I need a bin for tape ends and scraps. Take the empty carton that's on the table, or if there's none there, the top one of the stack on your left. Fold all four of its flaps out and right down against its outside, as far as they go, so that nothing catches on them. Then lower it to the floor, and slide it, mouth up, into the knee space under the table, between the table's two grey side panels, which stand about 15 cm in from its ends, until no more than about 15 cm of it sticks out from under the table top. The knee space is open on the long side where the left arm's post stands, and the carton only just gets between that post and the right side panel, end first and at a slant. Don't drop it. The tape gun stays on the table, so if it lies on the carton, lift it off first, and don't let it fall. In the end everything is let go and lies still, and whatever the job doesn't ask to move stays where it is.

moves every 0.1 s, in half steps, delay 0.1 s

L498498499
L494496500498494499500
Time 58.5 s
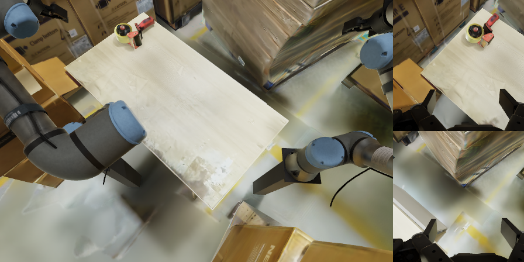C566 R652652408503588548600501492088 L384652427504588547600499494087

L486490498495486496500
L478484497493478496500
L471480497491472495500
L465476498489466495500
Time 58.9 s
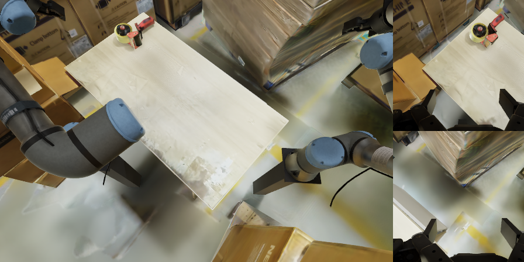C566 R652652408503588548600501492088 L380650426500590544600497505087

L459472496487460494500
L454466494487456494500
L450462493487452496500
L445458494487448496500
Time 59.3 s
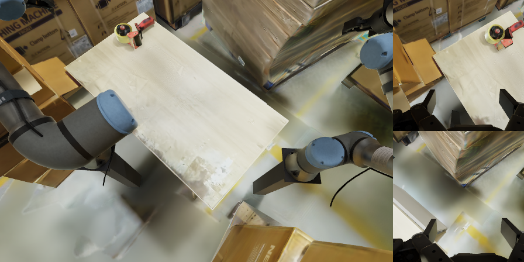C566 R652652408503588548600501492088 L372644425493593536595495532087

L444456493488444498500
L439454494490440499500
L439452494491438501500
L437450493491438501500
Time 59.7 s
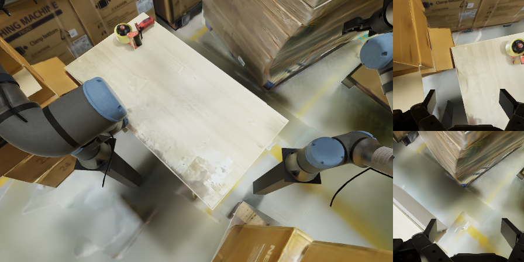C566 R652652408503588548600501492088 L363637424483595526580498560087

L437450493492438504500
L437448493496438507500
L439448496497438510500
L440448496498440512500
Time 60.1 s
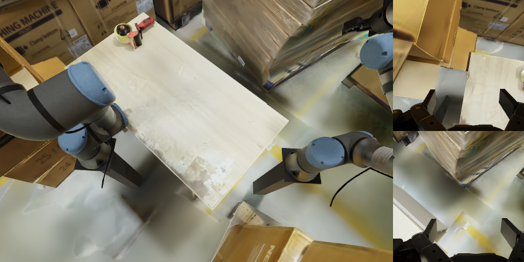C566 R652652408503588548600501492088 L352628423472595514551502586087

L442450497500442513500
L445452495502446515500
L449452497504450514500
L454456498504454514500
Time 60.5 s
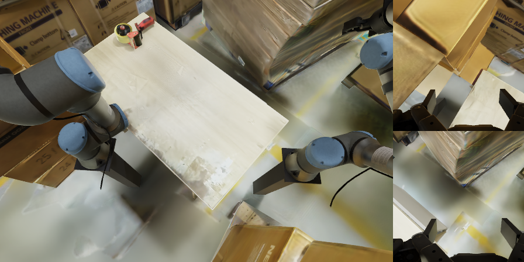C566 R652652408503588548600501492088 L340617422460592501513505599087

L458460500504458514500
L464466501504464514500
L468468501505470512500
L477474501503476509500
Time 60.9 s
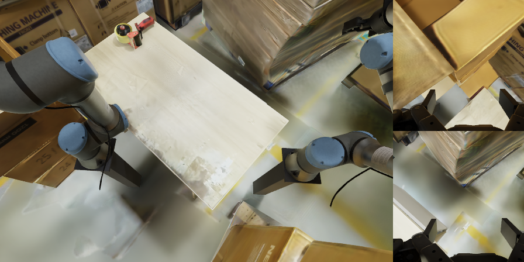C566 R652652408503588548600501492088 L334611422454589494491502600087

L481480500502482507500
L489490501501490504500
L496496501
hold
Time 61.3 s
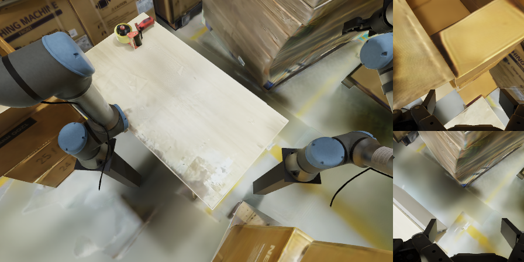C566 R652652408503588548600501492088 L331608422451587490481500598087

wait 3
L489502495500496500500
L459510477500490500500
L417518451501480498500
L378528420502470494500
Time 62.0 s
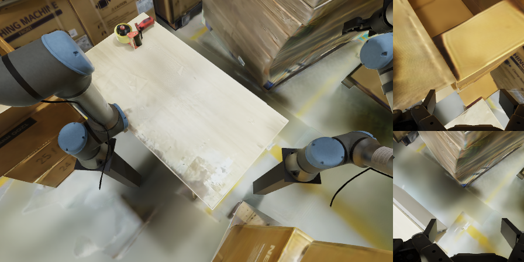C566 R652652408503588548600501492088 L325610418452587487476501597087

L356532390502464494500
L346538362502458492500
L350540341502458494500
L363540328504456495500
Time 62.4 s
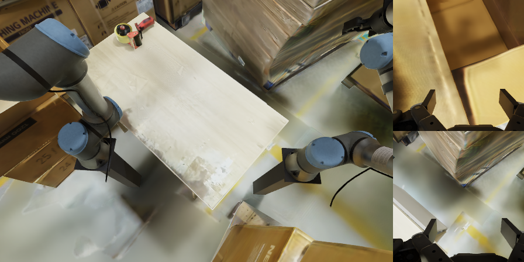C566 R652652408503588548600501492088 L298616396460589478453501588087

L386538328504460495500
L411530341505464497500
L438524370503474497500
L464516413503484499500
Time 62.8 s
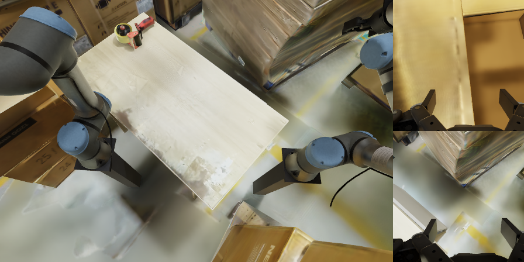C566 R652652408503588548600501492088 L281621370467590472436500576087

L485506462501492498500
L497502491
hold
hold
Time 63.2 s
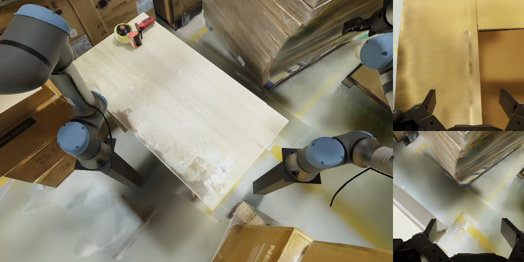C566 R652652408503588548600501492088 L278623362470591471431501573087

hold
L500512500
L500524500
L500534500
L500534500
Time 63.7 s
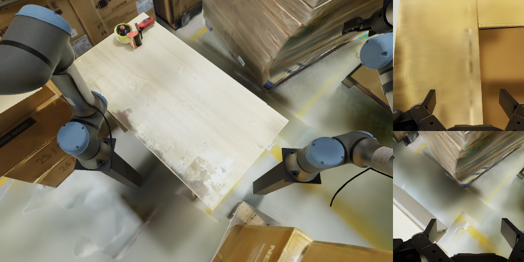C566 R652652408503588548600501492088 L278626362470591471431501573087

L500534500
L500532500
L499532502501502503500
L499530502
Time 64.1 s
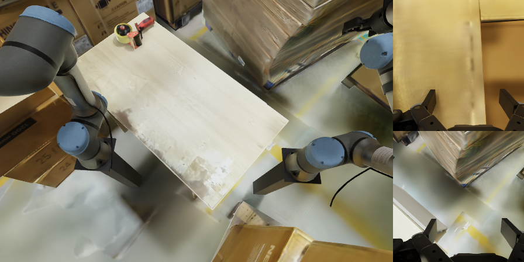C566 R652652408503588548600501492088 L278631362470591471431501573087

L500532500
L498532499
L498534499
L498532499
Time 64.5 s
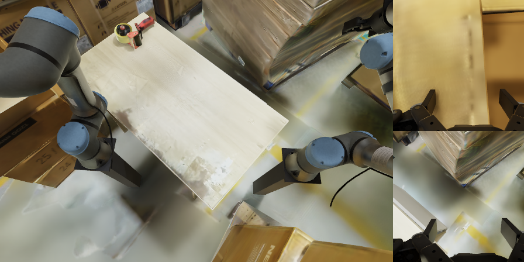C566 R652652408503588548600501492088 L278637363469591472432500573087

L500532500
L500532500
L500534500
L500528500
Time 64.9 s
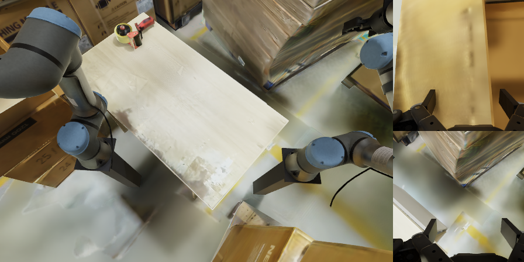C566 R652652408503588548600501492088 L278644363469591472432500573087

L497516503
L493504508
L490500512500500500481
L488500513500500500481
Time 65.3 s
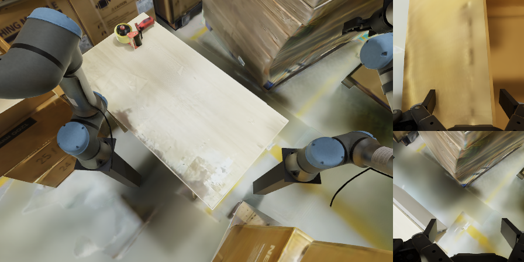C566 R652652408503588548600501492088 L277646364469591472432499573086

L488500511500500500466
L488500513500500500481
L488498511500498500470
L488500513500498500484
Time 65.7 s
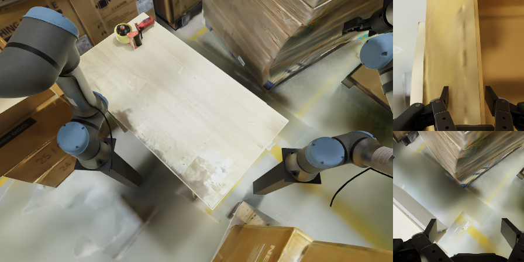C566 R652652408503588548600501492088 L275646366469591472432499573052

L488500511500500500470
L488500511500500500483
L491498508500500500463
L496500505500500500477
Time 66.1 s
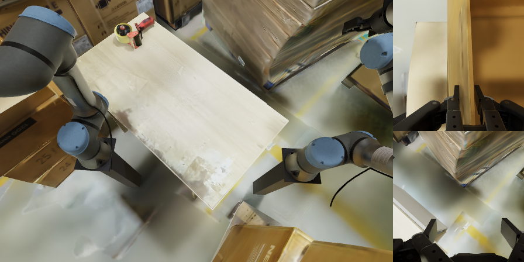C566 R652652408503588548600501492088 L273646368469591471432499573020

L499500502500500500479
L500500500500500500486
L500500500500500500486
L500500500500500500486
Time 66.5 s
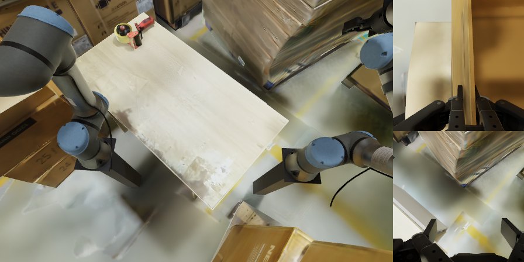C566 R652652408503588548600501492088 L273646368469591471432500573013

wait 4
L500488500
L500476500
L500466500
L500464500
L500464500
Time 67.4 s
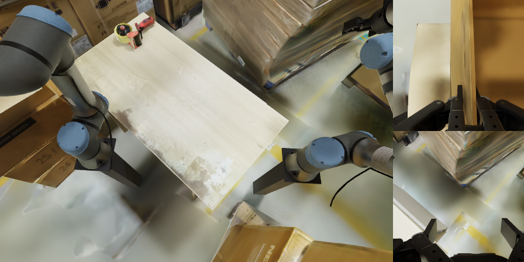C566 R652652408503588548600501492088 L273642368469591471432500573014

L498464499
L498464499
L498466499
L500466500
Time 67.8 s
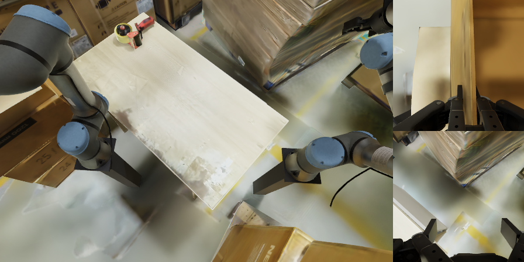C566 R652652408503588548600501492088 L273635368469591471432500573014

L500466500
L498470499
L498482499
L500494500
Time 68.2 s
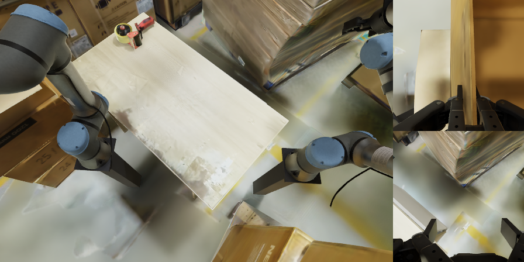C566 R652652408503588548600501492088 L273631368469591471432500573014

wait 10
L504498508
L518496529500506500490
L542494561500514500490
L568492590500520500490
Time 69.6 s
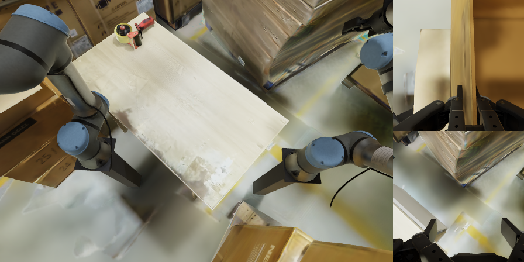C566 R652652408503588548600501492088 L276630372468591472434499575014

L595492613500526500490
L620490625503530499490
L648488632503536499490
L674486629503538499490
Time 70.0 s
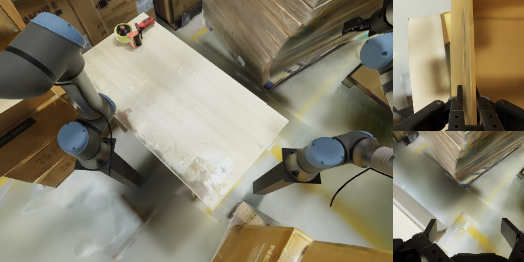C566 R652652408503588548600501492088 L296628394464591480449499586014

L694486619500542500490
L708488600500544500490
L716488579500546500490
L722490554503548499490
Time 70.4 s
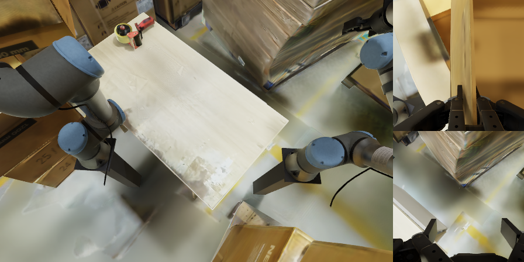C566 R652652408503588548600501492088 L328626412460591489470498595014

L719490528503546499490
L711492502501546498490
L696494483500544500490
L676496466500542500490
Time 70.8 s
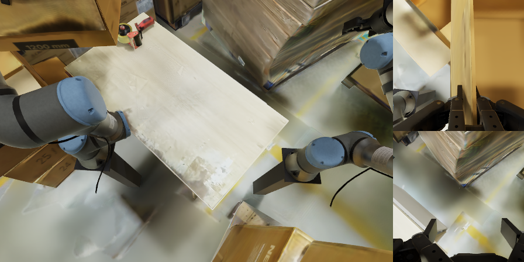C566 R652652408503588548600501492088 L371624416459591504503497600014

L655496454502538501490
L631496448500534500490
L606498447500530500490
L582500452500524500490
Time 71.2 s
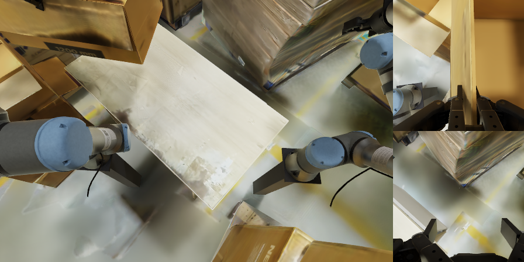C566 R652652408503588548600501492088 L397623407461591513525496597014

L558502461500518500490
L534500477500510500490
L514500490
hold
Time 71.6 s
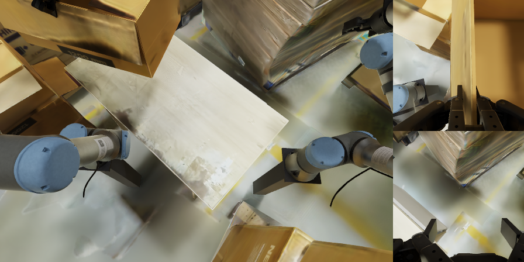C566 R652652408503588548600501492088 L404623402462591517533496594014

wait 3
L508510509500502500490
L533534527500510500490
L573572550500518500490
L615614561498528499490
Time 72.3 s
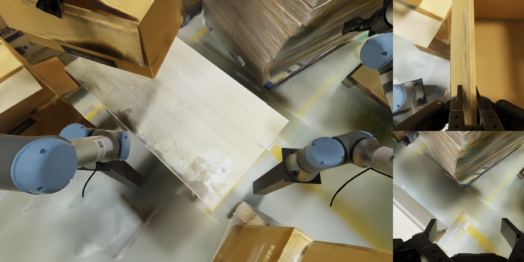C566 R652652408503588548600501492088 L410628406463591519538496593014

L652648556498534499490
L680676533498540499490
L697694498500542500490
L695702460500542500490
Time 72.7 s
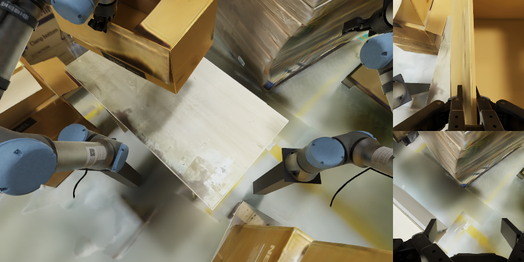C566 R652652408503588548600501492088 L440658413469591526558496582014

L680700426500542500490
L652686402500538500490
L614660397500532500490
L578624409502524501490
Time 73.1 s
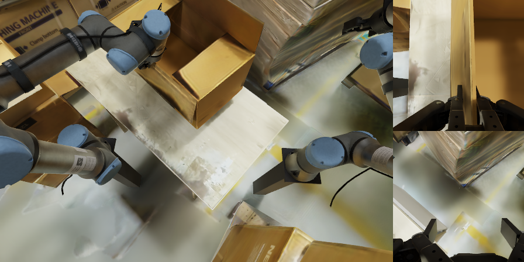C566 R652652408503588548600501492088 L466688400475591532574496567014

L544578438499516502490
L519534472499508502490
L504508493
hold
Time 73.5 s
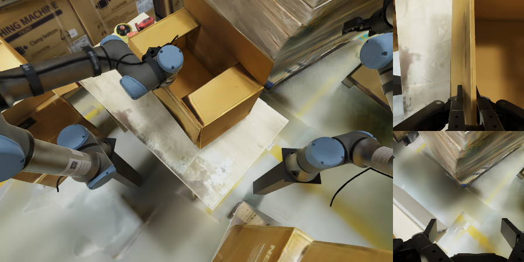C566 R652652408503588548600501492088 L474701390478591535580497560014

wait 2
R497498501
R489496509497502501500
R477490520496506505500
R463486531494510506500
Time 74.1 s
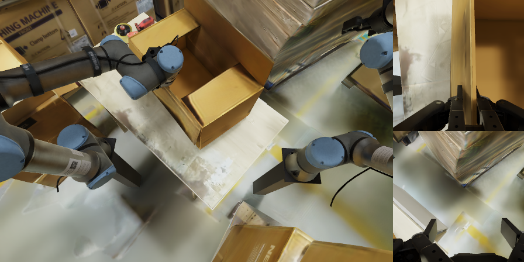C566 R651652409502588547600502491088 L474701390478591535580497560014

R448482538491512508500
R433478546489516509500
R421476553488518511500
R409476556486522510500
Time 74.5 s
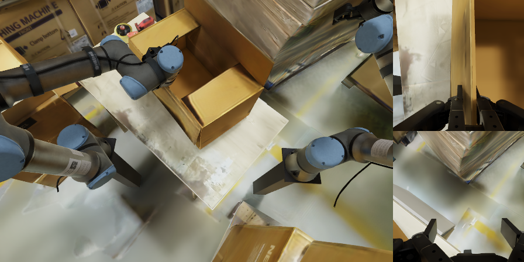C566 R639648417501591542598507481088 L474701390478591535580497560014

R396478558485522508500
R381480559485524508500
R369482558486526506500
R358486554486528506500
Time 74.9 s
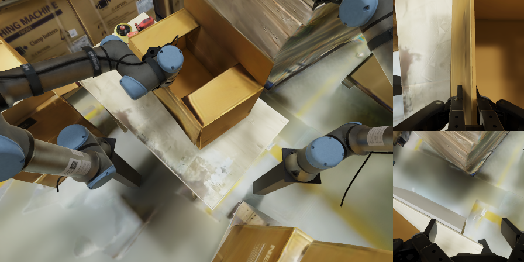C566 R619644427502594533594510466088 L474701390478591535580497560014

R349490548487530502500
R341496539487530500500
R334500530488530498500
R333504519490530497500
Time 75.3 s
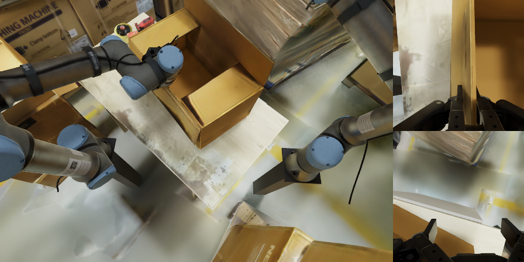C566 R591642435506597524585507448088 L474701390478591535580497560014

R331510511493530496500
R334514501495528494500
R341518493497526495500
R348520482498526493500
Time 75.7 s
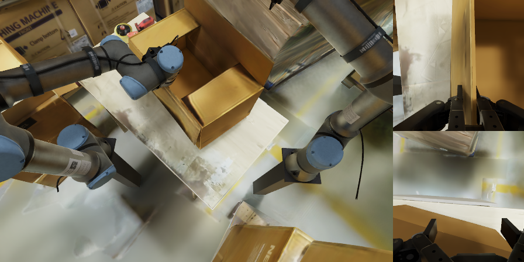C566 R561644436513597519575503434088 L474701390478591535580497560014

R359524475500524492500
R370522472500522492500
R387524471502518494500
R404520472502516494500
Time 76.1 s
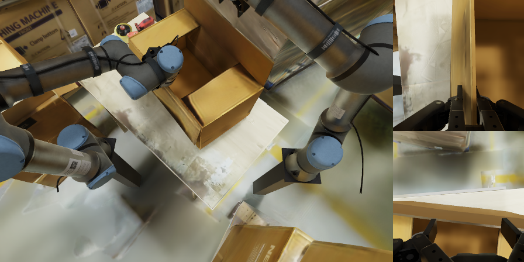C566 R540648432519597517566500425088 L474701390478591535580497560014

R424518474504512495500
R443514480503508497500
R466510487
R485506495
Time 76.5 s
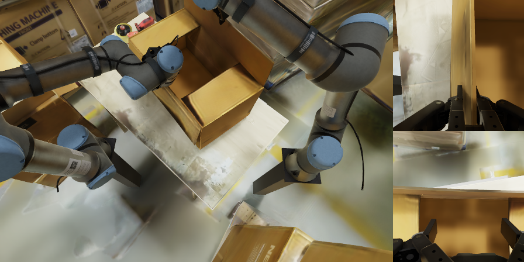C566 R526651427523596517560500420088 L474701390478591535580497560014

R496502499
hold
hold
hold
R505512497500504500460 L500508500
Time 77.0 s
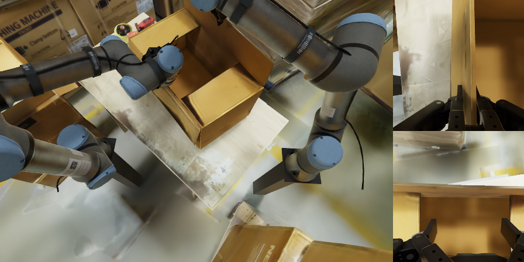C566 R526651427523596517560500420088 L474701390478591535580497560014

R512522495498504499460 L500516500
R517528493498506499460 L500522500502500501490
R520522496500504500460 L500522500
R516518496502504501460 L499518502
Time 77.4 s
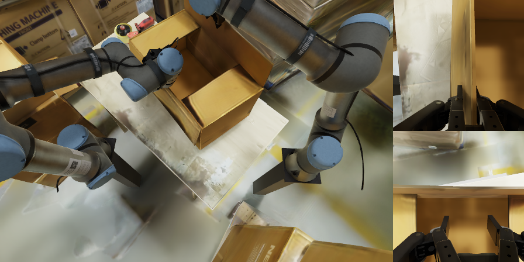C566 R528656426524596516558499418047 L474704390478591535580496560014

R513520500502502501460 L499510502
R510522503500500500465 L500506500
R511528505500500500481
R510528507500500500492
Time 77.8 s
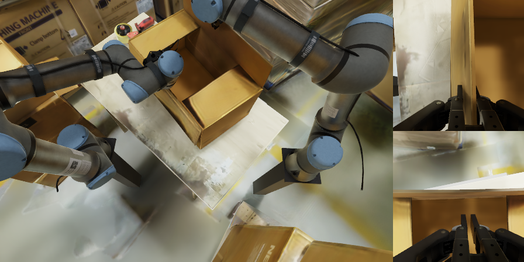C566 R530660426524596516557499418001 L474705390478591536580496559014

R511528505
R509526505
R513526506
R512526508
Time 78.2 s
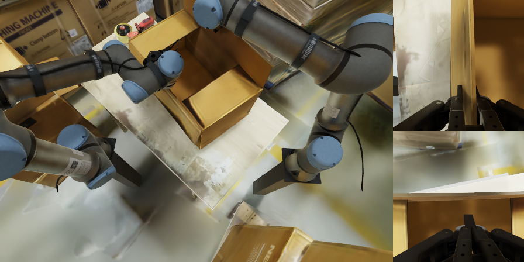C566 R531665427524596516557499418000 L474705390478591536580496559014

R515526511
R514526510
R515526511
R514526509
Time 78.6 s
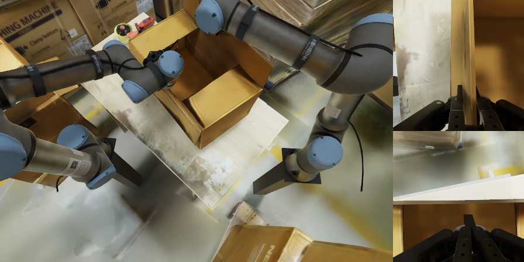C566 R533671429524596516557499418000 L474705390478591536580496559014

R519520512499500502500
R523516513
R526514517498500506500
R524514516
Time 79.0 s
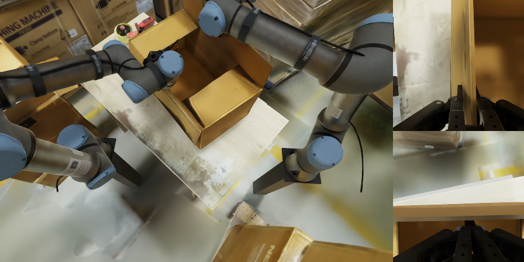C566 R537675431523596515557499418000 L474705390478591536580496559014

R524514516496500505500
R524514516
R524514516497500503500
R521510513
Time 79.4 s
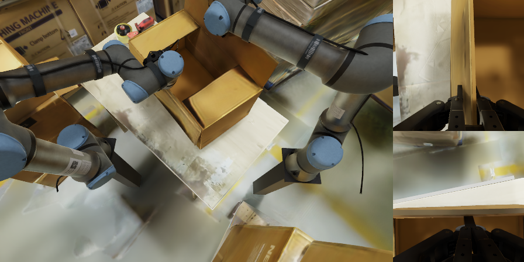C566 R540678434521597514557499418000 L474705390478591536580496559014

R519514512496500507500
R517518512495500509500
R519522512494500513500
R519520512495500511500
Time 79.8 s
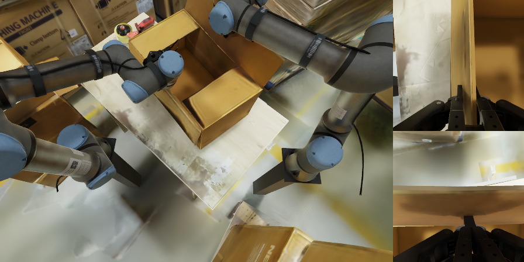C566 R543681436517598511557499418000 L474705390478591536580496559014

R519522512493500510500
R519522512493500510500
R517522512493500510500
R514526509493500510500 L498502499500500500534
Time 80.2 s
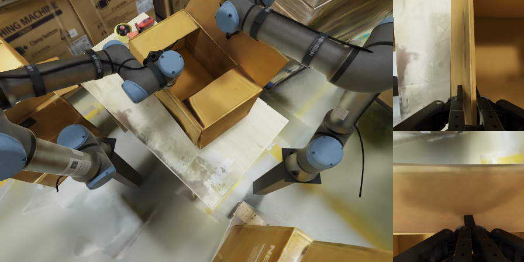C566 R547686438510599506557499418000 L474705390478591536580496559014

R510526507493500510500 L498502499500500500534
R509532505492500512500 L498502499500500500534
R508532507492500512500 L498500499500500500525
R509532505492500512500 L498500499500500500513
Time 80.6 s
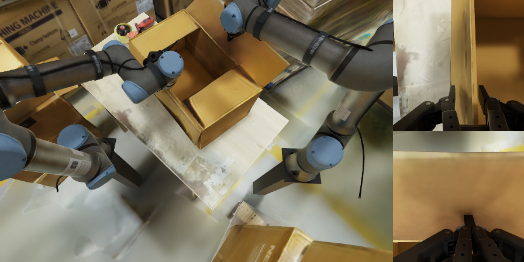C566 R548690439504600502557500418000 L474705390478591536580496559040

R509530505493500510500
R507530504493500510500
R505532504492500512500
R503534503490500514500
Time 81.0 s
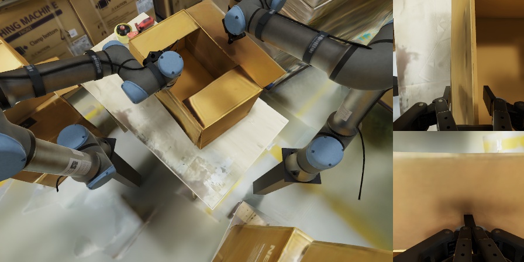C566 R550696440496600497558500418000 L474705390478591536580496559048

R504534501490500514500
R503532503490500512500
R500532500492500512500
R495532496492502512500
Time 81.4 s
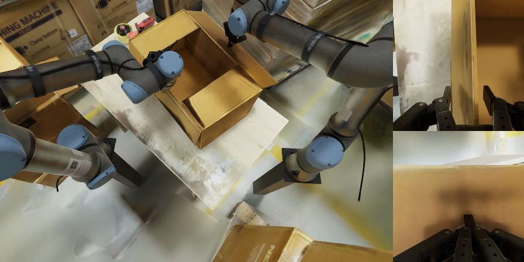C566 R550701440488599491558499418000 L474705390478591536580496559048

R490532493491500514500
R490530493490500512500
R490530493490500512500
R492528493492500512500
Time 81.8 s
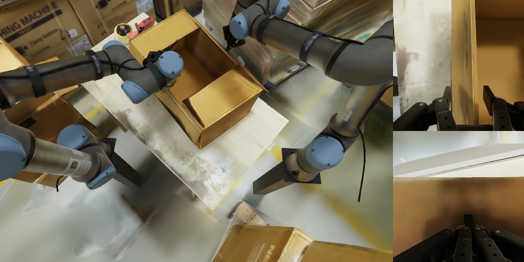C566 R548708439480597485557499418000 L474705390478591536580496559048

R486526490493500510500 L500492500
R483522486493500508500 L500484500
R478520485493500508500 L502478501
R476518482495500509500 L502476501
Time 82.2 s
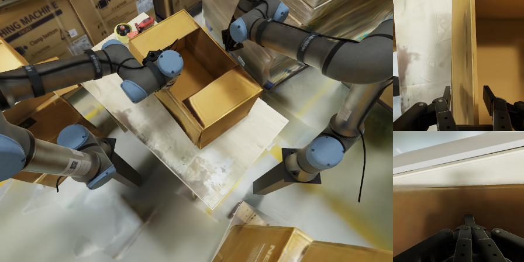C566 R545712437474595481557499418000 L474703390478591536580496559048

R476518484495500509500 L502476501
R483514486496500505500 L502482501
R493496496497500503518 L502486501
R502478501497500501518 L502486501
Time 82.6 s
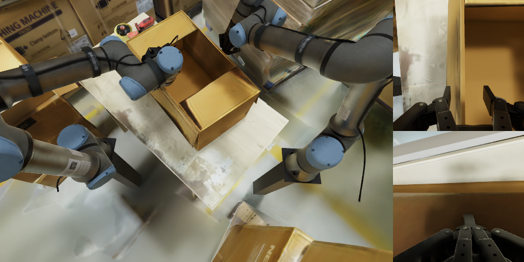C566 R542714435470593479557500418000 L474700390478591536580496559048

R505466504497500501517 L500482500
R507464504499500504505 L502482501
R506464506 L500482500
R506464506 L502480501
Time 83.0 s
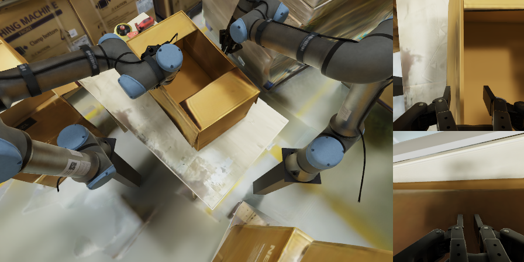C566 R543709435469592477557499418018 L474698390478591536580496559048

R506462506 L500480500
R507466504499500502500 L502482501
R502466501499500504540 L502484501
R496466499496500505540 L502484501
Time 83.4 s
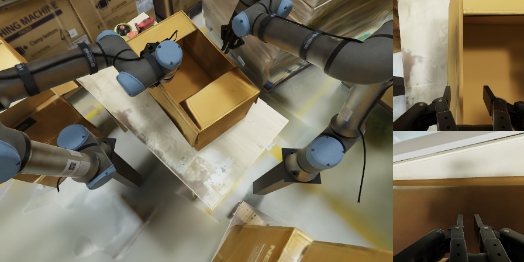C566 R544704436468592477557499418018 L474695390478591536580496559048

R493462496496500507540 L502482501
R495464496496500507540 L500482500
R495468496498500506528 L502484501
R495470496499500504515 L500486500
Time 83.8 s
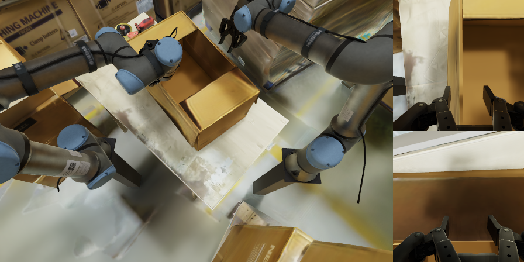C566 R543698435465590474557499418062 L474692390478591536580496559048

R494472498499500504500 L502486501
R497474497497500503500 L500488500
R496476499499500504500 L502488501
R499478497499500504500 L502490501
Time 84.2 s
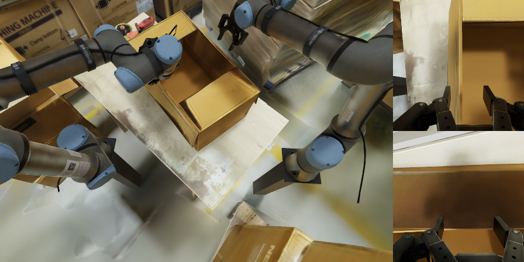C566 R542694434463589473557499418071 L474690390478591536580496559048

R498482499 L502490501
R498480499499500504517 L502482501500500500460
R496478499499500504517 L500474500500500500460
R497474497498500506516 L502466501500500500460
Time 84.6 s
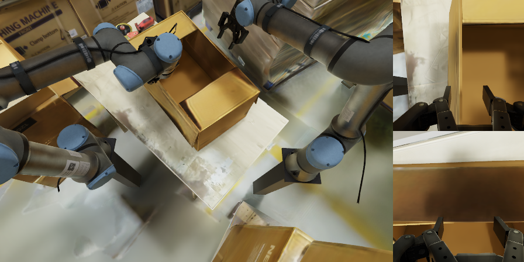C566 R541691434461588472557499418077 L474688390478591535580497559039

R497474497 L500468500500500500468
R499482497 L502478501500500500482
R500490500 L500490500500500500493
R500496500
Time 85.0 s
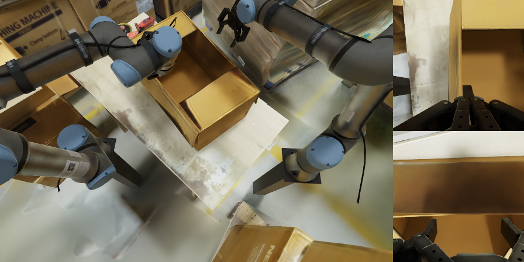C566 R540688434460587471557500418088 L474683390478591535580497559000

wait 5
R515492498
R554476496508500494500
R612454489518498489500
R668436477529498480500
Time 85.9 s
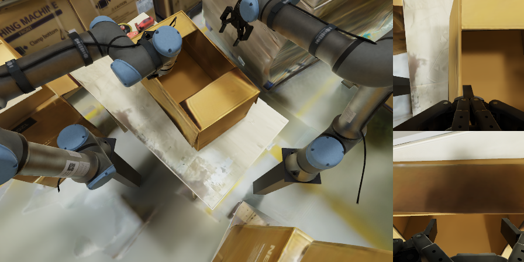C566 R548684433462589476558502418088 L474683390478591535580497559000

R710424463535496475500
R737422446538496472500
R750428429537496468500
R748438416533496466500
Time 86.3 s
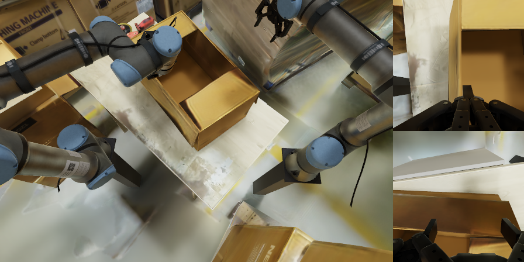C566 R589670424478598496561511421088 L474683390478591535580497559000

R729448410530498465500
R697462412524498470500
R650474427518500474500
R594488452512498483500
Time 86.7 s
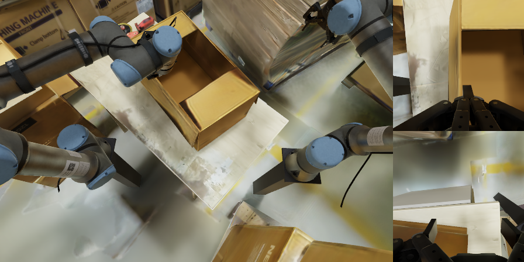C566 R623662410496599511564511424088 L474683390478591535580497559000

R543496478505500491500
R512502495
R502502501
hold
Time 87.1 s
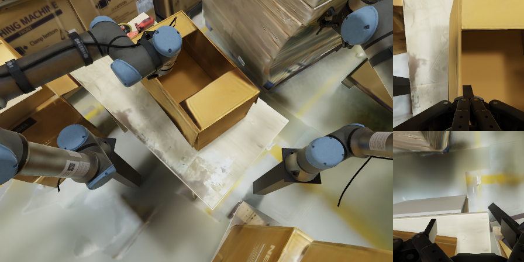C566 R631661406502599515564510424088 L474683390478591535580497559000

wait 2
L507500519505500504500
L526504565516500515500
L553510619531500528500
L580520655543500538500
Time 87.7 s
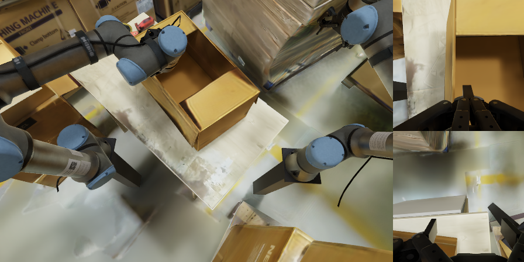C566 R631661406502599515564510424088 L478683400470585543580498559000

L592526656546502539500
L589528630544504534500
L564522585531504522500
L532512537514502510500
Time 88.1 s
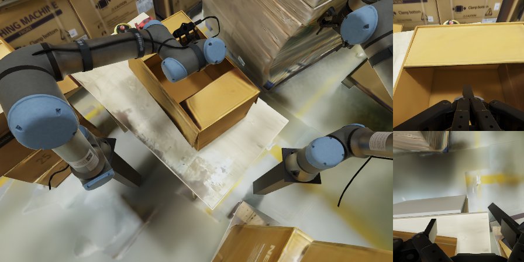C566 R631661406502599515564510424088 L491688422456565562581500558000

L508502509
hold
hold
hold
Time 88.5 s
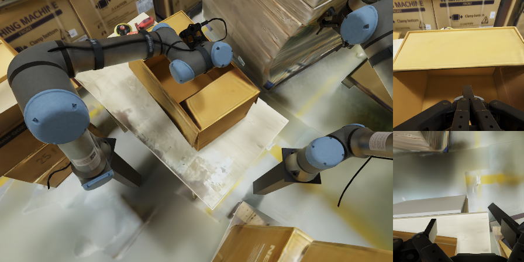C566 R631661406502599515564510424088 L494688425454562564582501558000

L497512503
L494524506502500501500
L493532508
L493532510504498501500
L491532510
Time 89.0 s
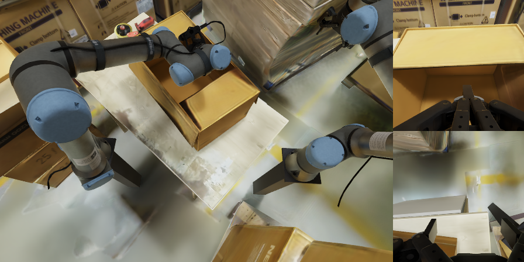C566 R631661406502599515564510424088 L493693426454561565582500558000

L491532510504498501500
L491532510
L493524508501498503500
L490522514
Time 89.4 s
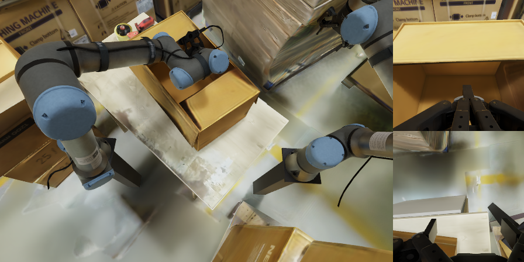C566 R631661406502599515564510424088 L491698428453559565581500559000

L486518517
L483520522
L483520522
L485522522
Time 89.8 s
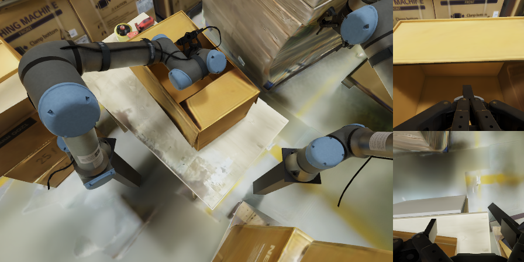C566 R631661406502599515564510424088 L489701431452559565581500559000

L485520521
L483518522
L482514524
L480514525
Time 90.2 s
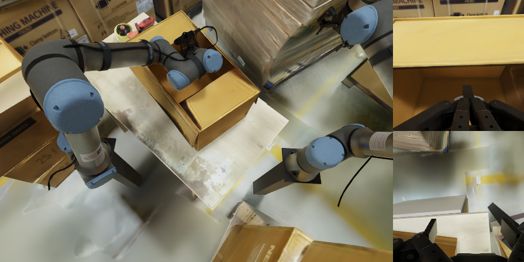C566 R631661406502599515564510424088 L486704435452559565581500559000

L482514524
L480516523
L482516526
L486498517
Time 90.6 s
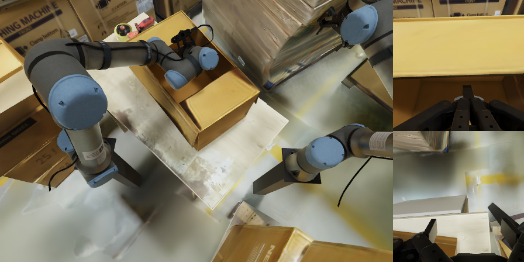C566 R631661406502599515564510424088 L483707440452559565581500559000

L493482510
L497468503
L496464505
L497464503
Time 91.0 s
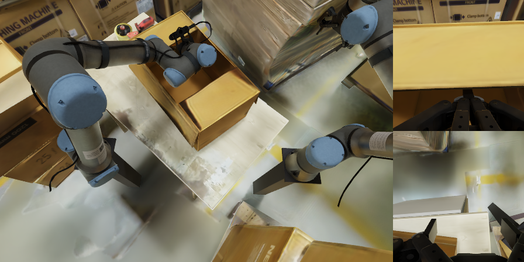C566 R631661406502599515564510424088 L482703441452559565581500559000

L497464503
L497466503
L496466505
L496468507
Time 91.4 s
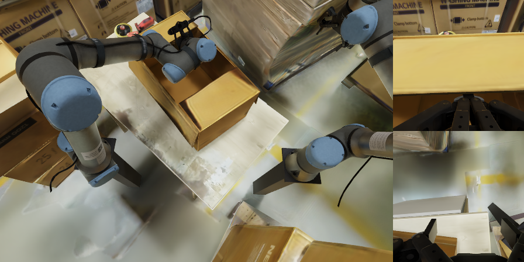C566 R631661406502599515564510424088 L481697442452559565581500559000

L496466507
L493466508
L494464506
L493466508
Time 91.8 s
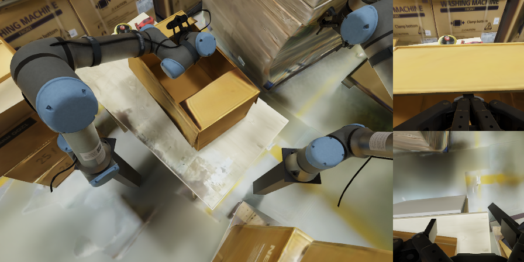C566 R631661406502599515564510424088 L480692443452559565581500559000

L494466506
L493466508
L494468506
L492470512
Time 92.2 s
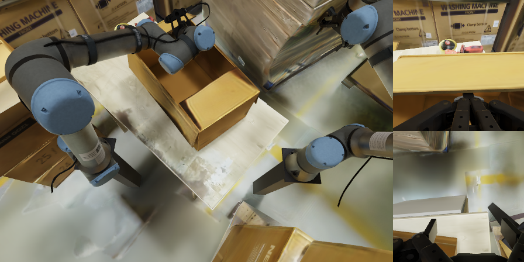C566 R631661406502599515564510424088 L480687444452559565581500559000

L489472515
L486472519
L486472517
L486472519499500497500
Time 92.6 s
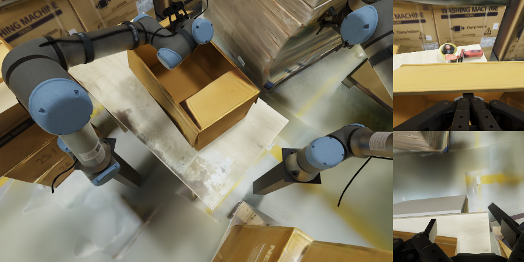C566 R631661406502599515564510424088 L477681447452559565581500559000

L488472519
L486472519
L489476515
L486482519497500497500
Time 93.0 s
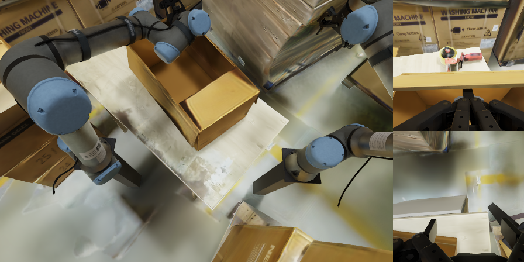C566 R631661406502599515564510424088 L475677450453560564581500559000

L483488522494500494500
L480490525490500493500
L480490525490500493500
L482492526490500493500
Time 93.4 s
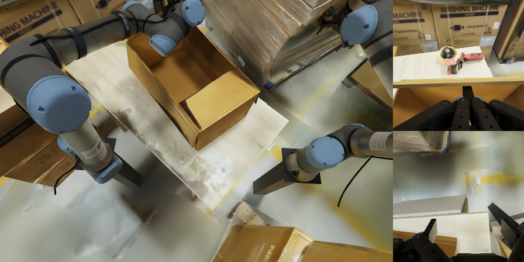C566 R631661406502599515564510424088 L472675454455565561581500559000

L480492525492500493500
L482492526492500493500
L480496525492500493500
L482500526490500491500
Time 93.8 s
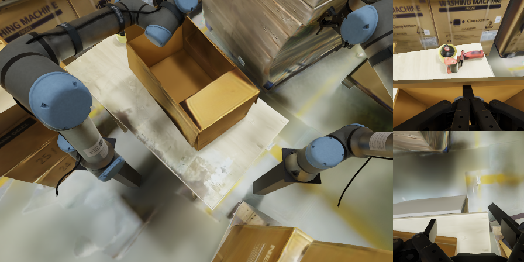C566 R631661406502599515564510424088 L469675458458570558581500559000

L480504525490500493500
L482504526490500493500
L480506525490500493500
L482508526488500490500
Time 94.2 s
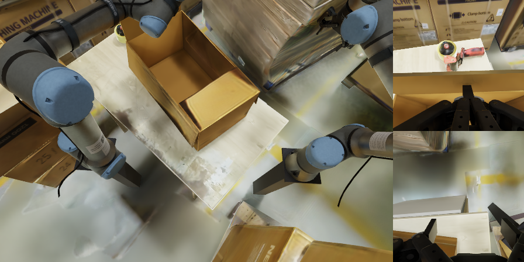C566 R631661406502599515564510424088 L466675463461575553581500559000

L482506524490500493500
L485512522488500492500
L485518522488500492500
L483522522486500490500
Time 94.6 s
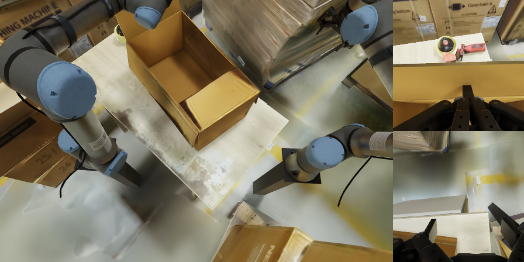C566 R631661406502599515564510424088 L463677467465581548581500559000

L483520522488500490500
L483520520488500492500
L485520521488500492500
L486520519486500491500
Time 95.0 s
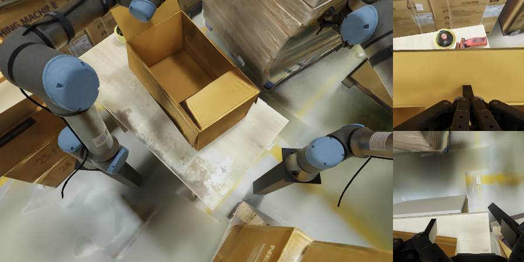C566 R631661406502599515564510424088 L460681471471587540581500559000

L486522519485500489500
L488522519485500489500
L488524519485500489500
L488524517485500489500
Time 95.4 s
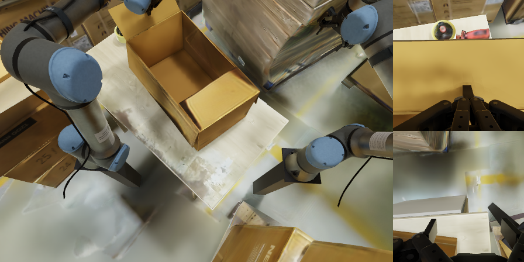C566 R631661406502599515564510424088 L458685474477592532581500559000

L490528514485500489500
L490530512485500489500
L490530512485500489500
L493530510483500488500
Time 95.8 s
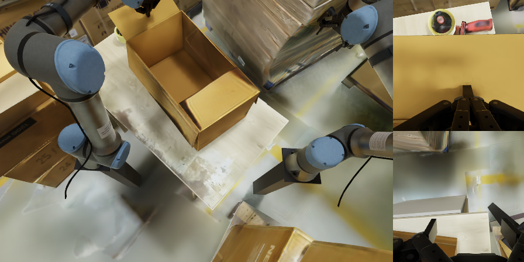C566 R631661406502599515564510424088 L456689476483596524581500559000

L496532507481500486500
L496534505481500486500
L496532505481500486500
L496532505481500486500
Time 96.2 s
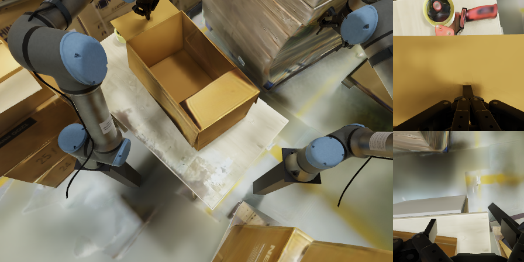C566 R631661406502599515564510424088 L455695478491599513581500559000

L497532503481500486500
L497532503481500486500
L500532500481500486500
L503532499479500485500
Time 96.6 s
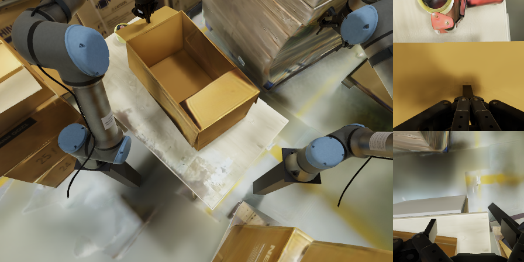C566 R631661406502599515564510424088 L455701478500600501581499559000

L504534495479500485500
L504532495481500488500
L505530491483500488500
L508528488483500488500
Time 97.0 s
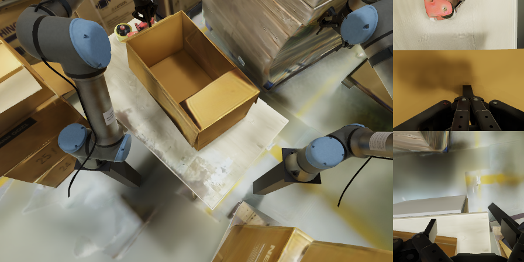C566 R631661406502599515564510424088 L456707477509599488581500559000

L511528485483500488500
L511528485485500489500
L514524483486500490500
L515520479486500490500
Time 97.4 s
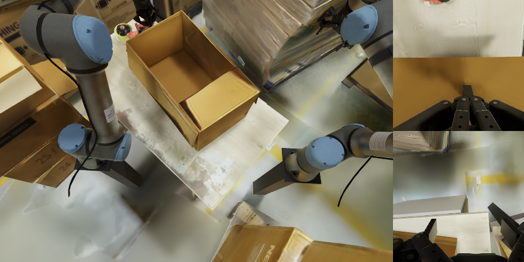C566 R631661406502599515564510424088 L458712474516596478581500559000

L518520476486500490500
L516520476486500491500
L512516481490500493500
L505498489493500496500
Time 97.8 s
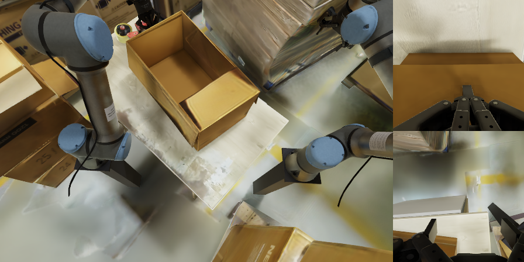C566 R631661406502599515564510424088 L461715470522593471581500559000

L500480500
L496468505
L496466507
L494466505499500497500
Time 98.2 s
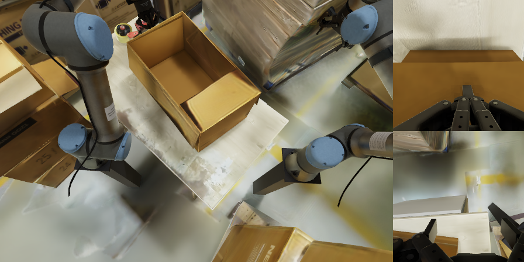C566 R631661406502599515564510424088 L461711470523592469581500559000

L494464506
L494464506
L496468507498500499500
L500470500496500499500
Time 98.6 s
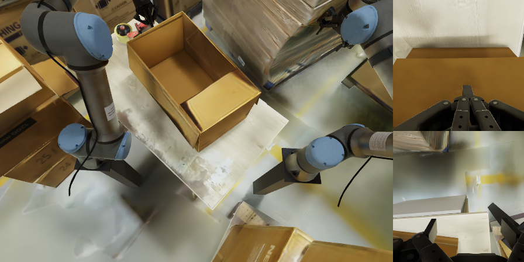C566 R631661406502599515564510424088 L460705471524592468581499559000

L503468497495500496500
L504468493495500496500
L504468493495500496500
L504468493495500496500
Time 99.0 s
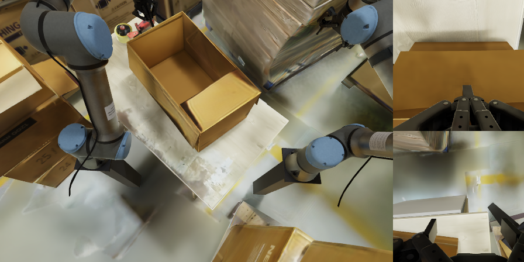C566 R631661406502599515564510424088 L460699471525590466581500559000

L504468493493500496500
L504468495493500496500
L504470495495500496500
L504470495495500494500
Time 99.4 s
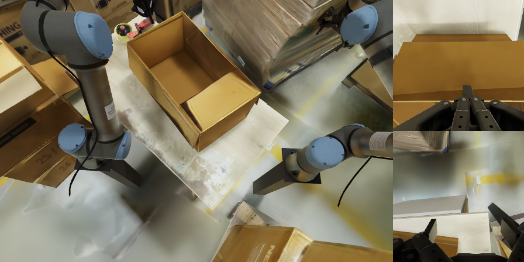C566 R631661406502599515564510424088 L461694469527589462581500559000

L504470493495500494500
L504472495
L503486499
L500496500
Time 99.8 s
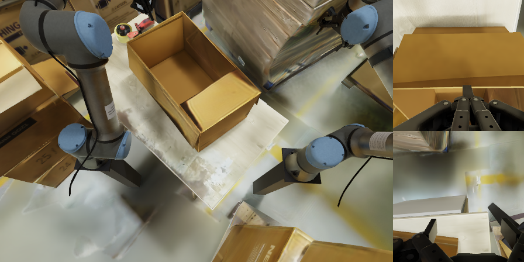C566 R631661406502599515564510424088 L462689468530587460581499559000

hold
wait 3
L522500484497500497500
L578504438492500491500
L650506368484500483500
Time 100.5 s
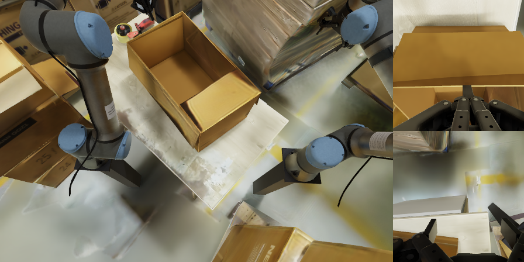C566 R631661406502599515564510424088 L466689465531585459581499559000

L700508300476500476500
L638504352482500484500
L635504326478500485500
L634502298476500484500
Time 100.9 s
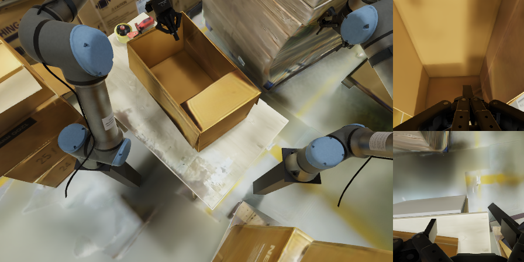C566 R631661406502599515564510424088 L493690438541576449580497560000

L618502317478502485500
L589498335481500488500
L567500351480500492500
L565502344480500492500
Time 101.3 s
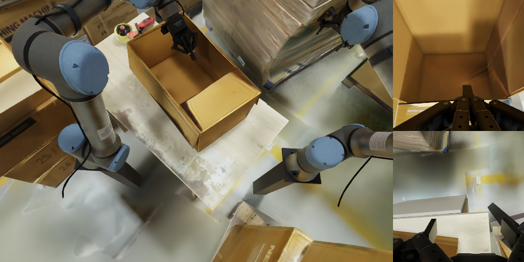C566 R631661406502599515564510424088 L514691402547563438580499560000

L528498429491502495500
L507498483
hold
hold
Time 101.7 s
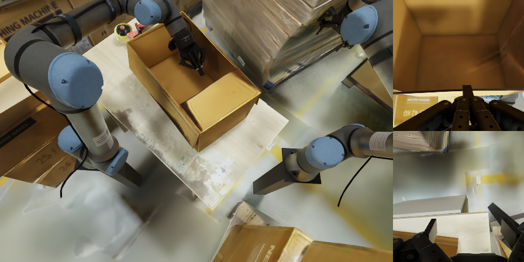C566 R631661406502599515564510424088 L517691393548560436581499559000

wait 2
L501512496
L502524494501498503500
L504534493
L504532493
L508526488
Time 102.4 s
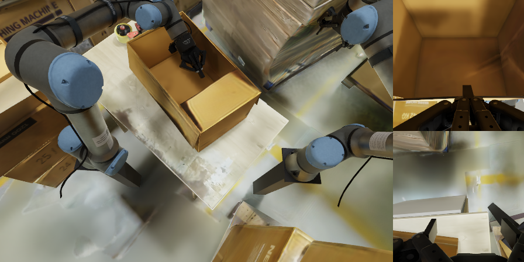C566 R631661406502599515564510424088 L518695393548561436580500560000

L512522481
L515520478
L515520478
L515522478
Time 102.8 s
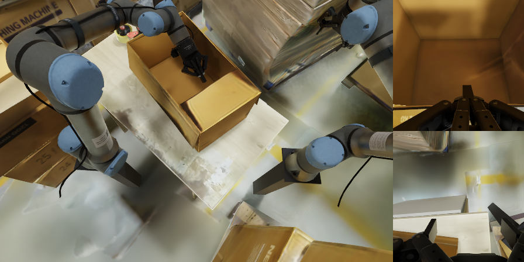C566 R631661406502599515564510424088 L520699389548561436580500560000

L515520478
L517518478
L518516476
L518516474
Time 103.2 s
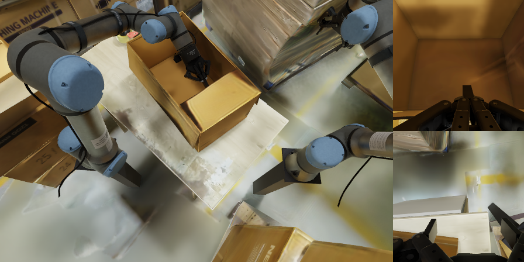C566 R631661406502599515564510424088 L522702386548561436580500560000

L518514474
L518514476
L518514474
L512498481
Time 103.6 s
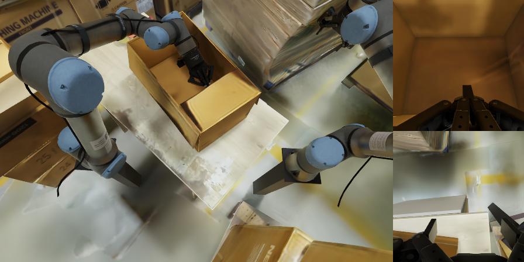C566 R631661406502599515564510424088 L526705381548561436580500560000

L508480488
L504468495
L506464495
L504466495
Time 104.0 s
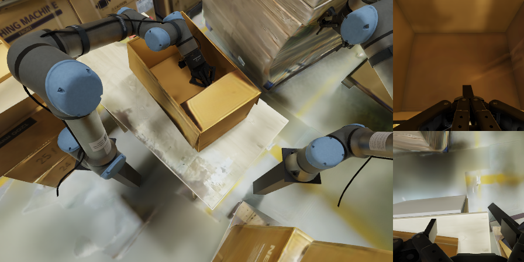C566 R631661406502599515564510424088 L527701379547561436580500560000

L504464495
L504466493
L506466494
L507468492
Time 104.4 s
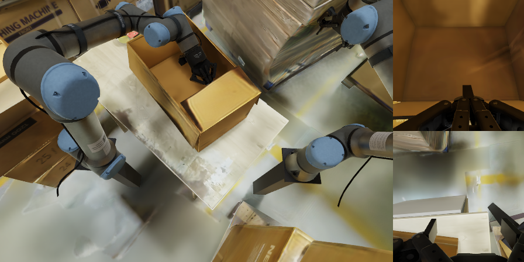C566 R631661406502599515564510424088 L528696379547561436580500560000

L507466492
L507466490
L507466490
L507466490
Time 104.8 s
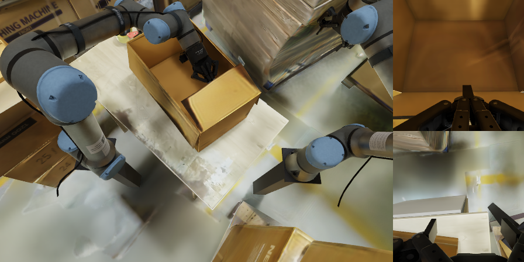C566 R631661406502599515564510424088 L529691377547561436580500560000

L507466490
L507466490
L507468490
L510470486
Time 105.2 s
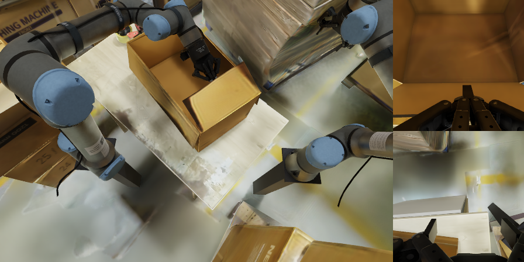C566 R631661406502599515564510424088 L530684375547561436580500560000

L512474483501500503500
L515476479
L515476479503500503500
L515476479
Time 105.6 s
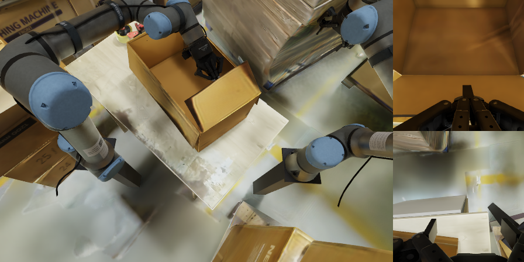C566 R631661406502599515564510424088 L532681373547562436580501560000

L515474479504500501500
L515476479
L514478483
L514486481505500504500
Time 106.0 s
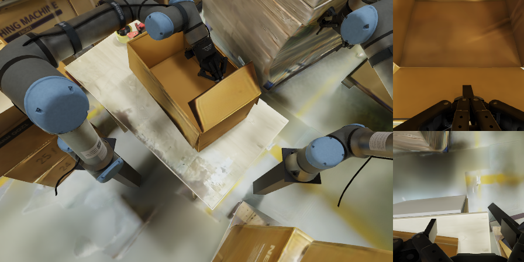C566 R631661406502599515564510424088 L535676369546563437580501560000

L517490478509500505500
L519494472512500508500
L519494472510500507500
L519494472510500507500
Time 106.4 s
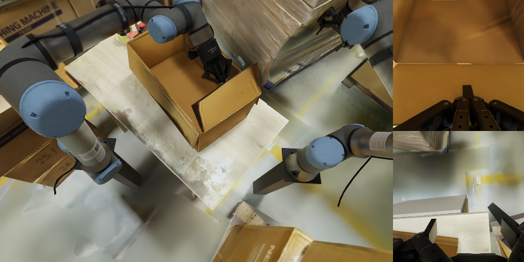C566 R631661406502599515564510424088 L538675365543568441580501560000

L519494472510500507500
L518496474510500507500
L518500476510500507500
L520506477510500507500
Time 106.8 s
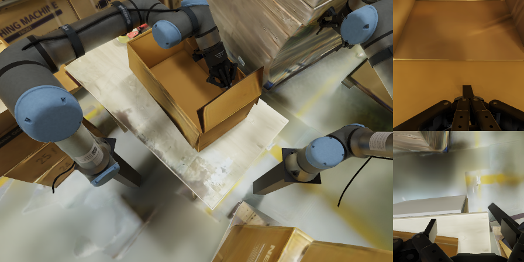C566 R631661406502599515564510424088 L542675360540574446580501560000

L520508475510500507500
L520508475510500507500
L518510474510500507500
L518510476510500507500
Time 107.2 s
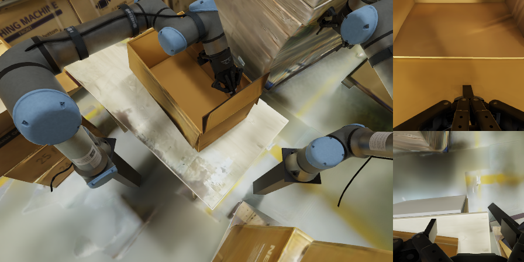C566 R631661406502599515564510424088 L545676356537578450580501560000

L515514478512500508500
L515516479512500510500
L515520479514500510500
L517520480512500510500
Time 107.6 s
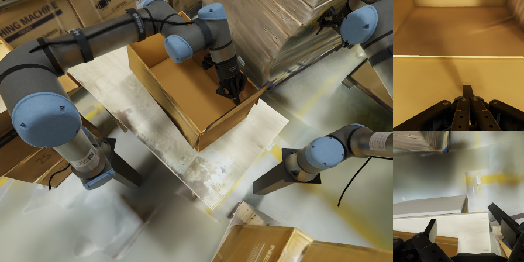C566 R631661406502599515564510424088 L548679352532584456580501560000

L517520480512500508500
L514522481512500510500
L514522481515500511500
L514524481515500511500
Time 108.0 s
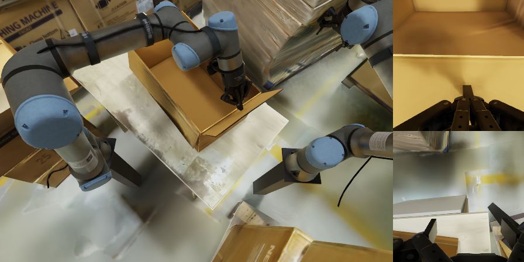C566 R631661406502599515564510424088 L550683349527589463580501560000

L514522481515500511500
L514522481514500510500
L511524485515500511500
L508528488515500511500
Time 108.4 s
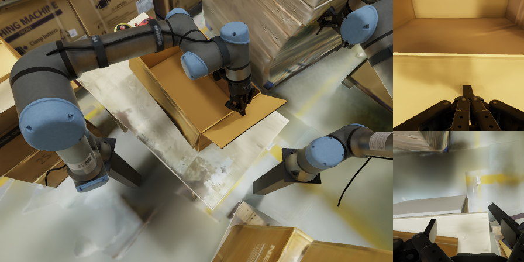C566 R631661406502599515564510424088 L553687345520594472580501560000

L507530490517500512500
L509530490515500511500
L507532492517500512500
L504532495517500514500
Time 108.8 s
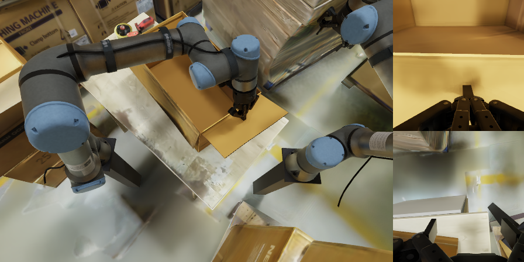C566 R631661406502599515564510424088 L554693344513598482580500560000

L501532496519500514500
L503532497519500514500
L504532495519500514500
L504532495519500514500
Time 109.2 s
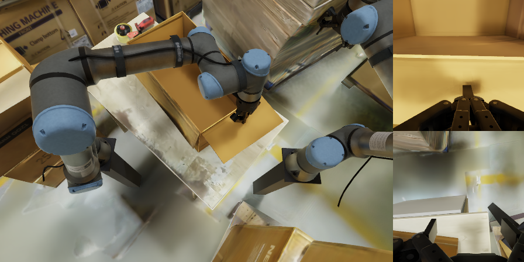C566 R631661406502599515564510424088 L555698343504600494580500560000

L501532498519500514500
L497534501519500514500
L496532505519500514500
L494532505519500514500
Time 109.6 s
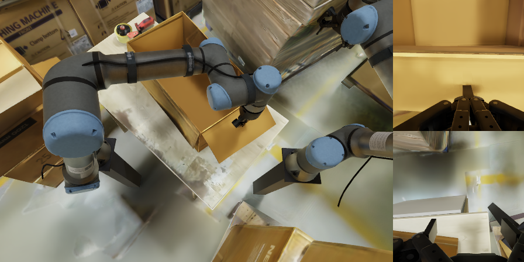C566 R631661406502599515564510424088 L554704343495600506580501560000

L493530508519500514500
L491530510517500514500
L490528514517500514500
L490528514515500511500
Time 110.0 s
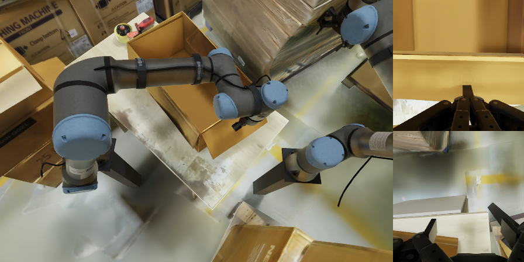C566 R631661406502599515564510424088 L553710345486598517580501560000

L486524517515500511500
L483520520514500510500
L481520521512500510500
L482520524512500510500
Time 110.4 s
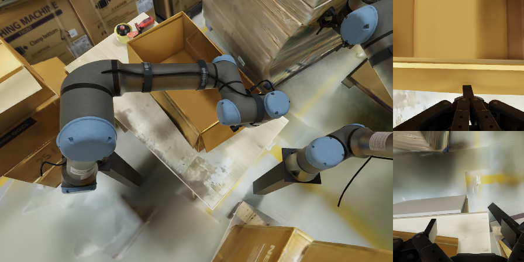C566 R631661406502599515564510424088 L550713349480595526580501560000

L484518518510500507500
L493498510506500506514
L498480499503500503510
L504468495502500501510
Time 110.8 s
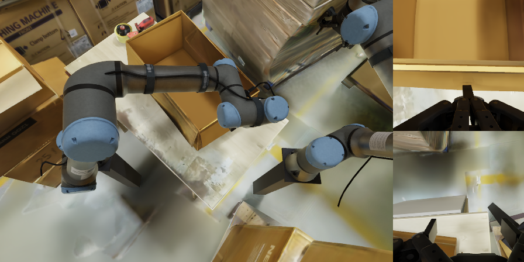C566 R631661406502599515564510424088 L548714351477593530580501560006

L504468493
L506466494502500501500
L506462494
L504464493504500501500
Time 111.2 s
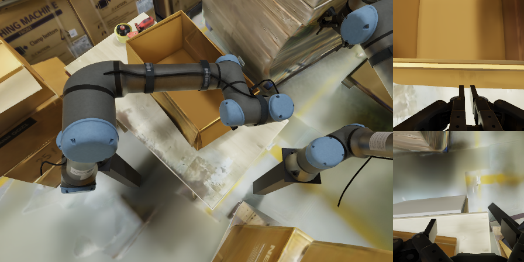C566 R631661406502599515564510424088 L549708350476592531580501560010

L504472495
L500472500503500503532
L497470503503500503532
L494468506505500504531
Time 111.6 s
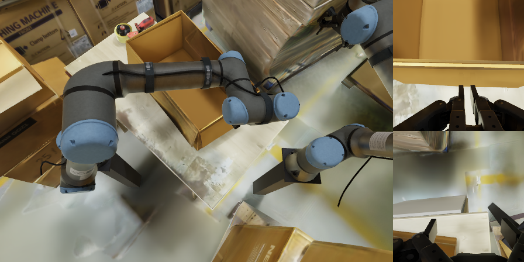C566 R631661406502599515564510424088 L550702350475591533580501560023

L496468505505500504519
L496464507507500504507
L496464505507500504500
L494468506505500504500
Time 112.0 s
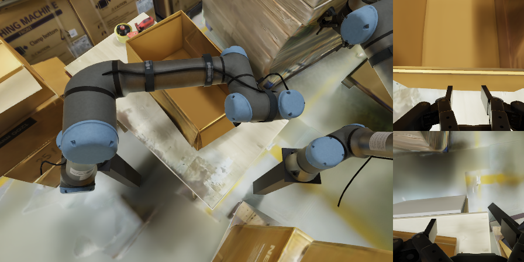C566 R631661406502599515564510424088 L549696351472589536580500560042

L496470505505500504500
L496470507505500504510
L496468507505500504510
L496476505503500503509
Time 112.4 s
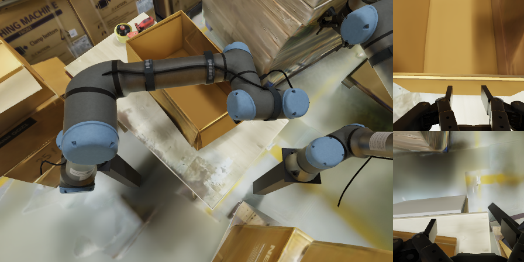C566 R631661406502599515564510424088 L548691352471587539580500560047

L497488501
L500498500
hold
hold
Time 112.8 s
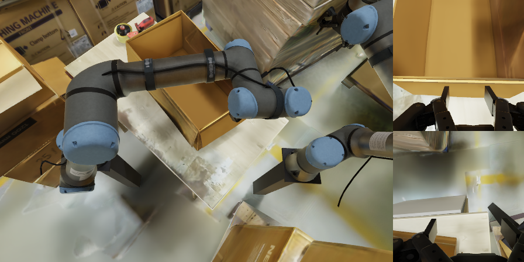C566 R631661406502599515564510424088 L548689352470587540580501560052

L491496510
L468486534
L432472571496500499500
L393460601495498496500
L358458615493498496500
L330464617493500496500
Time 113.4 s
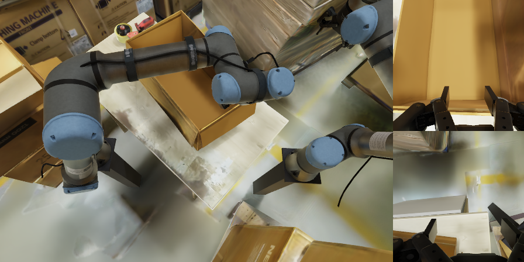C566 R631661406502599515564510424088 L531684368471588537580501560052

L310476607493500496500
L301490589495500494500
L305502567497500495500
L320514547
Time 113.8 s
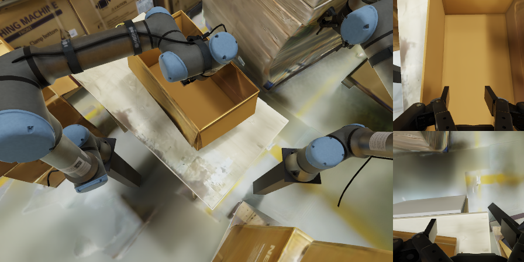C566 R631661406502599515564510424088 L496681385473590534580501560052

L346522530499500496500
L382524516
L427516507
L468506503
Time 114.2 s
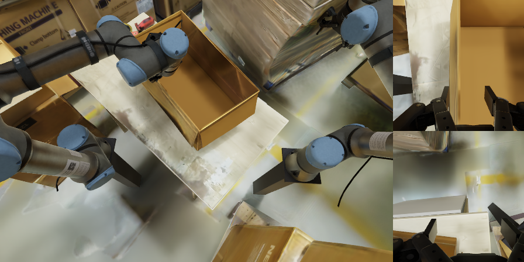C566 R631661406502599515564510424088 L473685389475591534580500560052

L491500501
hold
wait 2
L500512500500500500495
L500524500500500500495
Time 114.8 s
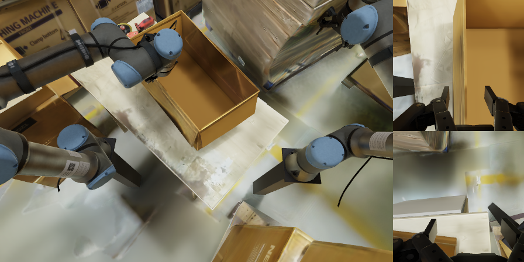C566 R631661406502599515564510424088 L472685389475591534580500560052

L500534500500500500495
L500534500
L500536500
L500536500
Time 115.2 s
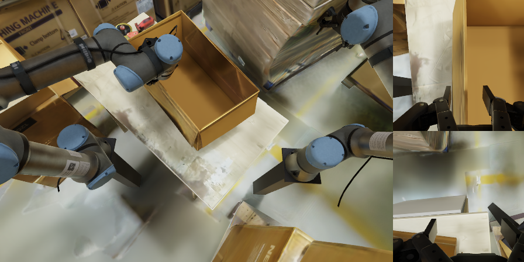C566 R631661406502599515564510424088 L472691389475591534580500560047

L500536500
L498532499
L498532499
L500532500
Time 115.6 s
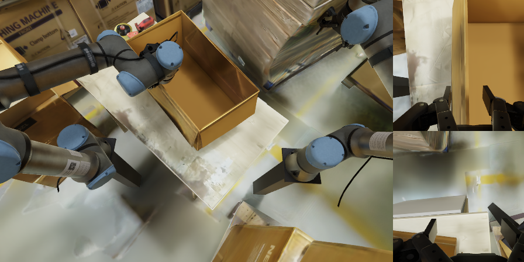C566 R631661406502599515564510424088 L472697389475591534580500560047

L500536500
L500536500
L499536497
L500528500
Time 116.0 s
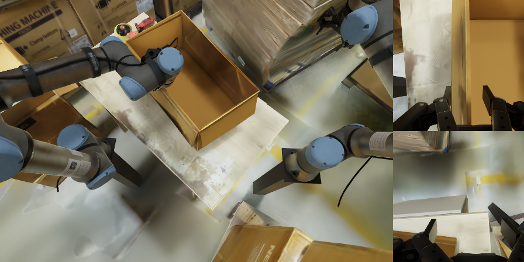C566 R631661406502599515564510424088 L472703389475591534580500560047

L500516500500502500460
L500506500500502500460
L501502498500500500460
L501500498500500500469
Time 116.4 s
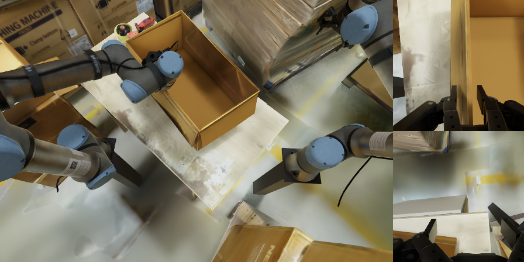C566 R631661406502599515564510424088 L472705389475591534581500559023

L500500500500500500483
L500500500500500500486
L500500500500500500486
L500500500500500500486
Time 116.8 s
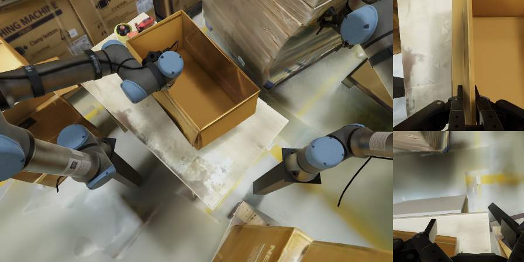C566 R631661406502599515564510424088 L472705389475591534581500559014

hold
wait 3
L500488500
L500476500
L500464500
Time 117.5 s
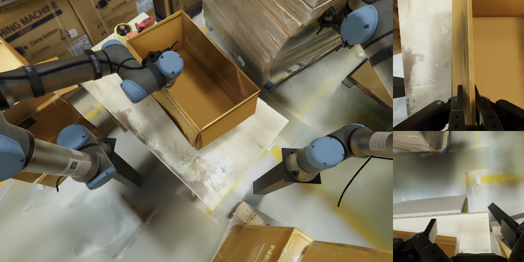C566 R631661406502599515564510424088 L472704389475591534581500559014

L502462501
L502462501
L502464501
L502464501
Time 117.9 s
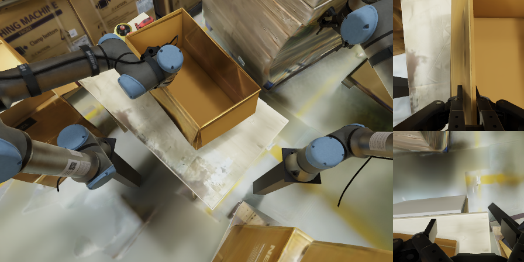C566 R631661406502599515564510424088 L472698388475591534581500559014

L502466501
L501464503
L501464503
L501468503
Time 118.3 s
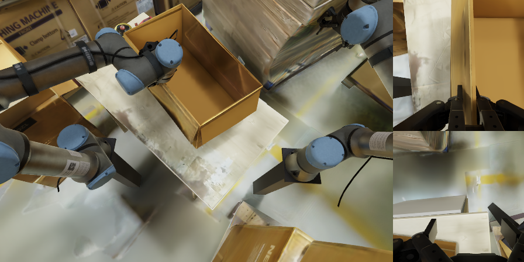C566 R631661406502599515564510424088 L472693388475591534581500559014

L501482503
L500492500
hold
hold
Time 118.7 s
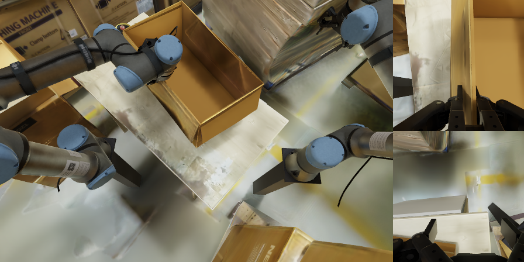C566 R631661406502599515564510424088 L472690388475591534581500559014

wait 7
L502498488500502500490
L503494451500514500490
L503488396500528500490
L494488345500544500490
L476488313501554498490
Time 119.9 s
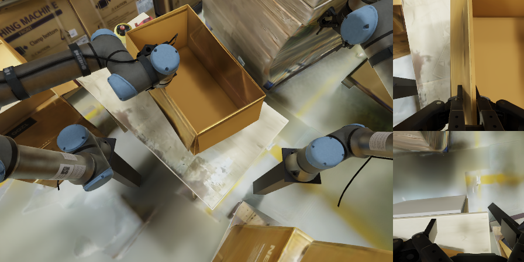C566 R631661406502599515564510424088 L472688373481591538588499547014

L453494299501564498490
L430500300499568497490
L411508315498570499490
L397516340500568500490
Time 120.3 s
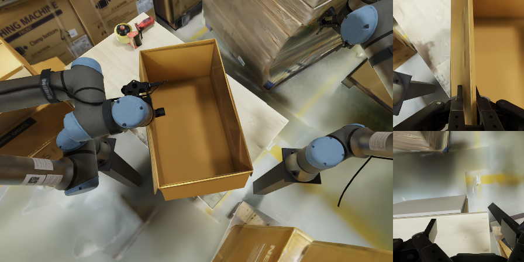C566 R631661406502599515564510424088 L461687338499591542600498507014

L395520371501562498490
L404524403501554498490
L424522435501540498490
L449516461500526500490
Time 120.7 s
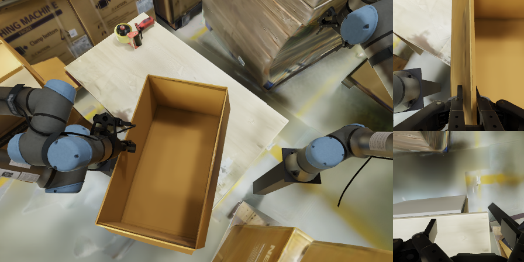C566 R631661406502599515564510424088 L444690318515591540596496472014

L478508485500512500490
L495504496
hold
hold
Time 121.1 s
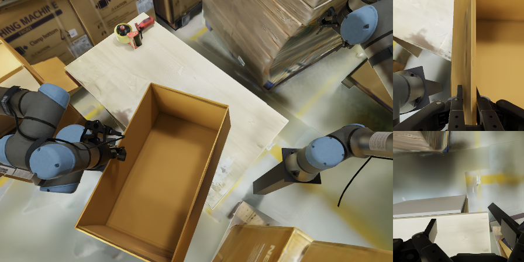C566 R631661406502599515564510424088 L441691316517590539594496467014

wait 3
L499500496
L501498484
L501494465497502501490
L501490444496506501490
L496486425493508502490
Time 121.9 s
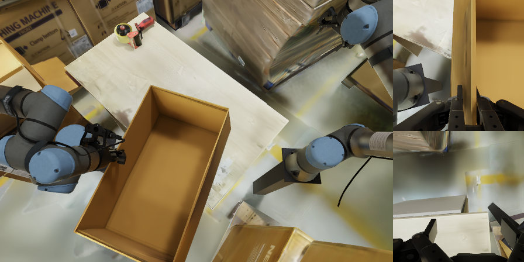C566 R631661406502599515564510424088 L442691312517591538594496467014

L490486409495510503490
L481486394495510503490
L468488381495512503490
L454490373495512503490
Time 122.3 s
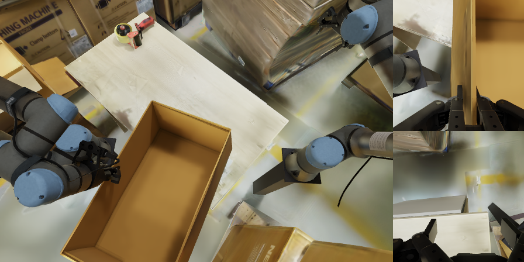C566 R631661406502599515564510424088 L439688292518593533592496460014

L438492368499512502490
L422496367501510503490
L406498370502510501490
L391502378502510501490
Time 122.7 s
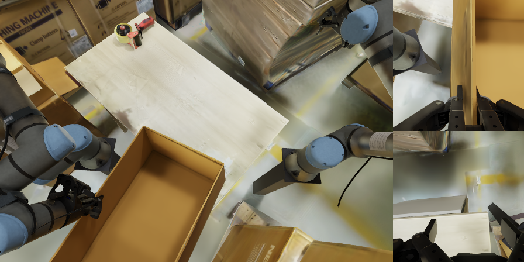C566 R631661406502599515564510424088 L426688269519593532589498454014

L379506389503512499490
L371508403504510499490
L370512420505510497490
L375512436505508497490
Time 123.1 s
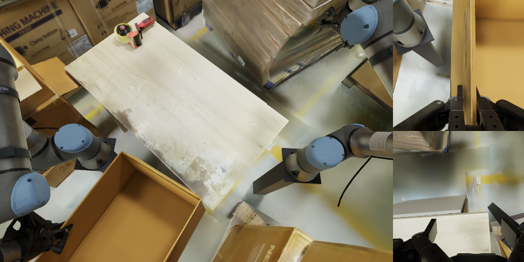C566 R631661406502599515564510424088 L403689250522592532586498449014

L385512454504508495490
L401510467503506497490
L425508479503504497490
L454506488
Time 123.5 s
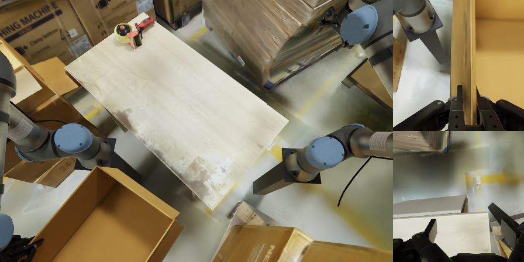C566 R631661406502599515564510424088 L384691243525591533583497445014

L480502496
L496500501
hold
hold
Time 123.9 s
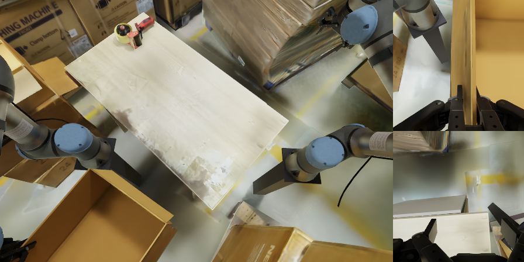C566 R631661406502599515564510424088 L382692242525591533583497445014

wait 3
L502504494
L503518478
L507544452500498500490
L508572427500496500490
L511600409500494500490
L514628395500492500490
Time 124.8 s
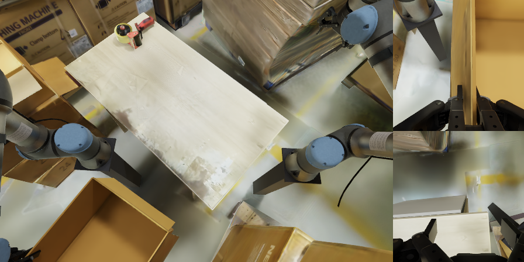C566 R631661406502599515564510424088 L383702231525591534584497446014

L517656390500492500490
L520682389500490500490
L522706396500490500490
L523732405502488501490
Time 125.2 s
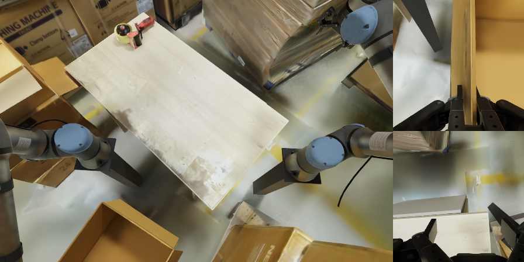C566 R631661406502599515564510424088 L387733211523591535587497451014

L522752423502488501490
L522768444500488500490
L520776470500488500490
L518782495500488500490
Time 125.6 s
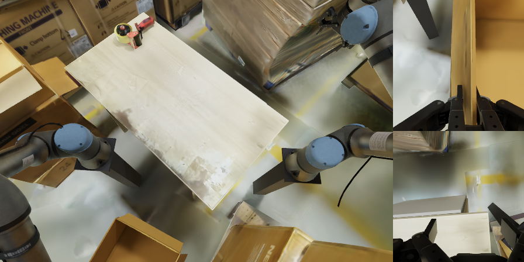C566 R631661406502599515564510424088 L391780200521591536590496457014

L514780523502488501490
L511772547500488500490
L505760571502488501490
L500742588500488500490
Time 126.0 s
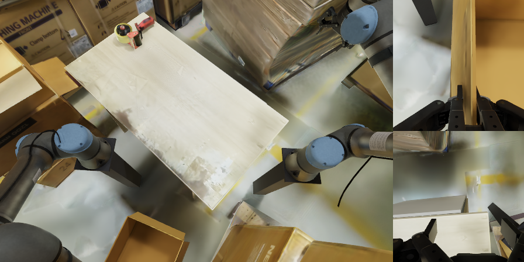C566 R631661406502599515564510424088 L393823204518591538593497463014

L496720601502490501490
L492694608500490500490
L490666608502492501490
L488638601500492500490
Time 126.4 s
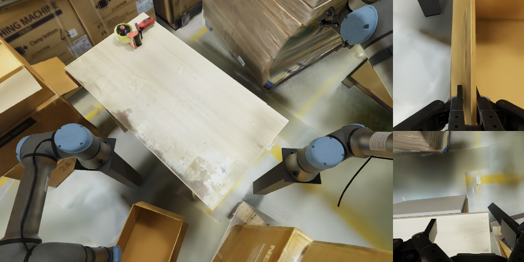C566 R631661406502599515564510424088 L392865224516591539595497470014

L489608589
L491578569500496500490
L495546544
L497522522
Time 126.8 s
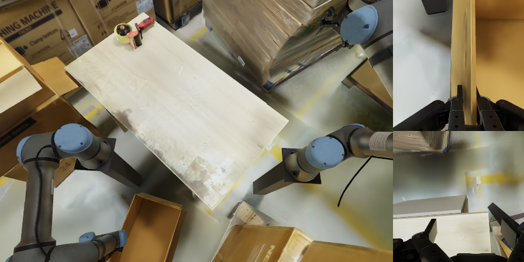C566 R631661406502599515564510424088 L391881236515591539596497472014

L498506508
L498502506
L499502504
L499502504
L499502504
L499500504
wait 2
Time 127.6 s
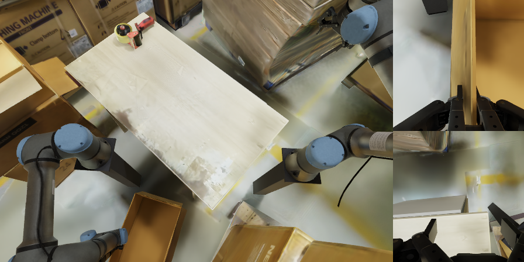C566 R631661406502599515564510424088 L390882237515591539596497472014

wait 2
L503504511500498500490
L508510521
L511514531
L512514529502498501490
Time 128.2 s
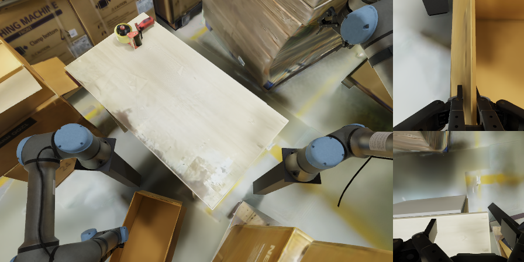C566 R631661406502599515564510424088 L391883240514591540596497473014

L512512529
L512512529501496498490
L511512531
L510512528
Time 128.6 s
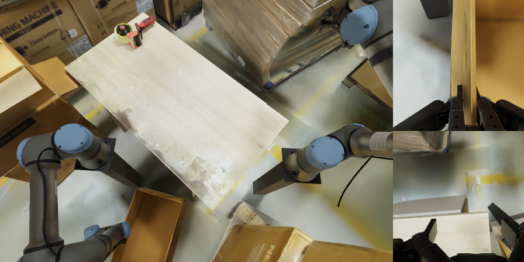C566 R631661406502599515564510424088 L394885245514591540597496475014

L512510529
L511506531500498500490
L513504533
L513504533
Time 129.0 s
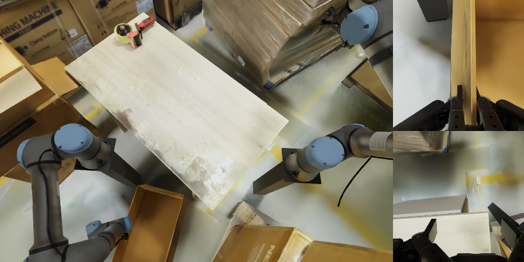C566 R631661406502599515564510424088 L395886250513591540597496476014

L513504531502498501490
L513502531
L511502531
L511504531
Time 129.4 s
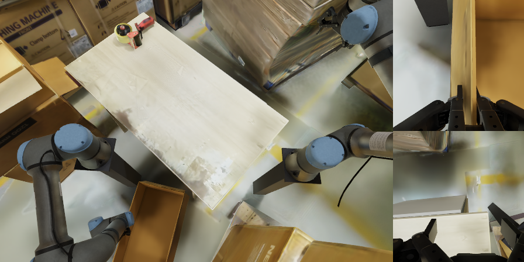C566 R631661406502599515564510424088 L398887256513590541597497477014

L511504531500498500490
L513502531
L513502531
L513502531500498500490
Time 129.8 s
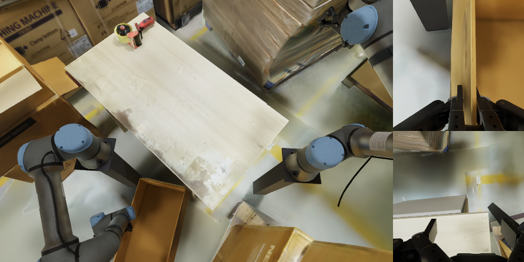C566 R631661406502599515564510424088 L400887261512590541598497478014

L511502531
L511502533
L511502533500498500490
L513502531
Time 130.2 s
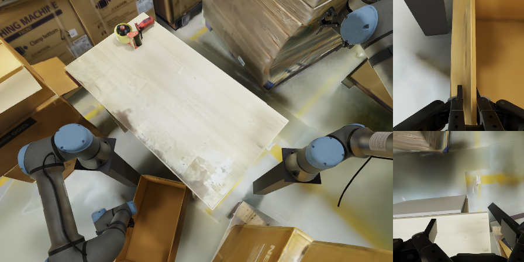C566 R631661406502599515564510424088 L402888266512590541598497480014

L511500531
L511502531500498500490
L511502533500496500490
L513502533
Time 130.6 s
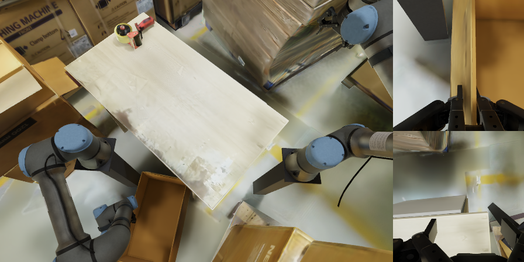C566 R631661406502599515564510424088 L404888272511590541598497482014

L511500533500496500490
L511500533
L511500533500496500490
L511500533
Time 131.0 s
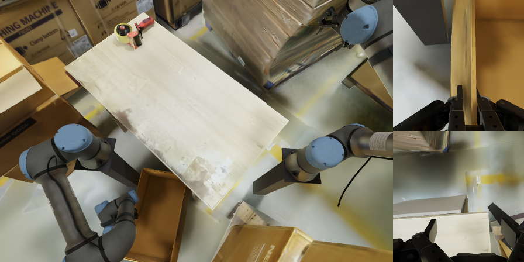C566 R631661406502599515564510424088 L406888277510591541599497484014

L509502532500496500490
L510502530
L509504532501496498490
L509504532
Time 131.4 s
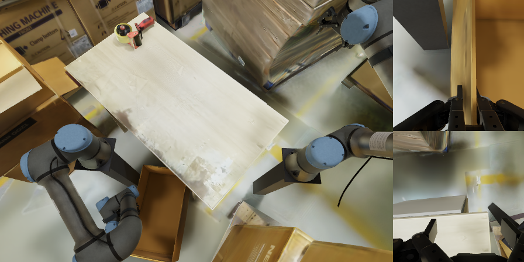C566 R631661406502599515564510424088 L408888283509591542599497486014

L508504534500496500490
L508502534
L510502535500496500490
L510504530
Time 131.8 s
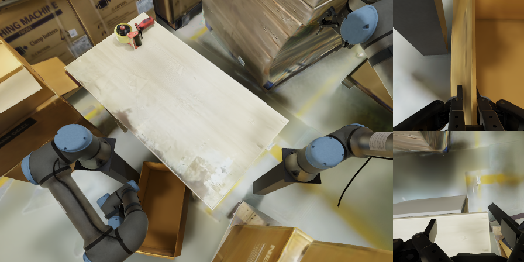C566 R631661406502599515564510424088 L409889289508591542599497488014

L506502521
L502502513500498500490
L500500506500498500529
L501500504500498500529
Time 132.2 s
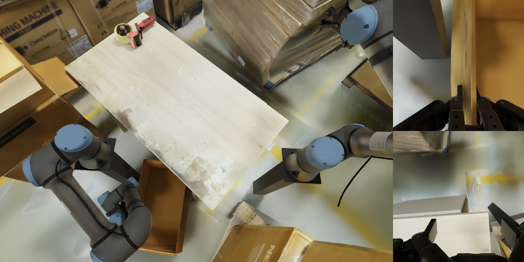C566 R631661406502599515564510424088 L410890292508590542599496489014

L500500500500500500529
L498500499500500500520
L498500499500500500509
hold
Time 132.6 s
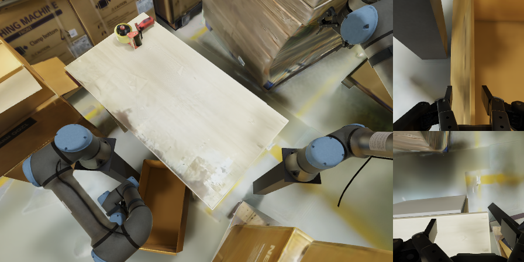C566 R631661406502599515564510424088 L410890292508590542599496490043

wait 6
L501488498
L500476494
L500468492
L501468490
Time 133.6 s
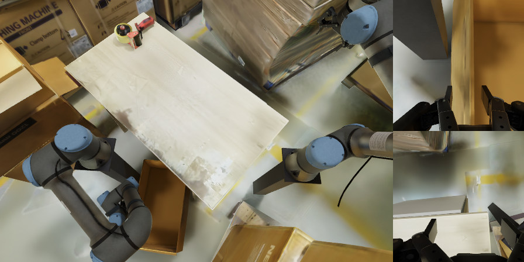C566 R631661406502599515564510424088 L410887292508590542599496490043

L500468492
L499468491
L499468491
L498470493
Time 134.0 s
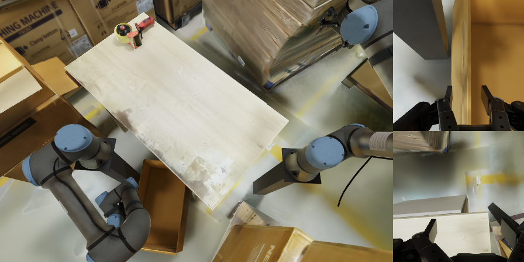C566 R631661406502599515564510424088 L410881290508590542599496490043

L500470487
L498472485
L500472479
L498474480
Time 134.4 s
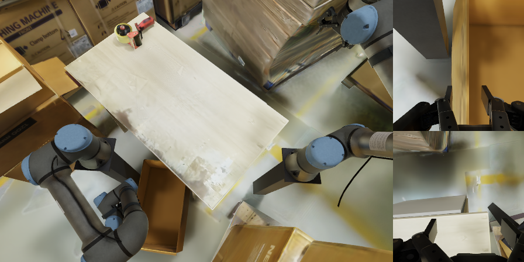C566 R631661406502599515564510424088 L410875287508590542599496490043

L498474479
L498474480
L498472480
L499478483
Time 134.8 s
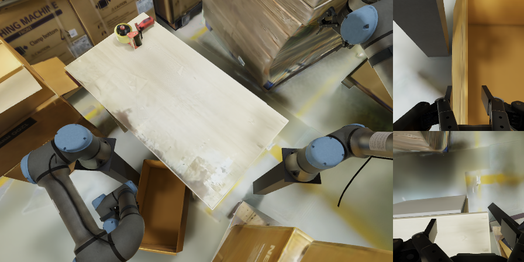C566 R631661406502599515564510424088 L409871284508590542599496490043

L499486489
L501496496
hold
hold
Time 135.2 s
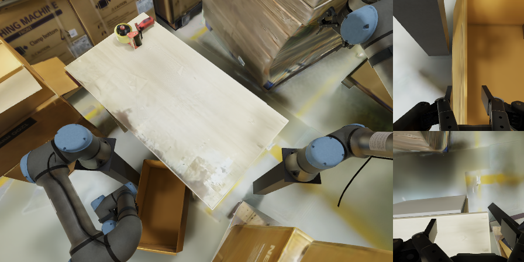C566 R631661406502599515564510424088 L409869283508590542599496490043

hold
L504502495502502501500
L510510482501506503500
L520522462503512505500
L531532441504518508500
L541536421505524510500
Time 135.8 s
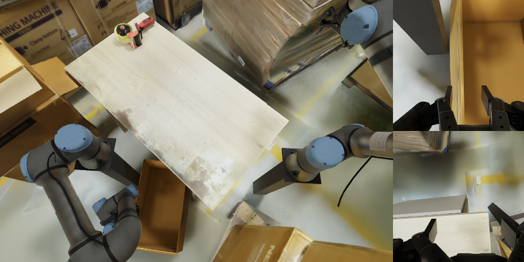C566 R631661406502599515564510424088 L411872278508590543599498485043

L551536403507528511500
L557532384507532513500
L560522368509534513500
L561508358508536515500
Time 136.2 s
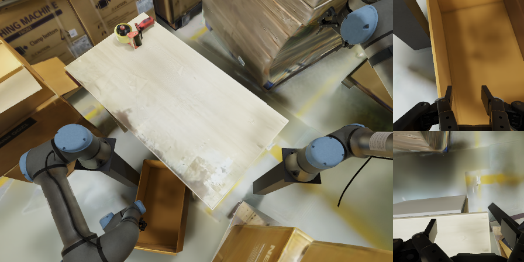C566 R631661406502599515564510424088 L422878257509589545594508466043

L559494351510536516500
L556480348510536516500
L551466350510534516500
L544454357508532515500
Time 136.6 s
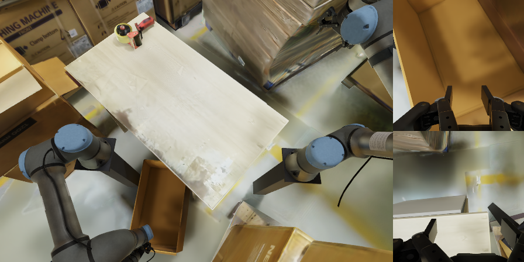C566 R631661406502599515564510424088 L431877234511587548584518449043

L536446369509530513500
L529444386507526511500
L523448407508522509500
L516458429504516508500
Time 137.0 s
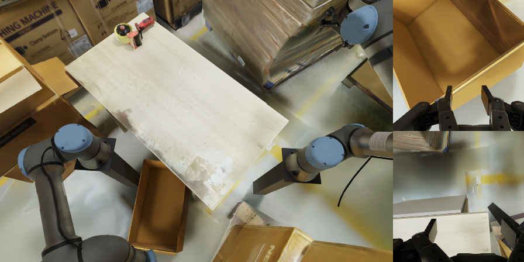C566 R631661406502599515564510424088 L437867211513585551572527436043

L509472457503510505500
L503488482
L502496494
hold
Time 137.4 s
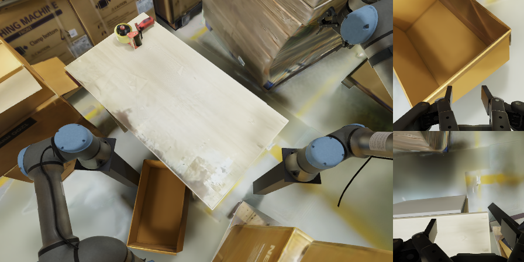C566 R631661406502599515564510424088 L439863204513585551567530433043

hold
hold
L498512499502502501460
L500524500503504503460
L500534500505506504460
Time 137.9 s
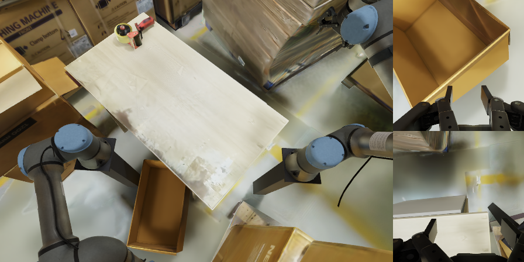C566 R631661406502599515564510424088 L439864203513585552567531432035

L499536504505506504472
L499536504504504501487
L498538506504504501500
L499538504505506504500
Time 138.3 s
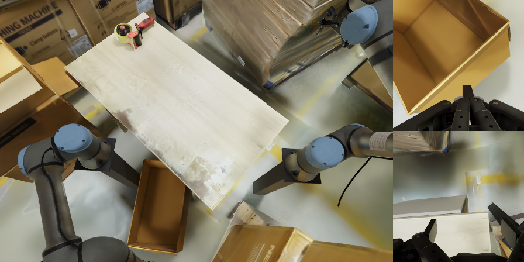C566 R631661406502599515564510424088 L439870203514584553564533431000

L499536504505506504500
L499534504505506504500
L499534504504504501500
L499536504505504504500
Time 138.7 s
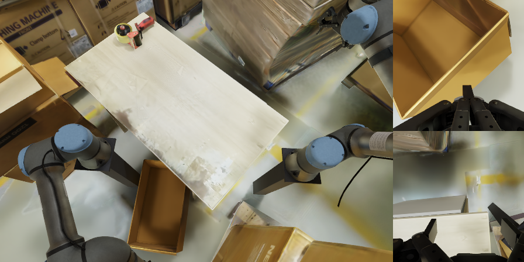C566 R631661406502599515564510424088 L439876203514582555561537430000

L499536504505504504500
L499538504505506504500
L499538504504506501500
L499536504504506501500
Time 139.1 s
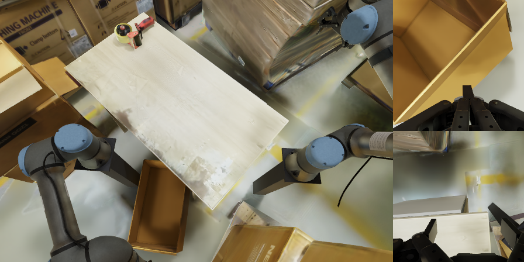C566 R631661406502599515564510424088 L439882203514581557558539429000

L498534506505504504500
L499534504505504504500
L499536504505504504500
L501536504504506501500
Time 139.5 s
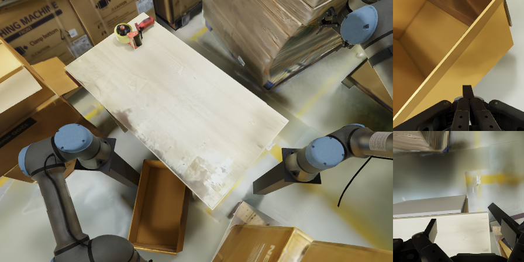C566 R631661406502599515564510424088 L439887203514580558556542428000

L498536506505506504500
L498536506505506504500
L499538504505504504500
L499538504504504501500
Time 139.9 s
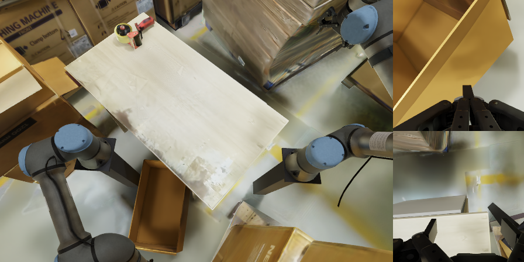C566 R631661406502599515564510424088 L440894203515579560552545428000

L499534504504504501500
L500530515505506504500
L501526523505506504500
L501524532505506504500
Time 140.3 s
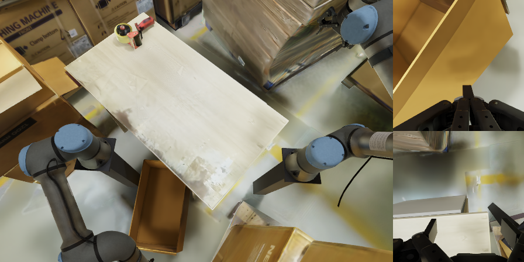C566 R631661406502599515564510424088 L439899205516577561549548427000

L505522531505506504500
L505524533505506504500
L505524531505506504500
L502520526504504501500
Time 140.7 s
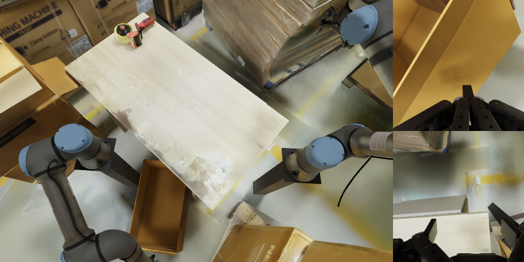C566 R631661406502599515564510424088 L440902209517576563545551427000

L504512528506502502500
L507506531
L507502538
L507502540504502501500
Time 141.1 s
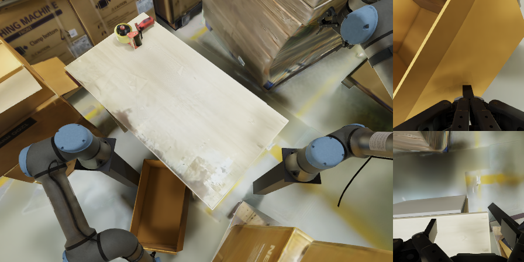C566 R631661406502599515564510424088 L441904215517575564544553427000

L509498532
L510500535504502499500
L508500534
L509500532504500499500
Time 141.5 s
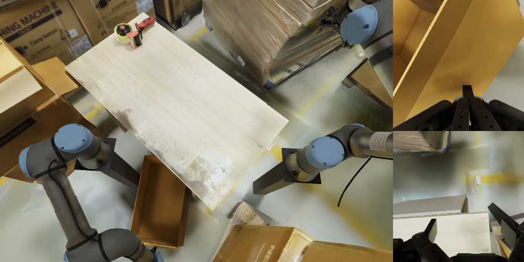C566 R631661406502599515564510424088 L442904220518573566543554428000

L508500534
L508500534504502501500
L508500536504502501500
L509500532
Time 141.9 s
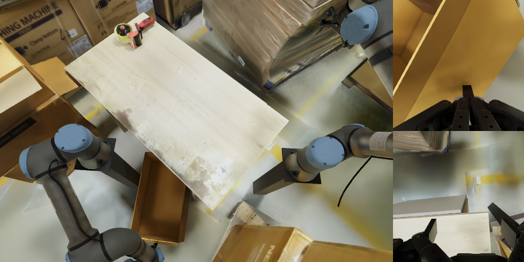C566 R631661406502599515564510424088 L443904226518572567542556429000

L510500535504500499500
L508500534
L508500534504502499500
L508500536
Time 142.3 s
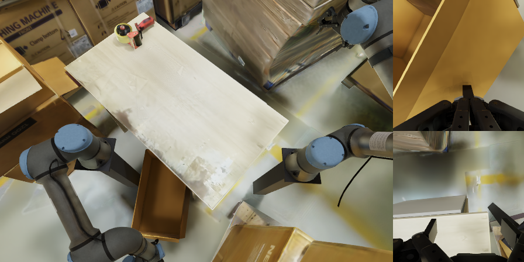C566 R631661406502599515564510424088 L445904231518571568542557430000

L508500534504502499500
L508500534
L508500534504500499500
L507500538
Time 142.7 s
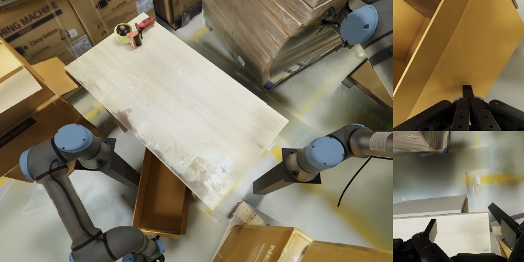C566 R631661406502599515564510424088 L446904237519569569542558430000

L508500534504502501500
L508500536504502501500
L508500534
L506500535504500499500
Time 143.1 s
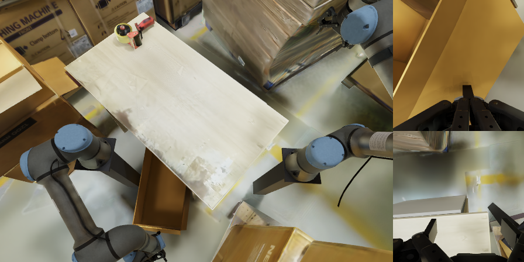C566 R631661406502599515564510424088 L447904244520568571541560431000

L506500533
L506500533504502499500
L505502539
L506500535504502499500
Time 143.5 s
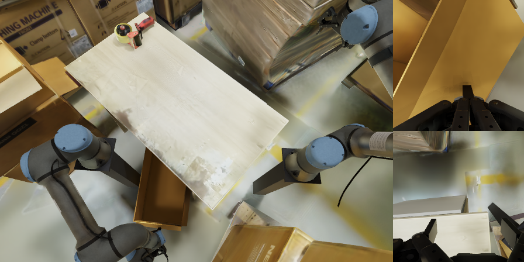C566 R631661406502599515564510424088 L448903248520566572541561432000

L503502539506502500500
L503502537506502500500
L502502540
L503502539504500499500
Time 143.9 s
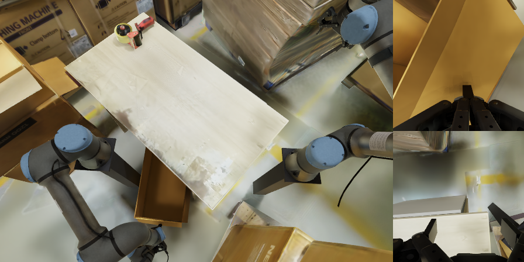C566 R631661406502599515564510424088 L449903255522564574540563433000

L503502539504502499500
L503502537
L500502540504502501500
L500502540506502500500
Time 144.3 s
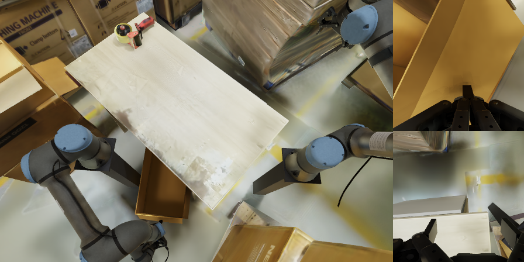C566 R631661406502599515564510424088 L450903261523563574539564434000

L501502538506502500500
L500502540506502500500
L500502540
L501502538504502499500
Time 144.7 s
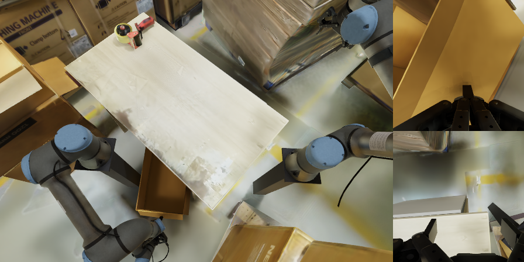C566 R631661406502599515564510424088 L451903266524560576539566436000

L500502540504502499500
L501502538506502500500
L500502540
L501502538504502499500
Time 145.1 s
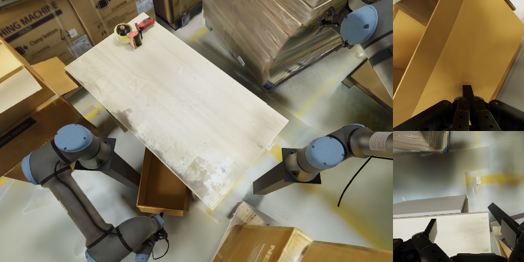C566 R631661406502599515564510424088 L451903272525558577538567437000

L498502539504502499500
L500502540506502500500
L500500540
L501500538504502499500
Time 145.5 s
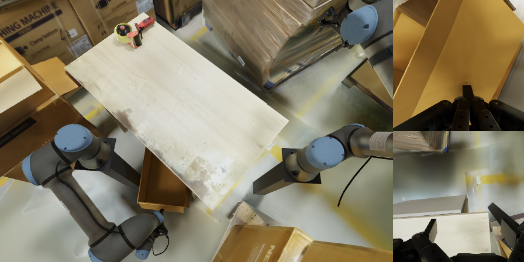C566 R631661406502599515564510424088 L452903278526556578538569438000

L499500537504502499500
L501502538506502500500
L503502539506502502500
L503502539
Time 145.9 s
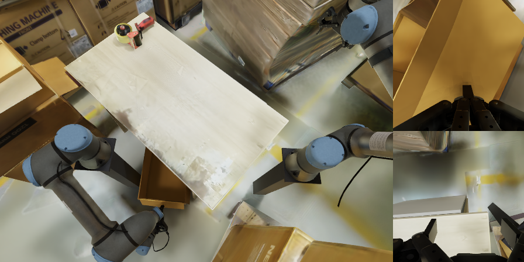C566 R631661406502599515564510424088 L453903284528554580537571440000

L503502539504502499500
L503502539504502499500
L503502539506502500500
L503500537504502499500
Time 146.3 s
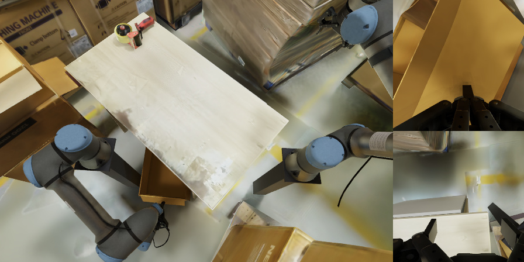C566 R631661406502599515564510424088 L454903290529552580536572441000

L503500537504502499500
L506500535504502499500
L508502536506502502500
L510502536506502500500
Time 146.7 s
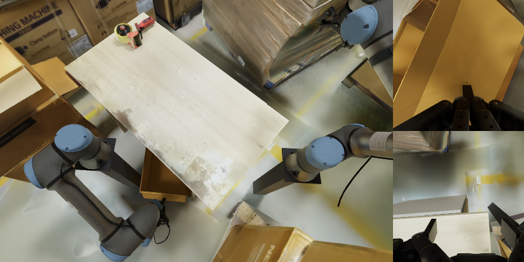C566 R631661406502599515564510424088 L455903296530549581536573442000

L510502536
L510500536504502499500
L508500536
L508500536504504499500
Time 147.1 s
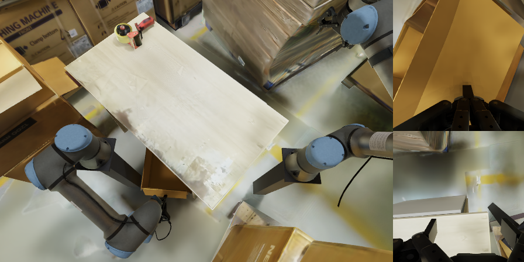C566 R631661406502599515564510424088 L457903301532547582535574443000

L508502536504502499500
L508502534506504500500
L510502535
L510500535504502501500
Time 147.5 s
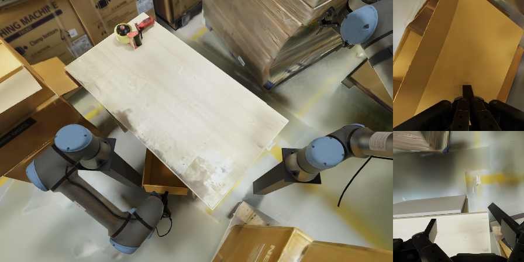C566 R631661406502599515564510424088 L459903307534545583535576445000

L510500536504502501500
L508500536506502500500
L508502534506502500500
L509502532
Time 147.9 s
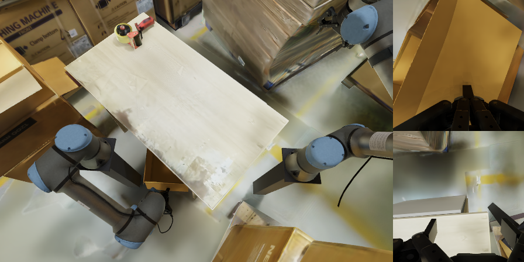C566 R631661406502599515564510424088 L461903312535543583534577446000

L508502534504502501500
L508500534504502499500
L509500532
L508500530504502499500
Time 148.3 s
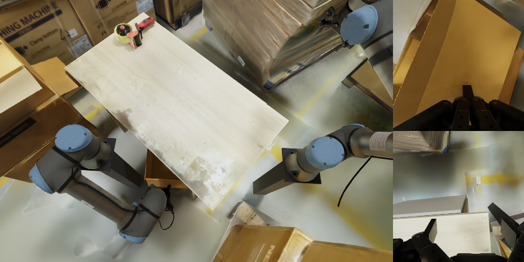C566 R631661406502599515564510424088 L464903317536541584534578448000

L506502527
L504502526
L504502522502502501500
L504500522
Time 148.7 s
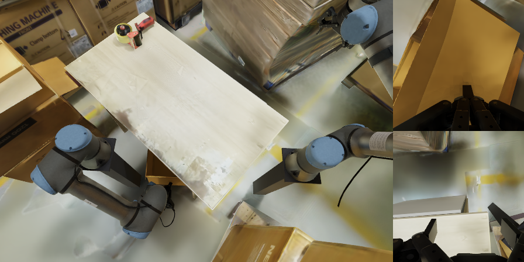C566 R631661406502599515564510424088 L466903322537540584533579448000

L503500518504502499500
L503500518
L502502515
L501502517
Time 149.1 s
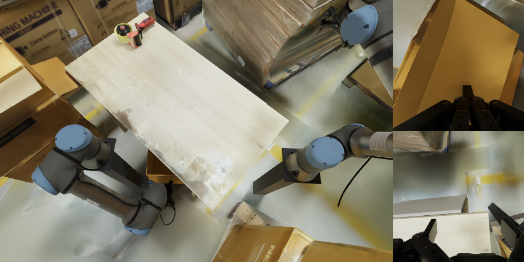C566 R631661406502599515564510424088 L467902324538538584533580449000

L500502515
L499500510
L500500508502502501500
L500500508
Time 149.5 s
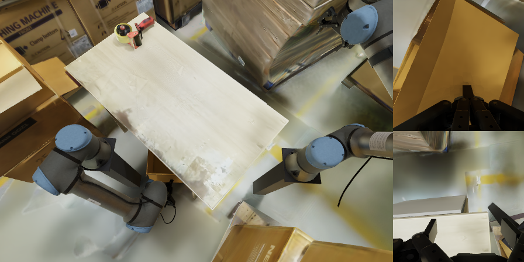C566 R631661406502599515564510424088 L467902326538538584533580449000

L499502510
L499502510
L499502510
L499500510
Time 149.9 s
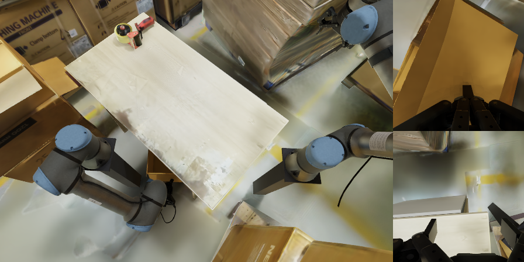C566 R631661406502599515564510424088 L468903327539537584532580450000

L498500508
L498500508502500501500
L498502508
L499502510
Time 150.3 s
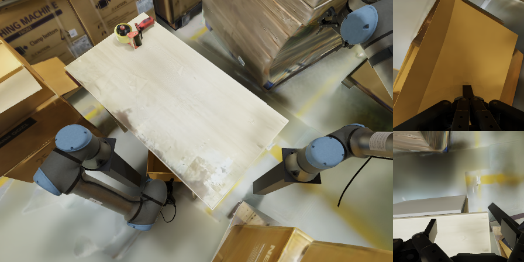C566 R631661406502599515564510424088 L468902328539537584532580450000

L500502508
L500500508
L498500508502500501500
L497500510
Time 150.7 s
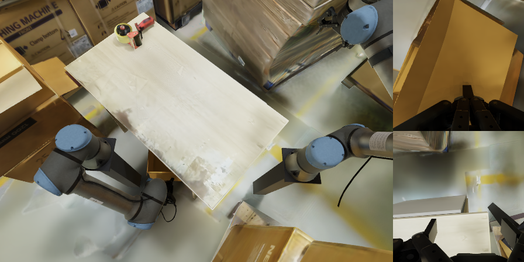C566 R631661406502599515564510424088 L469902329539537584532580450000

L498502508
L498502506
L497502503
L495500503
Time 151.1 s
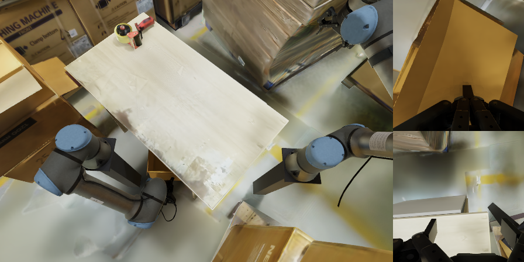C566 R631661406502599515564510424088 L469903330539536585532581451000

L495500503
L497500503
hold
hold
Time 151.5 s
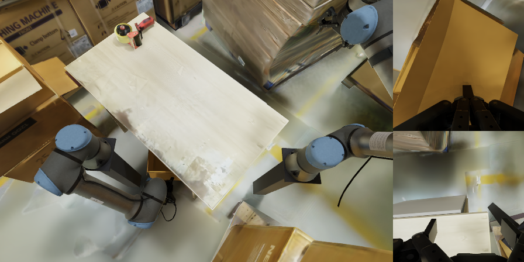C566 R631661406502599515564510424088 L468903330539536585532581451000

L495496490501500498540
L492490479501500498540
L490486470501500498540
L493484469500500500540
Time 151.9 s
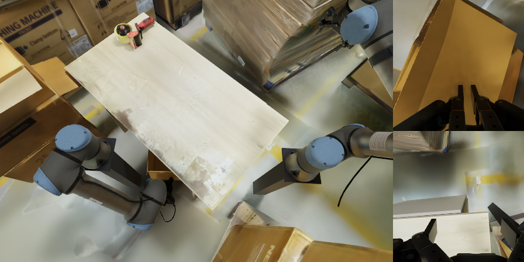C566 R631661406502599515564510424088 L467901327539536585533581451024

L490486470500500500540
L491484468500500500540
L492486470500500500539
L494486473500500500527
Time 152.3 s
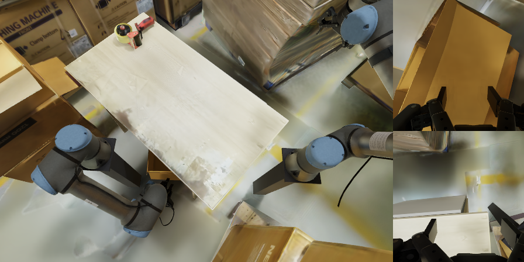C566 R631661406502599515564510424088 L465899322538535585533581452071

L494482477498502499515
L496476478
L496472478
L497472476
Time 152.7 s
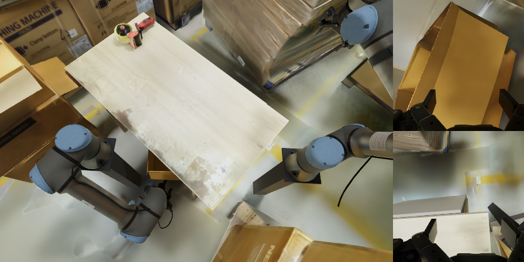C566 R631661406502599515564510424088 L463895319539536585532581451087

L496472478
L496472478
L496472478
L496474478
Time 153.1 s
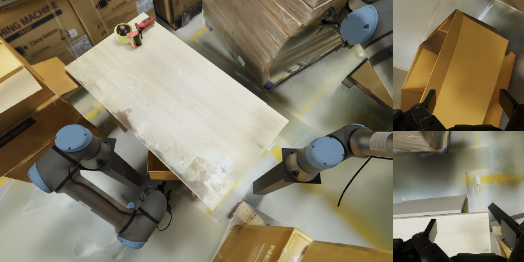C566 R631661406502599515564510424088 L462890315539536585532581451087

L500484485
L502494494
L503500499
hold
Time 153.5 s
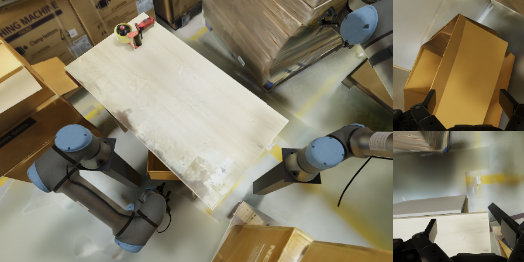C566 R631661406502599515564510424088 L462888314539536585532581451087

hold
hold
hold
hold
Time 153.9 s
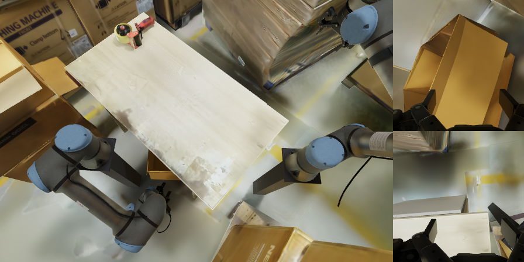C566 R631661406502599515564510424088 L462888314539536585532581451087

hold
hold
hold
hold
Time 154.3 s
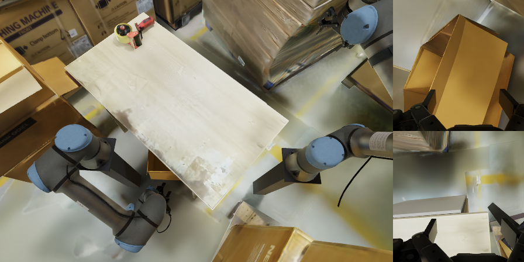C566 R631661406502599515564510424088 L462888314539536585532581451087

hold
hold
hold
hold
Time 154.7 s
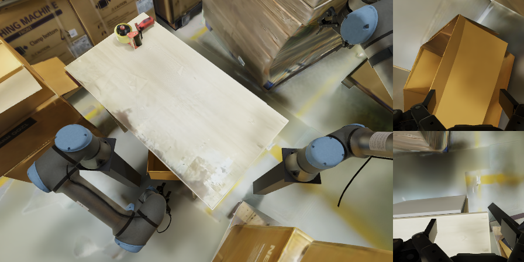C566 R631661406502599515564510424088 L462888314539536585532581451087

done
